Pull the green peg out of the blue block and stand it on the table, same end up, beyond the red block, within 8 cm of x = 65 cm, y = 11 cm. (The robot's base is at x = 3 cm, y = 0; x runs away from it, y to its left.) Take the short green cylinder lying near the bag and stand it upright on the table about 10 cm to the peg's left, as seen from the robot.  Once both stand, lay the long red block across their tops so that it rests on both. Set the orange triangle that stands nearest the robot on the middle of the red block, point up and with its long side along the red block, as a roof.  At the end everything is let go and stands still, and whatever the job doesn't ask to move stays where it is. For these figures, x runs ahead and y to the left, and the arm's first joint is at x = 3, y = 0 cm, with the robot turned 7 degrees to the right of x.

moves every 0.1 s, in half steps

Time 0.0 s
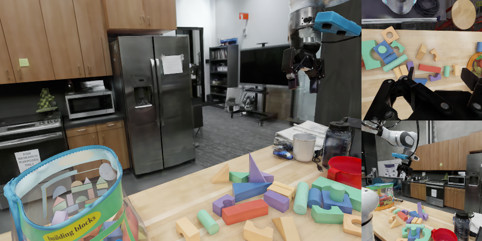C515 R580526399488594468413475458089e646460315

R512520503501500498475
R525540506502498497475
R540564510504498493478
R552580515507498492489
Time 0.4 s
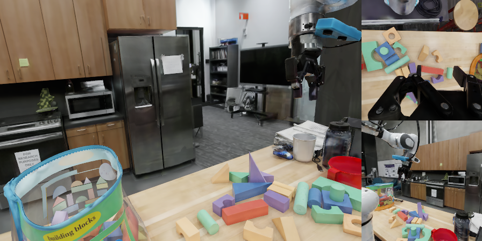C515 R583531399491594467412477458064e646460315

R556584515509496494500
R557586514509496494500
R560584513510496492500
R561584511510496492500
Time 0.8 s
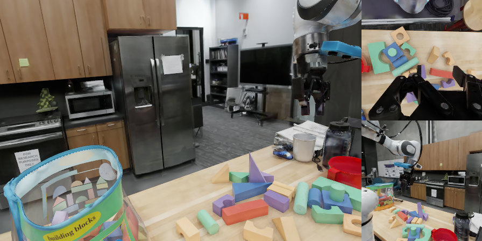C515 R590544401495595469412481456064e646460315

R546560509509496496500
R544560508509496496500
R548562510510496495500
R556574513511496493500
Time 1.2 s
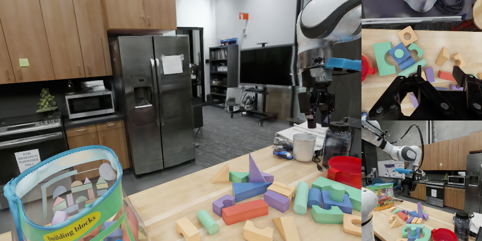C515 R596554402499596471412485455064e645460315

R544556508509498496500
R546560509508496495500
R548564513508496495500
R556574515509496494500
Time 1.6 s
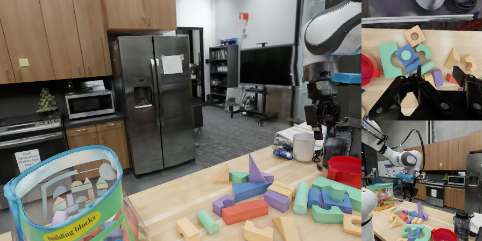C515 R602563403502596473412489454064e645460315

R544558513508496495500
R544562513506496494500
R547566515507496492500
R555578517508496491500
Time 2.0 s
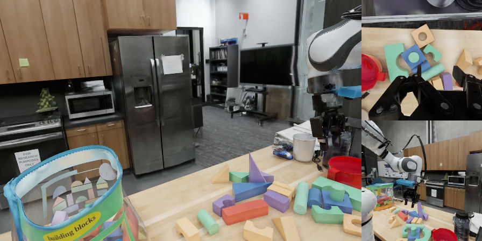C515 R608573404505597476412493453064e644459316

R544562513506496494500
R542566512506496494500
R538570514506496494500
R540574515507496492500
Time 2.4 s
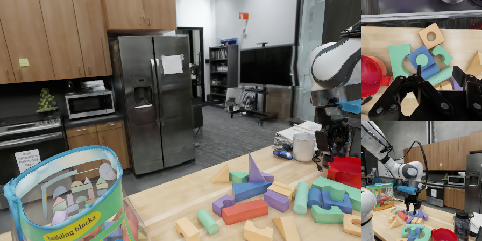C515 R614582405509597478412497452064e641458320

R535564512506496494500
R527558509505496496500
R521550508
R516544508
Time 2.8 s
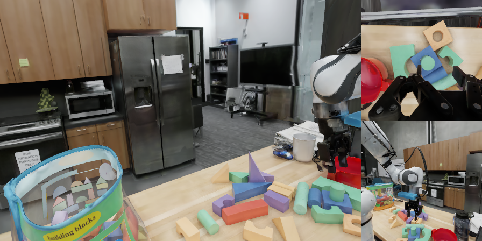C515 R616591405511597479413499451064e639457326

R516540508
R514534508
R514528508
R514524508
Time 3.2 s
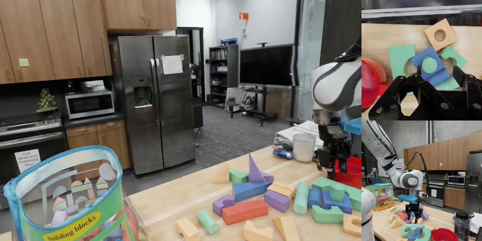C515 R617596405511597479413499451064e637456330

R512522507
R512522507
R512520507
R512514507
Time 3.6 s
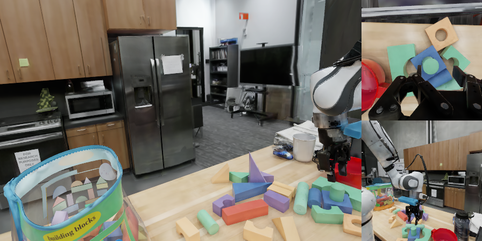C515 R617598406511597479413499451064e636456333

R512510507
R510504506
R510502506
R510500506
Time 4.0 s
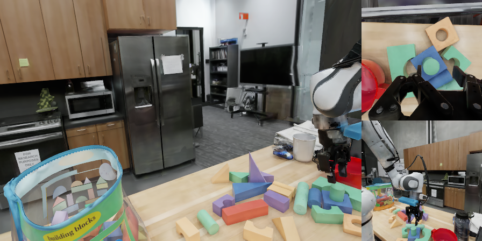C515 R618599406511597479413499451064e635456334

R510500506
R509500505
R505500503
hold
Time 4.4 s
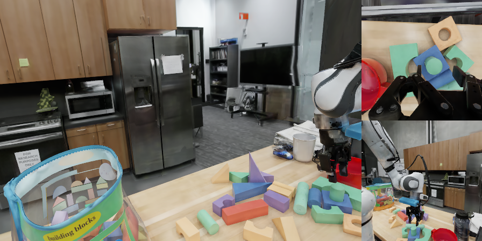C515 R619599407511597480413500450064e635456334

hold
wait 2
R499520497
R499542497
R501558498
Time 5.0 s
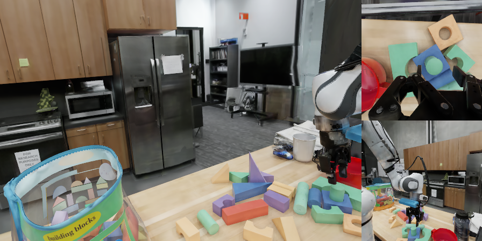C515 R619602407510598482413500450064e635456335

R502568497
R503566499
R502560501
R501550503
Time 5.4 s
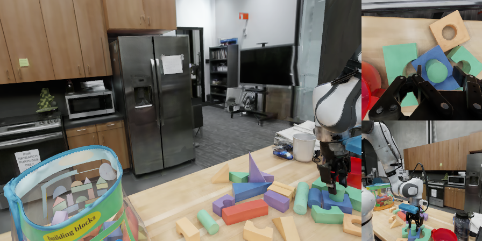C515 R619610406511598482413500450064e631456344

R498542503
R495528504
R494516506
R494508506
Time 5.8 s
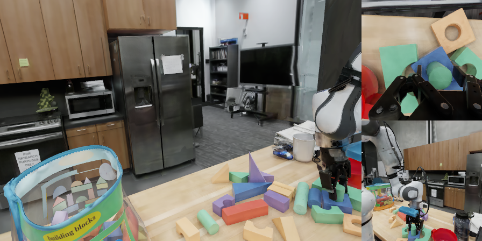C515 R620614405511598481414501450064e629457349

R493504508
R493502508
R493502508
R491502506497502501460
R492502505497502501460
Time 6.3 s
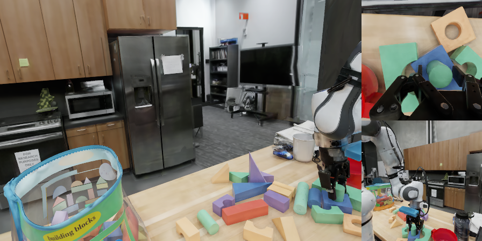C515 R619614406511598481413500450056e629457350

R496502502497502501460
R498502499497500501460
R501500498497500501461
R502500497498500499469
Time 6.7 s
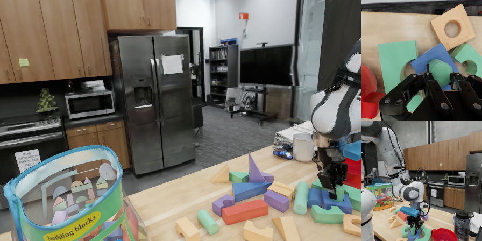C515 R619615407511598481413500450031e628457351

R500498496498500499469
R500498496498500499469
R500498496
R500498496
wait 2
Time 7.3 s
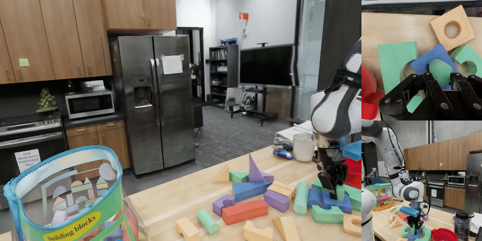C515 R619615406511597480413499450031e628457351

R499482502
R500466504
R499450506
R497438505
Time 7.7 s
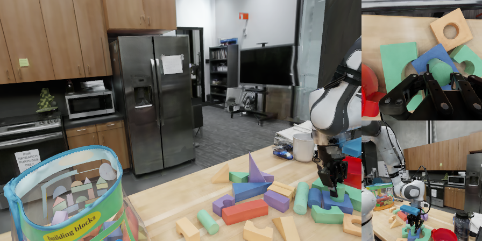C515 R619612407511597478413499450031e629457348

R499428502
R498420499
R502422497
R504426498507500500490
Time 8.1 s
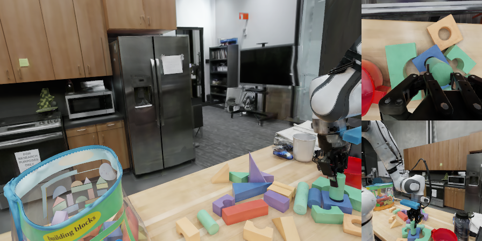C515 R618602406510597477413497451031e633456339

R505448499505500499490
R507466500507500497490
R510484499505500496490
R512494500505500496490
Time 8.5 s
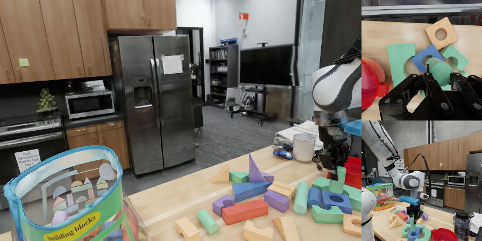C515 R617597406509597478413497451031e636456333

R512498500505500496490
R512498500505500496490
R510498499505500496490
R508498498
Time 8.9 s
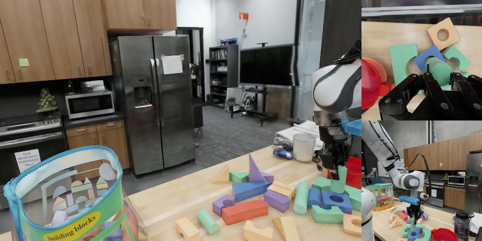C515 R619597407511597479413499450031e636456332

R504498498
hold
hold
hold
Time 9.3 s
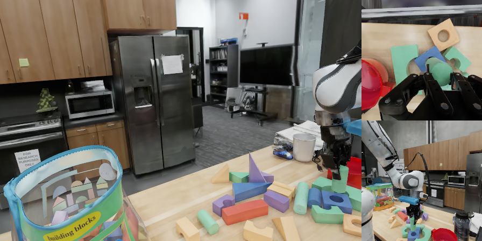C515 R619596406511597480413500450031e637456330

hold
R498504503
R498504503
R498504503
R498504503
R499504502
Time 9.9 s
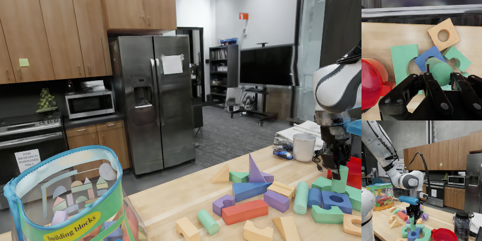C515 R619596406511597480413500450031e637456330

hold
hold
hold
hold
R476500509
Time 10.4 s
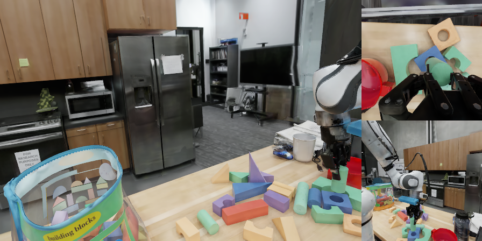C515 R619597406511598481413500450031e637456331

R454500514
R425498523
R405496529
R396496533
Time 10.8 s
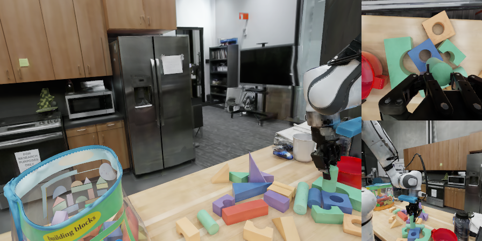C515 R611597408512598482414501449031e634456334

R392496535
R392498535495500501490
R390500534
R418500527495502501490
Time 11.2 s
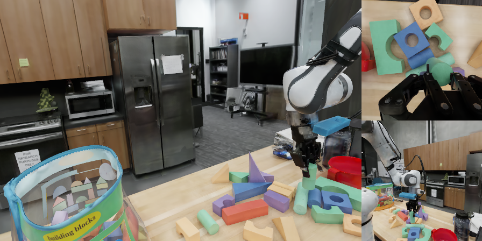C515 R597596412512598483414502448031e629456340

R417500525495502501490
R414498525495502501490
R400496526495502501490
R418496520495502501490
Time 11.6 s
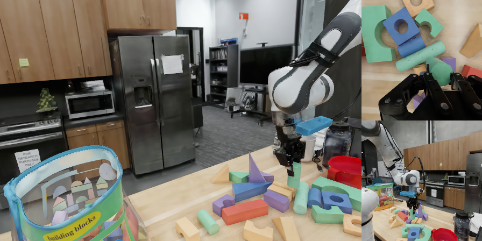C515 R586596416512598484415502448031e624456346

R415498521492504502490
R412498522492504502490
R401496524490504501490
R420496517491502499490
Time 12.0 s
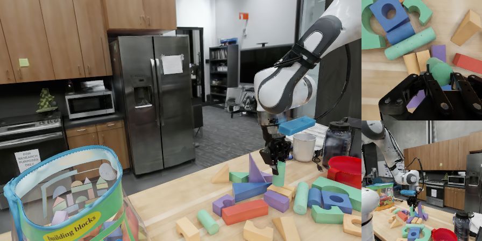C515 R575597420511598484414501448031e619458351

R416496515491502499490
R413498515491502499490
R403496518491502499490
R420494512489502498490
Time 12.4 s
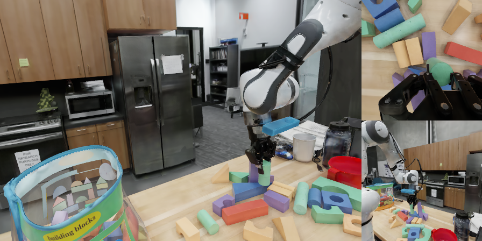C515 R564597423511598485415502448031e613460356

R417496513489502498490
R413496515488502500490
R403496518488502500490
R420496512489502498490
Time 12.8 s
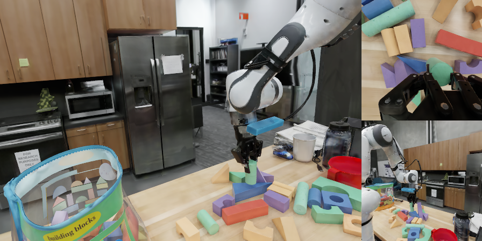C515 R553597426511598484415501447031e608462361

R415498514489502498490
R412498514491504499490
R401496517491504499490
R420496512491502499490
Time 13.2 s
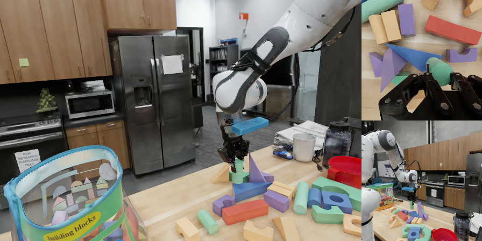C515 R542597429511598485415501447031e602466365

R417496513489502498490
R412498514489502498490
R401496517489502498490
R418496511489502498490
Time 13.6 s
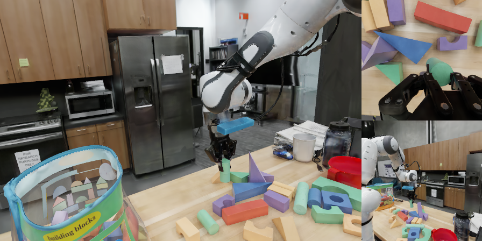C515 R531597432511598484415501447031e596470369

R416500512489502498490
R412500514489502498490
R401500517491502499490
R418500511491502499490
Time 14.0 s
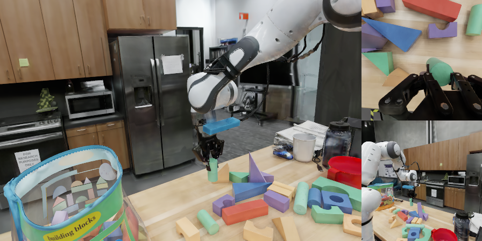C515 R520598435511598484415501447031e590475373

R419516510489502498490
R424528510489500498490
R434528509490500497490
R446540505490502497490
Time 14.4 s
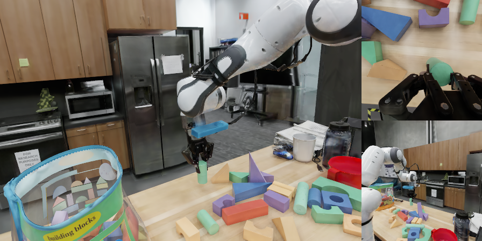C515 R511601438511598484415501447031e585482377

R458544500492502498490
R467544496492502498490
R474530496492500498490
R479524496493500500490
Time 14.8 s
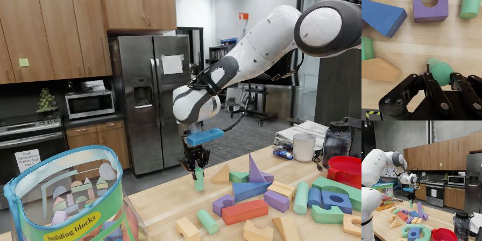C515 R508608438512598483415501447031e581487380

R480520498
R483518494
R484516495
R484512495
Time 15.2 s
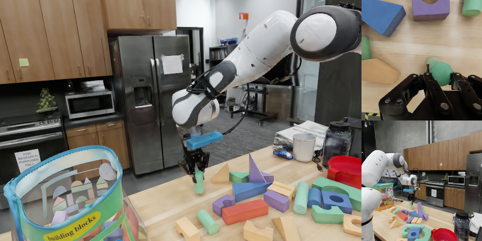C515 R508611438513597482415501447031e580489381

R481512496
R481514496
R481516496
R483512497
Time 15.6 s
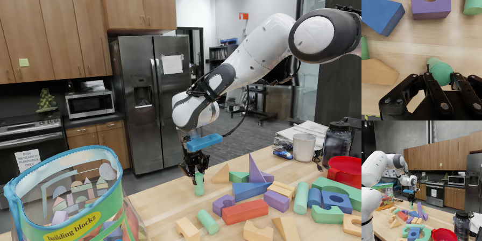C515 R508614438513597482415501447031e579490381

R484508495
R483502497
R483498497
R483498497
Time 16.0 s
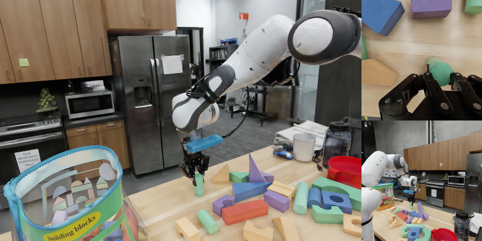C515 R507614438513597482415501447031e579491382

R484498495
R487498494
R491500495
R498500496
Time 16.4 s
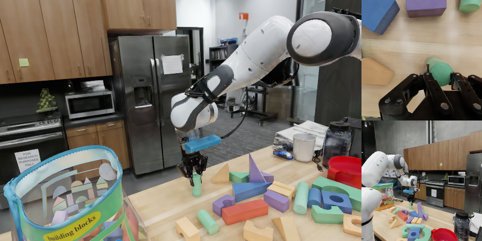C515 R505614438511598481415499448031e578492382

hold
R505498499
R507496500
R505496499
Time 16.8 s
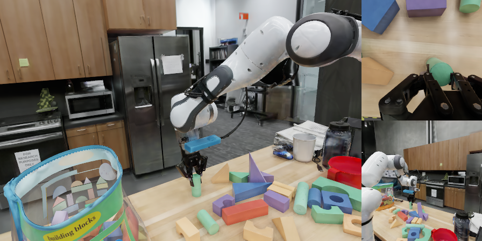C515 R505615438511597480415499447031e578492382

R504498500
hold
hold
hold
hold
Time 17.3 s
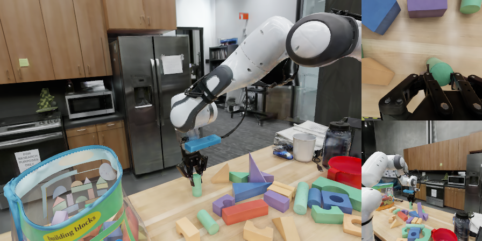C515 R506614438512597480415499447031e578492382

R500498500500500500535
R500498500500500500535
R500500500500500500535
R501500498500500500526
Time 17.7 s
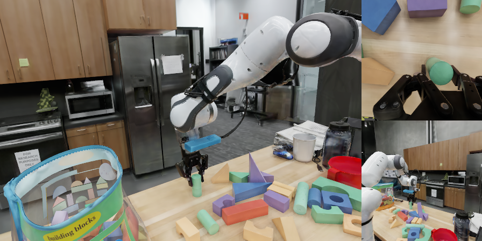C515 R505614438512597480415499447055e578492382

R501500498500500500516
R501500498500500500507
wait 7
R502480497
R503458495
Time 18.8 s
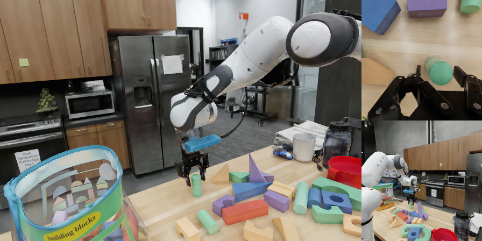C515 R505614438512597480415499447066e578492382

R507432485492504493500
R507408476482506487500
R504422451475510480492
R498446431469514474492
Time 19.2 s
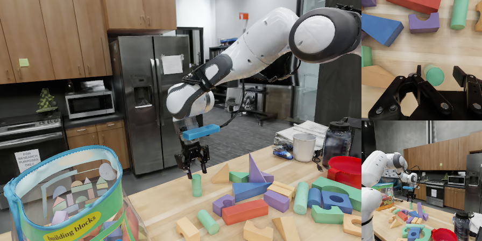C515 R508603432518594470414500448061e579490381

R493478442476512481494
R487508436476514478500
R483526431473514474500
R484528446477512479500
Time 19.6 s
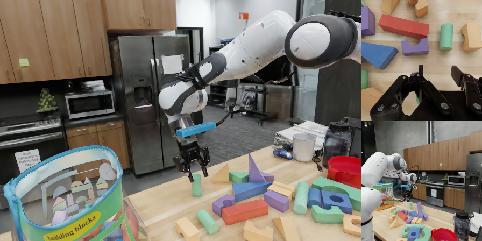C515 R508601421527586456412503452058e576494381

R481532446478512478500
R483532450478512478500
R483528450478514478500
R484522469486512485500
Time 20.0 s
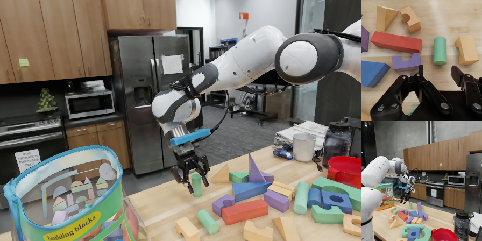C515 R507605411534577445411506454058e572502383

R483522478488510486500
R485520482489508487500
R487518483491508488500
R485520486493508489500
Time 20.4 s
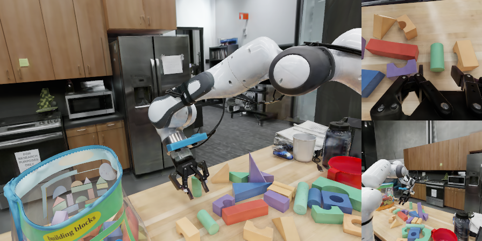C515 R507607407537571440411508455058e569508384

R487518487495508490500
R487516490495508490500
R487514490496508491500
R489514491496508491500
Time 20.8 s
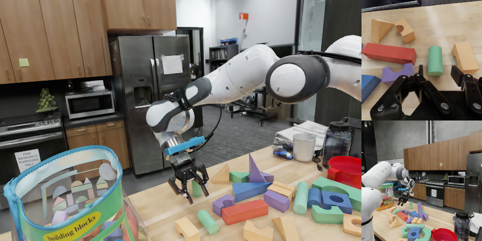C515 R507609404539567437411510455058e568513385

R488514493495508492500
R489510498499508495500
R489508503500508496500
R491506506502506497500
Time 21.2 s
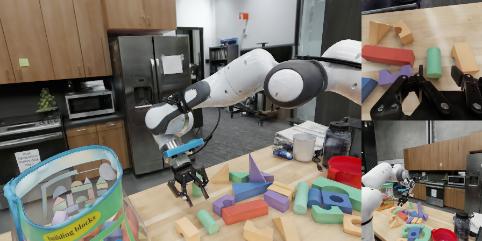C515 R506610402540565435411511456058e567515385

R491504506502506497500
R491504506502506497500
R491504506502506497500
R494504506502506497500
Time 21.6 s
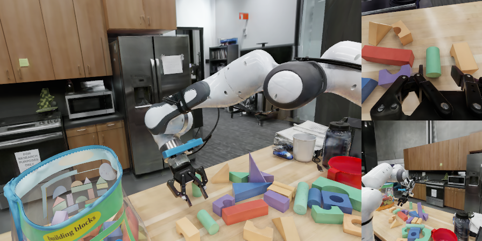C515 R506610403540565435410512457058e567516385

R497504505
R500502504
hold
hold
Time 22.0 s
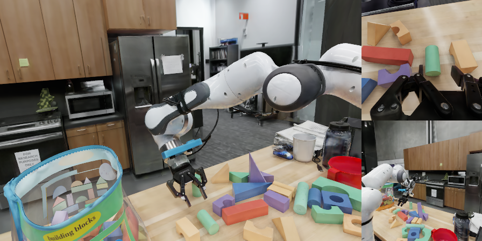C515 R505611403539565435410513459058e567517386

hold
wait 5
R510518492
R515538483
R521552477
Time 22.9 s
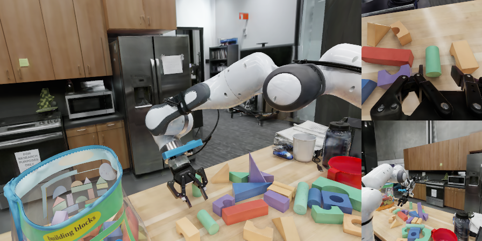C515 R506612402539564434410513459058e567517386

R522562471
R520558470
R521548469
R519536472501498505500
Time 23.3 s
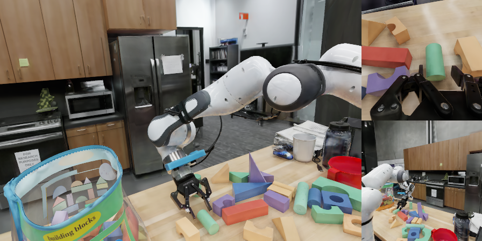C515 R508620398540563433410514459058e567517386

R517526475503498507500
R515512483503498507500
R511504490503498507500
R508498495503498507500
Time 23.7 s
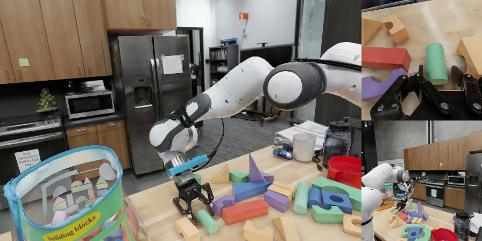C515 R510622396540563433410514459058e567516385

R507498497503498507500
R507498497503498507500
R507500497503498507500
R508500495502498504460
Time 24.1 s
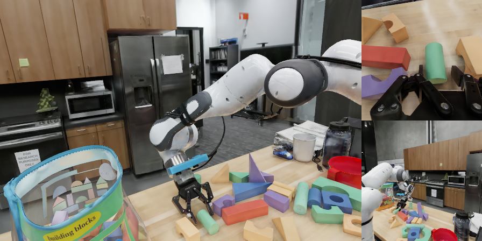C515 R509622397539565434410512459057e567515385

R511502493502498501460
R511504493500500500460
R510508495498500499460
R505506496498500499466
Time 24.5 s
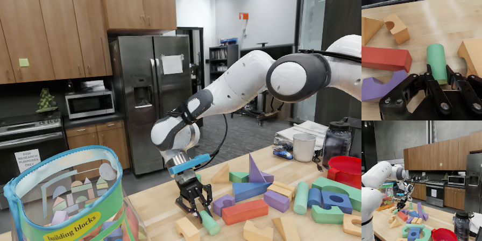C515 R511622396539565435410512458031e568512385

R501506498498500499470
R496504500500500500470
R493502500500500500470
R493502500
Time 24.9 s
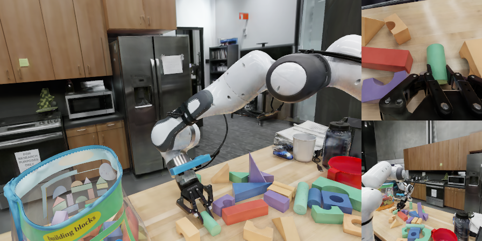C515 R511622396539565435410512458031e568512384

R495502501
R495502501
R495502501
R495480504
R494458506
R493434512513500506490
R494414517526500511490
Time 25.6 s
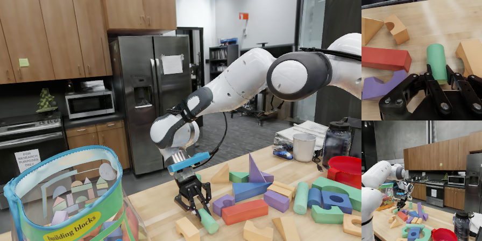C515 R509619397537568436410511459031e568509383

R496410519532500512490
R506416513535500512490
R519442504526500504490
R529470499517500499490
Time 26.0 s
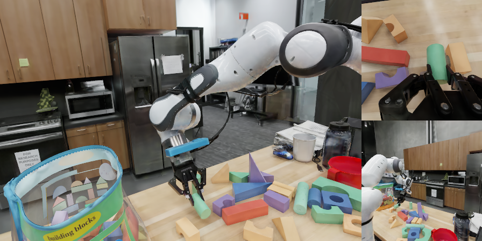C515 R505607400531578445408508461031e572497378

R533492496510500495490
R531504500508500495490
R525506501506498494490
R522502502506498494490
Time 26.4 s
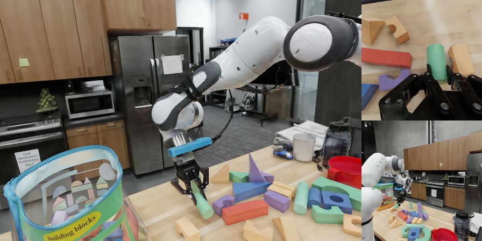C515 R507608399531579447408510461031e573494377

R516496500505498496490
R509494501
R503492499
R499496497
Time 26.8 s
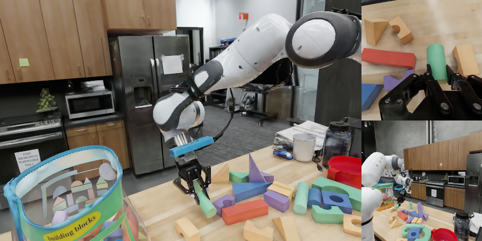C515 R509607400533579449409512461031e574493377

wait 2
R499504502
R499504502
R498502503
hold
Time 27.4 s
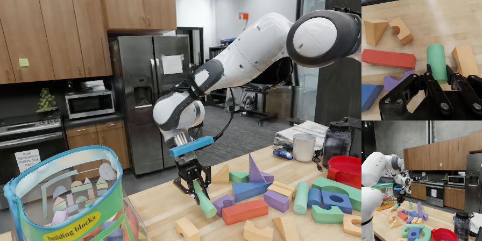C515 R509607399533579449409512461031e574492377

hold
hold
hold
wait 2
R490496508505498510490
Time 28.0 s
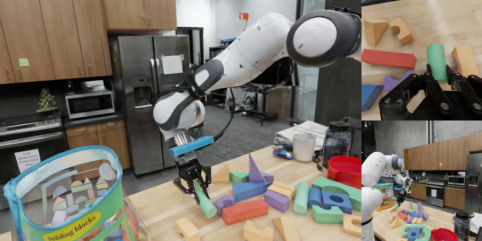C515 R509607400532580449409512461031e574492377

R485490514511494521490
R479480520518490532490
R484468518521486539490
R489458519525482541490
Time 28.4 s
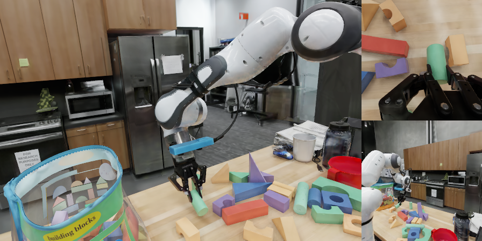C515 R502607404521588457409501458031e576488375

R494456517527482540490
R496460519529480541490
R499466518530480539490
R498472520531480538490
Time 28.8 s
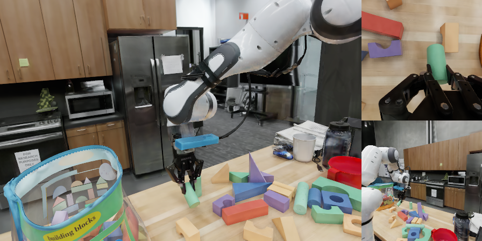C515 R497602409504596472414489451031e582479370

R496478521532480536490
R495482523533478534490
R494486525533478534490
R493490524536478533490
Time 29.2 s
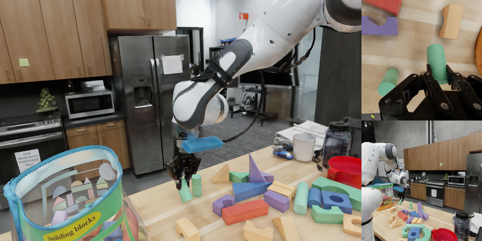C515 R492601413488598488421483441031e586475367

R492492525537480532490
R492498525538480530490
R492502525539480528490
R494510525539480528490
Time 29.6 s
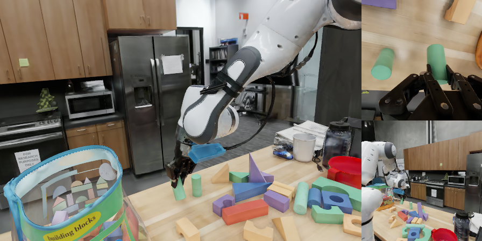C515 R487601418471596505430482431031e587474366

R495518523540480527490
R498528520541480525490
R499538518542482523490
R502546513543482521490
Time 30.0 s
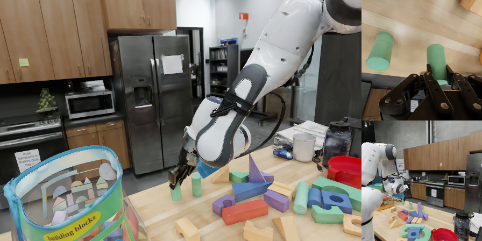C515 R485604420456588521438488422031e584476367

R504546509542484519490
R506538509534488514490
R508532510527490509490
R506522513522492506490
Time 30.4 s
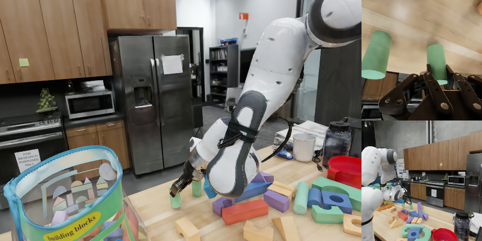C515 R485610420447579531443494418031e577482368

R507516516520494502490
R510516515514496499490
R509518512510496499490
R507518511508498498490
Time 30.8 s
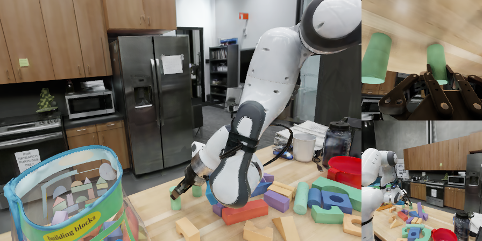C515 R485613420446577533444497417031e575485369

R508512514508498498490
R505508515507498497490
R505504515507498497490
R505502515507498497490
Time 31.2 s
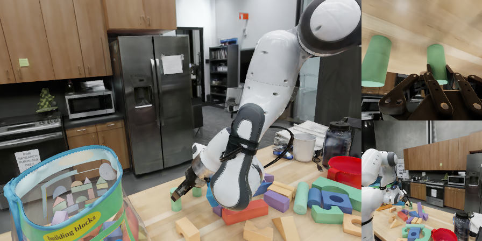C515 R485614420445577534444497417031e574486369

R504502516507498497490
R504502516507498497490
R503504514
R501504510
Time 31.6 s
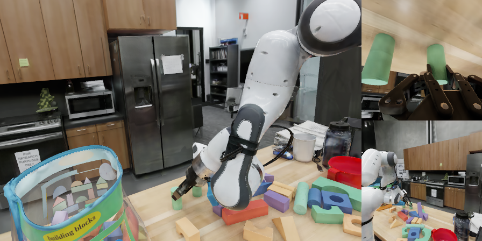C515 R486614421446576535445499416031e574486369

R500504504
R499502502
hold
hold
hold
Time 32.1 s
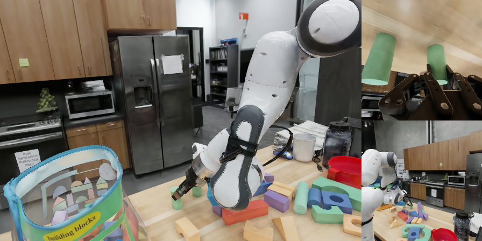C515 R486614421446576535445500416031e573486368

R500500500500502500528
R500500500500502500528
R500500500500502500528
R500500500500502500520
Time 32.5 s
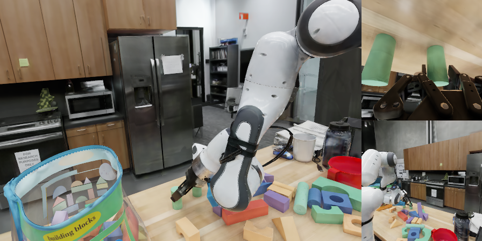C515 R486615421446576535445500416053e573487368

R499498502500500500510
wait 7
R510482495
R519466488
R531446479499496495500
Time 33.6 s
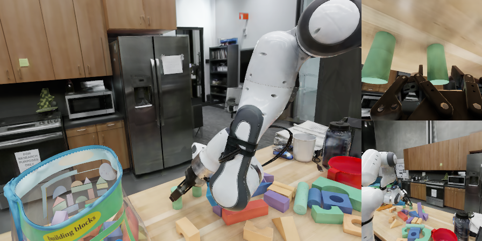C515 R485613422446576536445500416059e574485368

R543430472500492488500
R563426461498484476500
R579426454497476466500
R596442450496472460500
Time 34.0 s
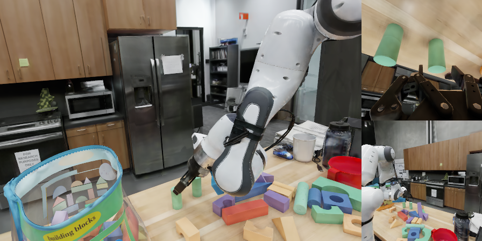C515 R490605420450580533452506413059e581477364

R608458449495468457500
R617480449495464457500
R622494453495464457500
R622502457494462459500
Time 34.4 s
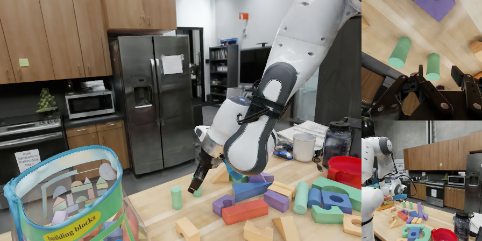C515 R503603415462589525469513406059e591468359

R621504459494462459500
R616502458492460460500
R615500460492460463500
R613500461491460464500
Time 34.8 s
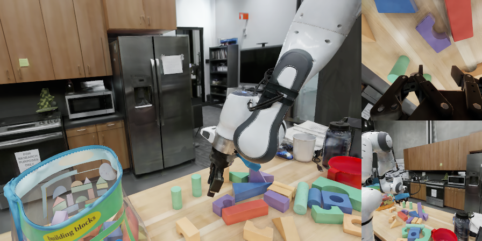C515 R517605411475596515490513401059e600464359

R613502461491460464500
R585500465492472474500
R576500467491474476500
R571502468490476478500
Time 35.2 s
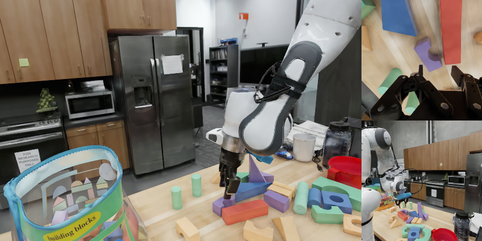C515 R528606408486599509508510401059e604462357

R571504471489478479500
R557500476493484484500
R551498477494486487500
R547498477494488487500
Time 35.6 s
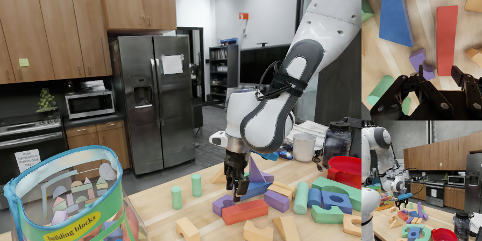C515 R534608407492600504517506402059e605462357

R546498479493488489500
R544496482495490490500
R541496483495490490500
R539496482495492490500
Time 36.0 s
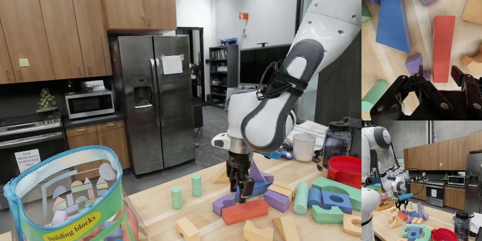C515 R538609406496600502523502403059e605462357

R539494482496492491500
R536494482496492491500
R533492485497494493500
R529490487499498495500
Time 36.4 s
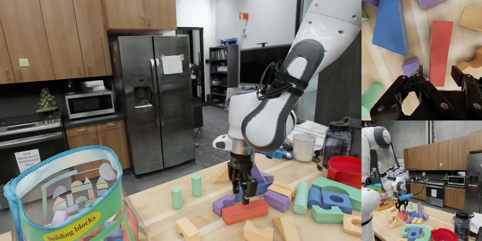C515 R540610405498600500526501404059e606462357

R525490489
R523488488
R522488487
R522488487
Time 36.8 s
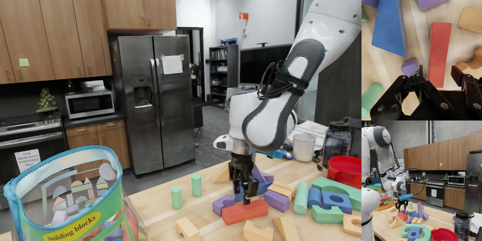C515 R541610404499600500527500404059e606461356

R518490490
R513492494
R507494497
hold
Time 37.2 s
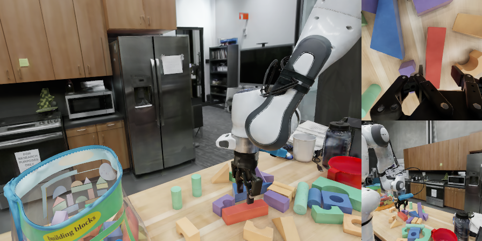C515 R543608403500600500527500404059e608460354

hold
R499504502
R499504502
R499504502
R497504501
R497504501
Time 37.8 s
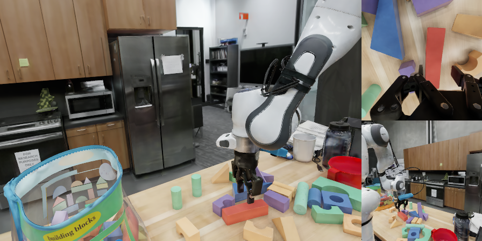C515 R543608403500600500526500404059e608460354

R497504501
R497504501
R497504501
R496524502
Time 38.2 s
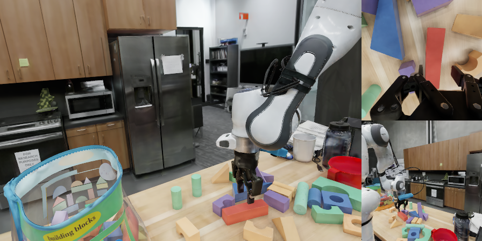C515 R543608403500600500526500404059e608460355

R493544503
R491558506
R488566509
R487562513
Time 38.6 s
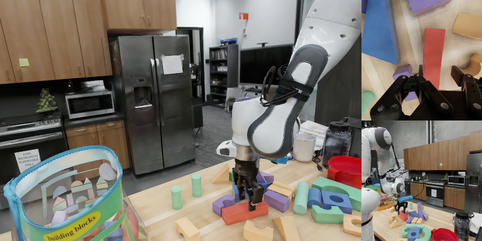C515 R544615402502600499527499404059e605462358

R486556515
R486546515
R487538513
R488524512
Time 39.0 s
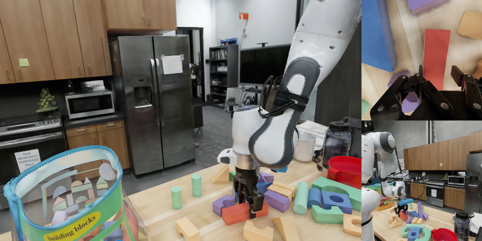C515 R545622402502600498526498404059e601465363

R486514512
R486506512
R486502512
R486502512
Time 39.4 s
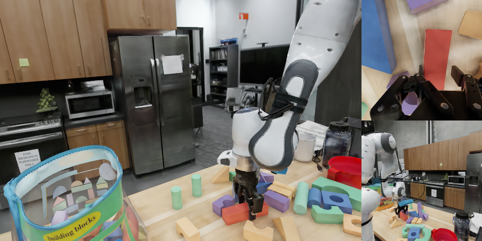C515 R544623402502600498526498404059e600466364

R487502511
R489502510502500501460
R494502506502500501460
R495502504500500500460
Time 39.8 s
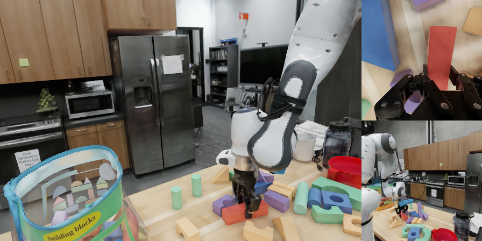C515 R543623403501600500526499404040e599466364

R499502502500500500460
R500502500500500500466
R501500498500500500469
R501500498500500500469
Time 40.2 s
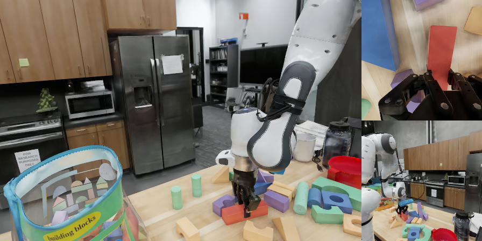C515 R543623403501600500526500404032e599466364

R501500498500500500469
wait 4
R501480498
R501462498
R501440498
R504420498
R499398497
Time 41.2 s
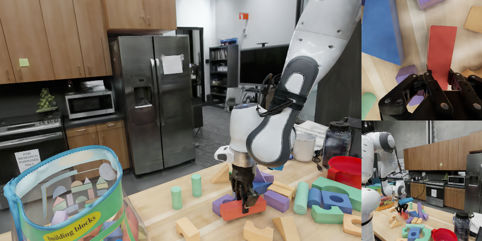C515 R541618404500600501526501404032e602465362

R496380500
R495388501
R495402501
R502436497494498499490
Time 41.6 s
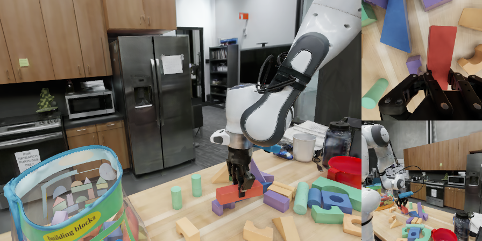C515 R539604406500600503526503403032e608460354

R507464492494498499490
R509482489492498498490
R509488489492498498490
R509490489492498498490
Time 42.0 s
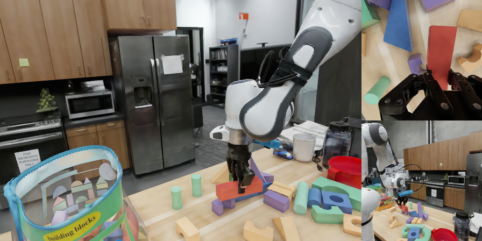C515 R539602406500600502526502403032e609460352

R506488490494498499490
R504488493496498500490
R503488495
R502490497
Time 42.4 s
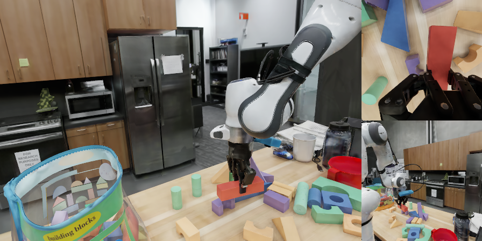C515 R540601405501600500526500404032e610459352

R503494499
R503500499
hold
R501504498
R501504498
R501504498
R501504498
R501504498
R501504498
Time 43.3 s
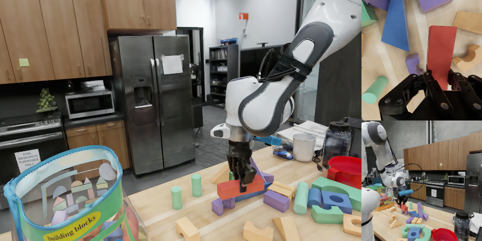C515 R540600405501600500527499404032e610459351

hold
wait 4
R479492511500494500490
R461482521500490500490
R439472535501482498490
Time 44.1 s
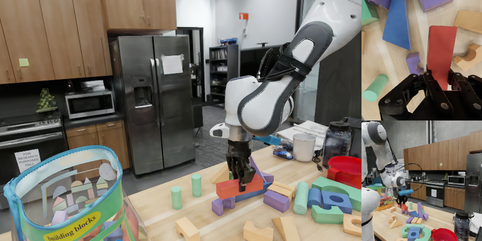C515 R538599406500600500529500404032e610459351

R422468544502478497490
R418470546500476496490
R413478550500476493490
R410486555501474491490
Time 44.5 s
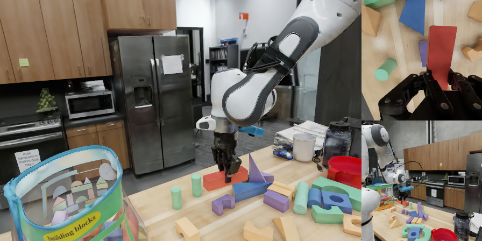C515 R527594411499600501538501408032e607461354

R411490558501474491490
R407498561501474491490
R404502561501474491490
R406506562501474491490
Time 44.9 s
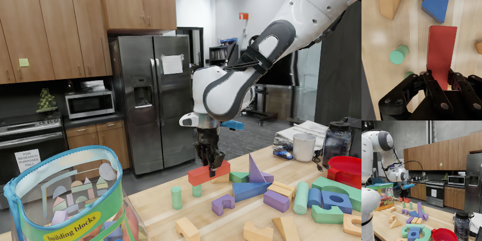C515 R515592417501600502549501413032e600465361

R403510563501474491490
R409514562503474490490
R415516559503476490490
R436514548502482492490
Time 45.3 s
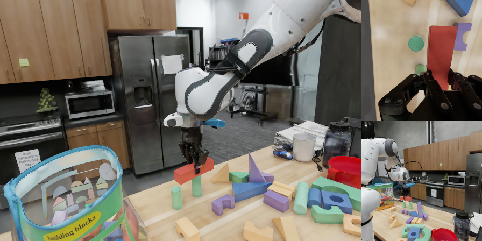C515 R503592423502600503558501419032e593471368

R450526540502484492490
R465532535502486492490
R472536530502488492490
R478534524502488492490
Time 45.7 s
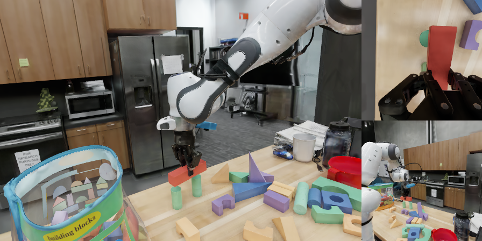C515 R498596426502600502563500422032e589476372

R485530521502490492490
R490526520502492492490
R494524517504494493490
R497522517504496493490
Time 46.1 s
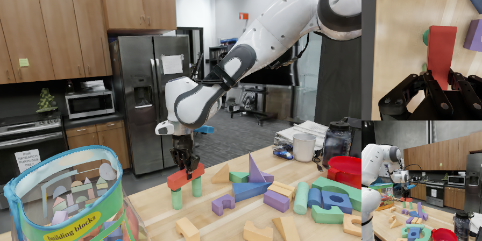C515 R497600427503600502565499424032e587478373

R497524517503496495490
R497520517505498496490
R496516519505498496490
R496512519505498496490
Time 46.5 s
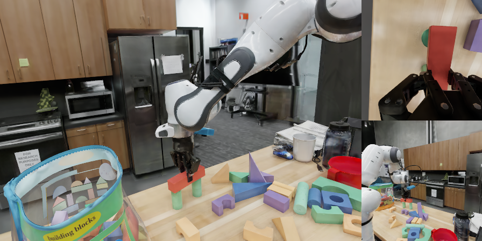C515 R497602426504600501565498424032e586479374

R493508519507498497490
R493506519507498497490
R493506519507498497490
R495506516
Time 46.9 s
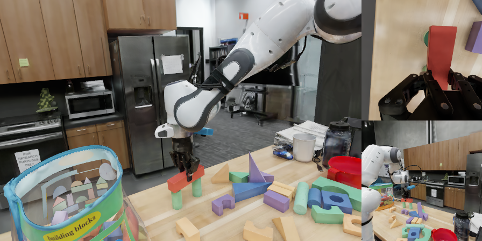C515 R497602428505600503566499425032e585480374

R495506511
R499504506
hold
hold
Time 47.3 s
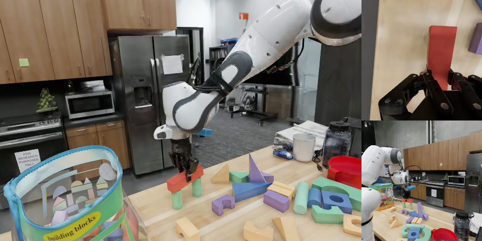C515 R496603429505600504566500425032e584481375

R503496499
R504496498
R504498498
R504498498
R504498498
R504498498
R504498498
R504498498498500499540
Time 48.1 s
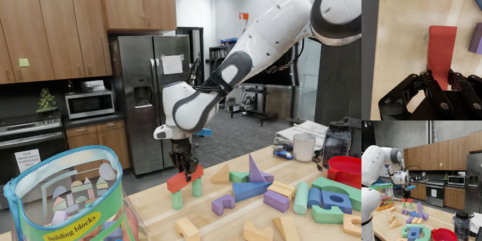C515 R496603429505600504565500424032e584481375

R504498498498500499540
R503498499500500500540
R501496498500500500532
R501496498500500500522
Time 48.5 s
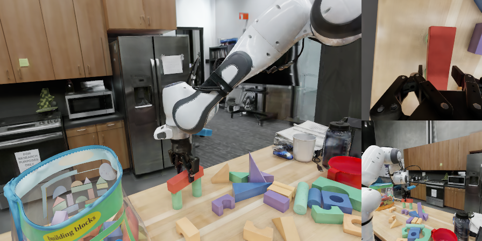C515 R496603429506600504565499424065e584481375

R501496498500500500512
hold
hold
hold
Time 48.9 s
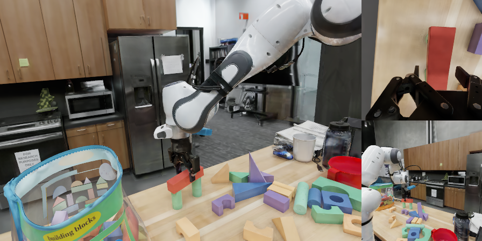C515 R497602429506600504565499424072e585480374

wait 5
R501480498
R501458498
R513432489497490501484
R526414481493480503484
R550436465489472503487
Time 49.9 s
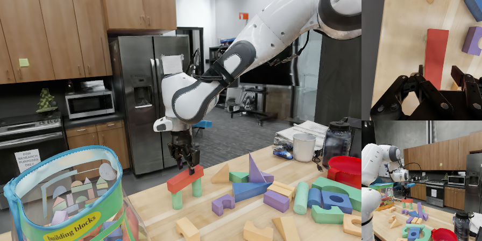C515 R498594428506600504569499428057e587477372

R574466451486470503500
R591496443486470503500
R577508451489476503500
R572512450491476506500
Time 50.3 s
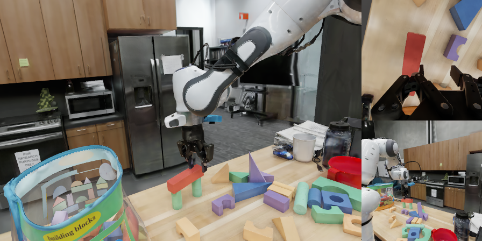C515 R509591422508600500578493437056e594470368

R571512449492476509500
R575512445491472511500
R561508457494478510500
R564506457494478513500
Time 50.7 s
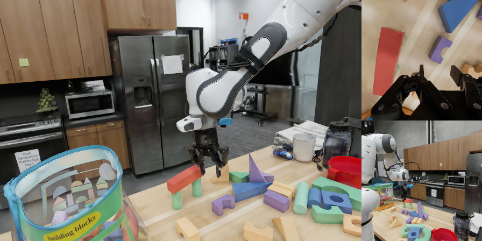C515 R519593415508600496584491447056e600466364

R565506455494476513500
R575508450493472512500
R561506462495478511500
R562506460497478512500
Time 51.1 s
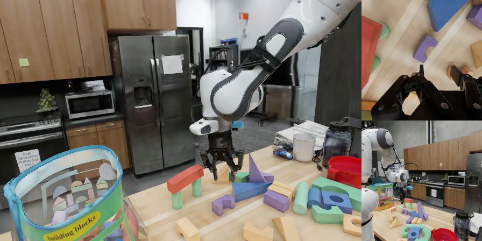C515 R530595409508599492590490458056e605462358

R564506459496476514500
R573508453494472513500
R560504464497478512500
R560506464497478512500
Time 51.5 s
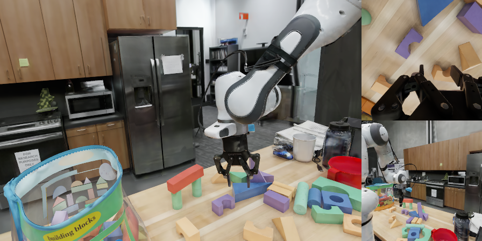C515 R540597402507599489594490469056e610459352

R561508462499476513500
R571512456496474514500
R556510469499480513500
R560512471499480513500
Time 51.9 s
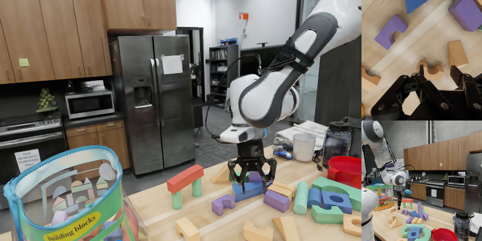C515 R549599395506599485598491480056e614458347

R563516470499476513500
R566520468499476513500
R555516475501480514500
R547514480502482513500
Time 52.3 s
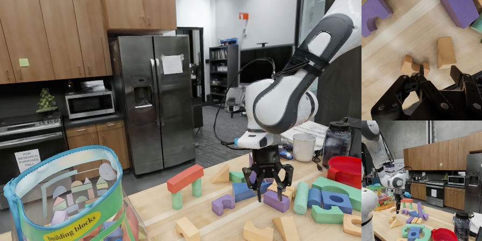C515 R559603389505598483599493491056e617457342

R538512483502484513500
R532510486502486513500
R522510490503488511500
R516508493503490511500
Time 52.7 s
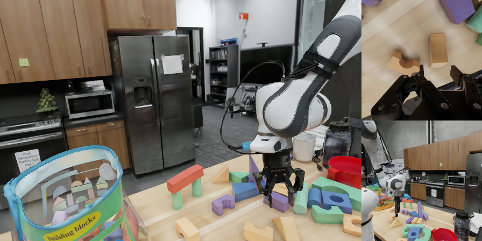C515 R565605386505598481600495498056e619456340

R512506496503490511500
R508504498503492511500
R507504500505494510500
R507504500505494510500
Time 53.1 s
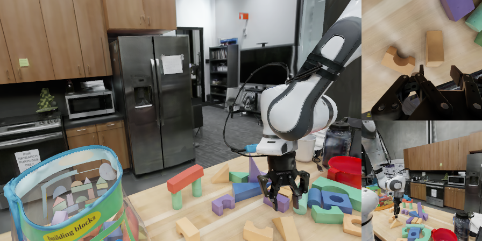C515 R568606384505598480600496501056e620456339

R505504499505494510500
R501500503504496509500
R496498507504496509500
R494496510505498508500
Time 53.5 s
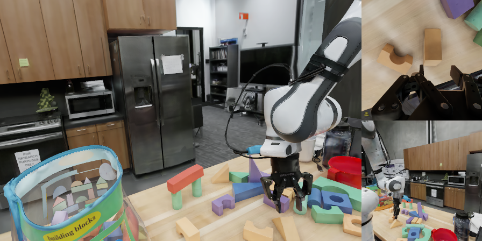C515 R569607383504598480600496503056e620456338

R492496509505498508500
R492496509505500508500
R493498508505500508500
R497498505
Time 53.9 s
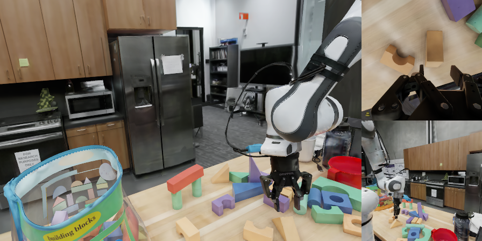C515 R568606384502598482600499503056e621456338

hold
hold
hold
hold
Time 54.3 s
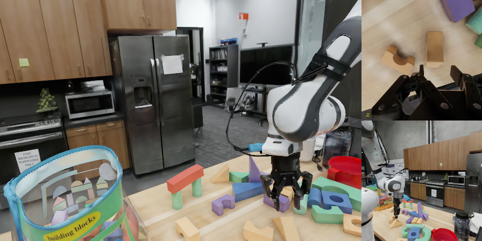C515 R568606385501598483600500504056e621456337

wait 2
R497524501
R497546501
R498566499
R497578498
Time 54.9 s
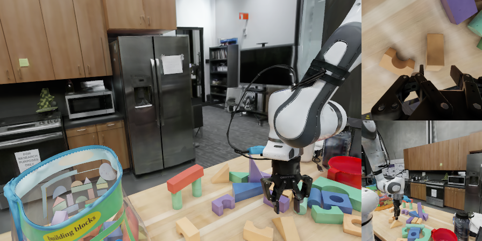C515 R569610385500599485600501503056e619456341

R497578498495500497500
R495572497495500497500
R494560499494498499500
R491550499
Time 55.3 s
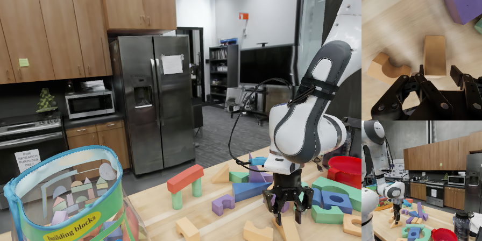C515 R570619384501599484600500503056e613458349

R489534503
R486522503
R485514505
R487510506
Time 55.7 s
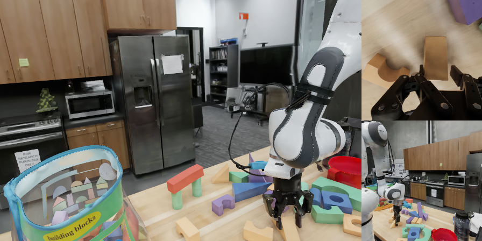C515 R570621384501599483600500504056e611459353

R488508504
R488508504
R489508503498500499460
R492508502498500499460
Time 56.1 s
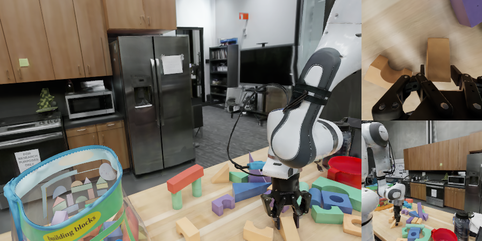C515 R569622384501598483600500504048e610460354

R497506501498500499460
R500502500498500499460
R503500499500500500468
R503498499500500500468
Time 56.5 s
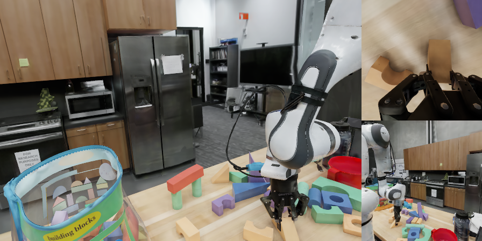C515 R568623384501598482600500504032e609460355

R503498499500500500468
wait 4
R503478499
R503460499
R503438499
R504420498
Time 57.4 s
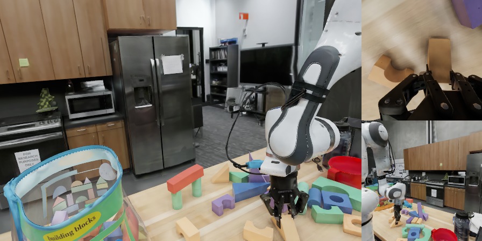C515 R568620385501598482600500504032e611459352

R496400502
R491384506
R490394508
R490408508
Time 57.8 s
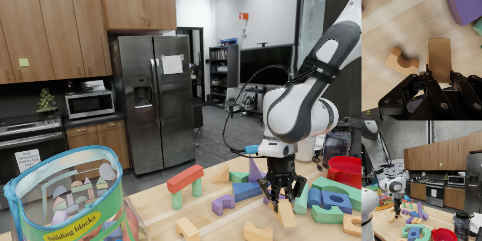C515 R565606386499598481600502505032e619456341

R500438504
R506464501501502494490
R510482499501502494490
R510492499500502493490
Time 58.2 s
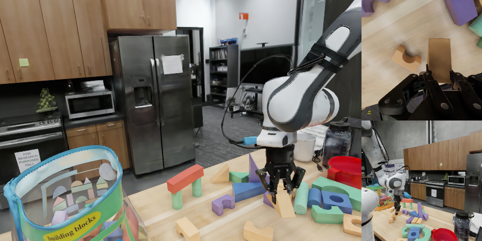C515 R564601386499598482600502505032e623456335

R508494498499502495490
R508494498
R505494499
R503492502
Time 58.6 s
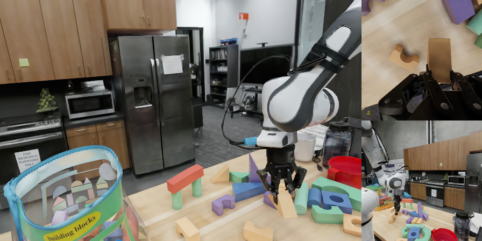C515 R566601386501598482600500504032e623456335

R502494501
R499496502
hold
hold
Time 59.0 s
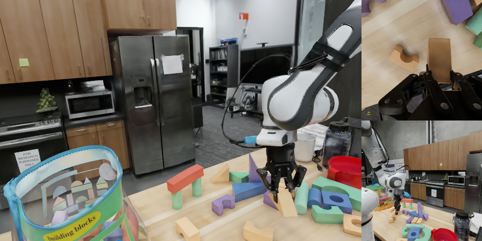C515 R566600386501598482600500504032e623456335

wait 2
R480488509501508498490
R461474521503514499490
R428450541504526498490
R403434556504536498490
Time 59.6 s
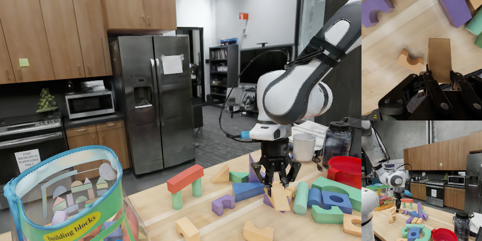C515 R561595390500599484600499495032e623456335

R396440556504536498490
R399454555501534498490
R406470551499530497490
R430488539497524498490
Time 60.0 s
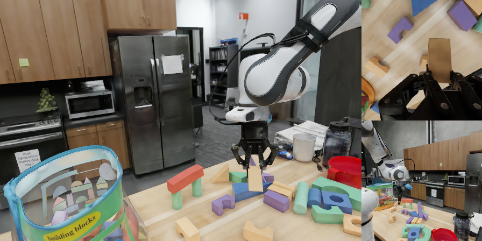C515 R547585398498599487598499478032e621456337

R427496540497522498490
R423500542497524498490
R413498548498526499490
R423502538497522498490
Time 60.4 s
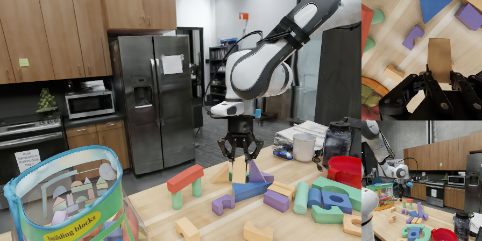C515 R538582404496599488594499466032e616457343

R420506540497522498490
R416510542497524498490
R405512548498526499490
R418514539497520501490
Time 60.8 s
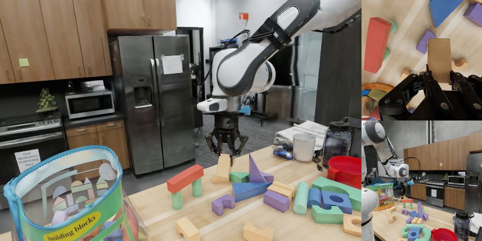C515 R528581411496599490589499454032e612459350

R413518539497522501490
R409520538496524500490
R400520542497526501490
R412522533496520500490
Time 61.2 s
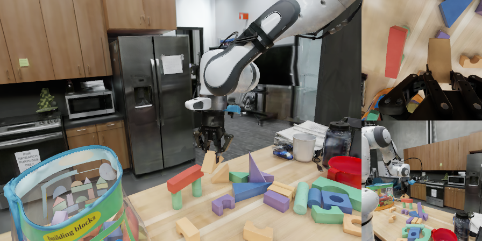C515 R518580417494599491583500444032e606462358

R411524535496520500490
R408524540496522500490
R403524544497526501490
R414524537497520501490
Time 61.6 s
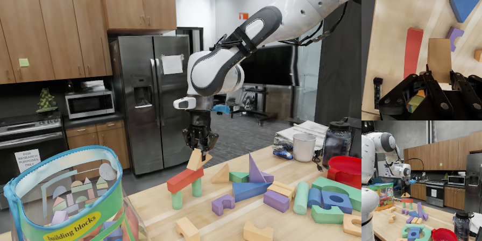C515 R508580423493599492575500434032e601466364

R423536531497518501490
R433544525497518501490
R441548520497516501490
R447548517497514501490
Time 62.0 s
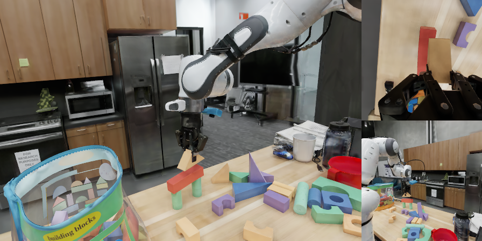C515 R501583427493599492569499428032e596470369

R458548512497510501490
R466546505499506502490
R473544502499504502490
R475540499
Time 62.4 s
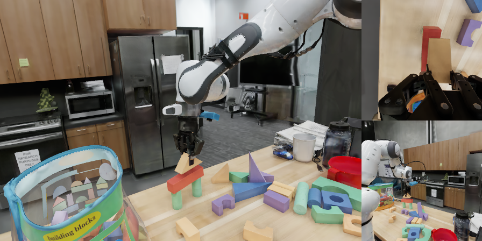C515 R499587428493599491566498425032e593473372

R477540500
R477540500
R477540500
R474536501
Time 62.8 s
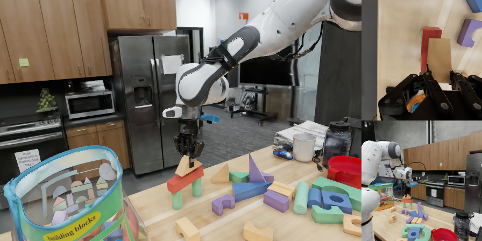C515 R499589428494599491566497425032e592474372

R474532501
R475526499
R477524500
R477524500
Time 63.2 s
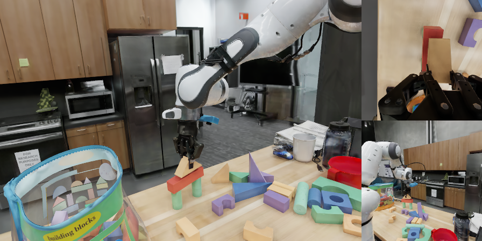C515 R498590428493599491566498425032e592474373

R479522499
R487518499
R492508502
hold
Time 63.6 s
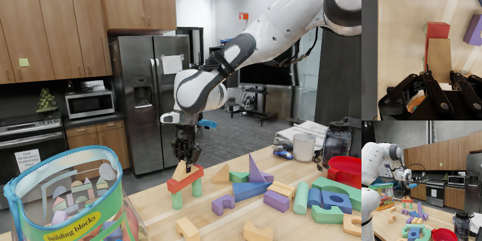C515 R496593428492599492566499425032e590476374

R501494503
R502494501
R504496498
R505498496
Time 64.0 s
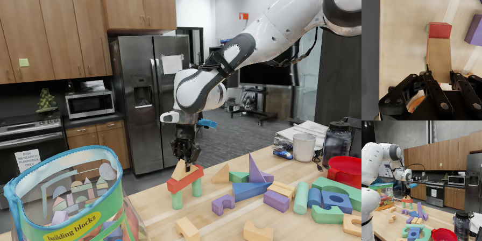C515 R495593428491599492566500425032e590476374

R505498496
R505498496
R505498496
R505498496
R505498496
R505498496500502500540
R505498496500502500540
R505498496500502500540
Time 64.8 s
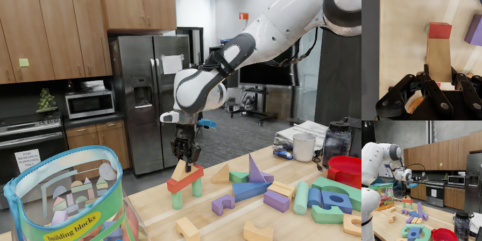C515 R495593428491599492566500425046e590476374

R505498496500500500531
R505498496500500500521
R505498496500500500511
hold
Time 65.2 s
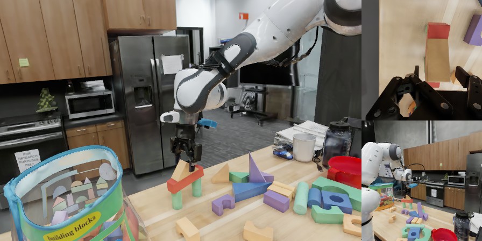C515 R496593428492599492566499425072e590476374

hold
hold
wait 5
R496484502
R496464502
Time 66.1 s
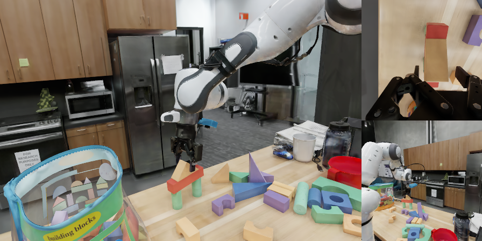C515 R496592428492599492566500425072e591475373

R497442501500500500517
R498424499498500499517
R508402484497500498514
R514386469
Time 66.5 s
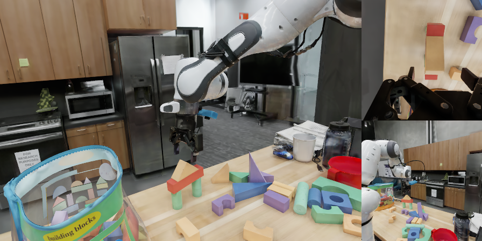C515 R496582428491599494566501424089e594472370

R523386451
R531394437
R534422441
R534446448
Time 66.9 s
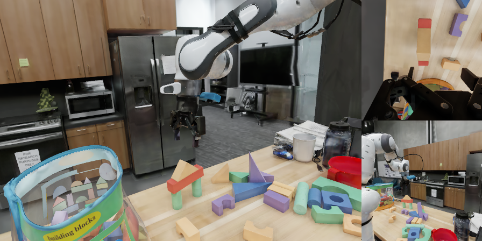C515 R499567422491599494566501425089e599466362

R526472464
R517490475
R509498485
R505502489
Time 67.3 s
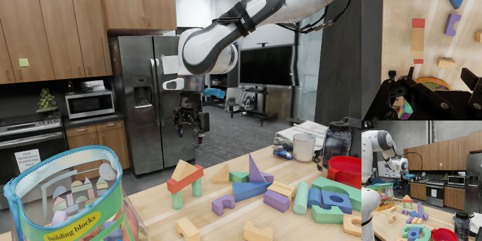C515 R501565419491599494566501425089e602464359

R503500490
R501498491
R501498494
R500496496
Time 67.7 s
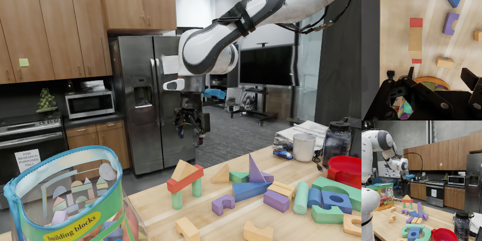C515 R502565418492599492565500424089e602464359

R498496499
R497496501
R497496501
R496496502
R496498502
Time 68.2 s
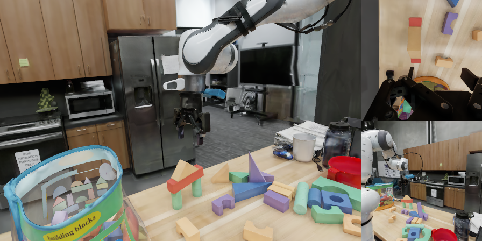C515 R502565418492599492565499424089e602463359

R498498503
hold
hold
hold
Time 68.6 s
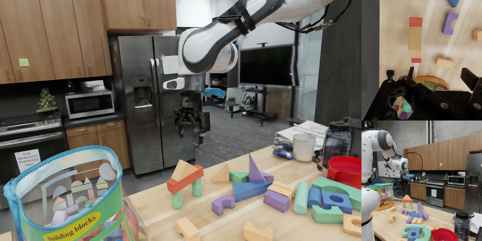C515 R502564418492599492565499424089e602463359

hold
hold
hold
hold
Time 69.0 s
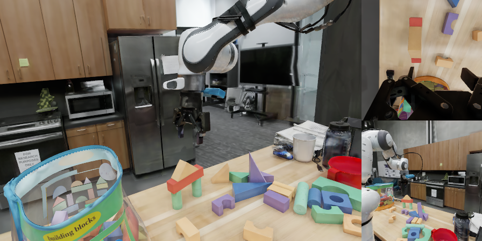C515 R502564418492599492566499425089e602463359

hold
hold
hold
hold
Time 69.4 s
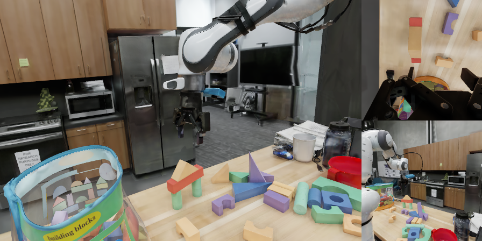C515 R502564418492599492566499425089e602463359

hold
hold
hold
hold
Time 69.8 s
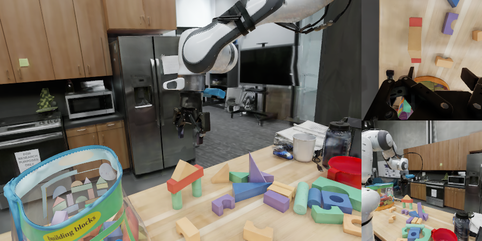C515 R502565418492599492566499425089e602464359

done
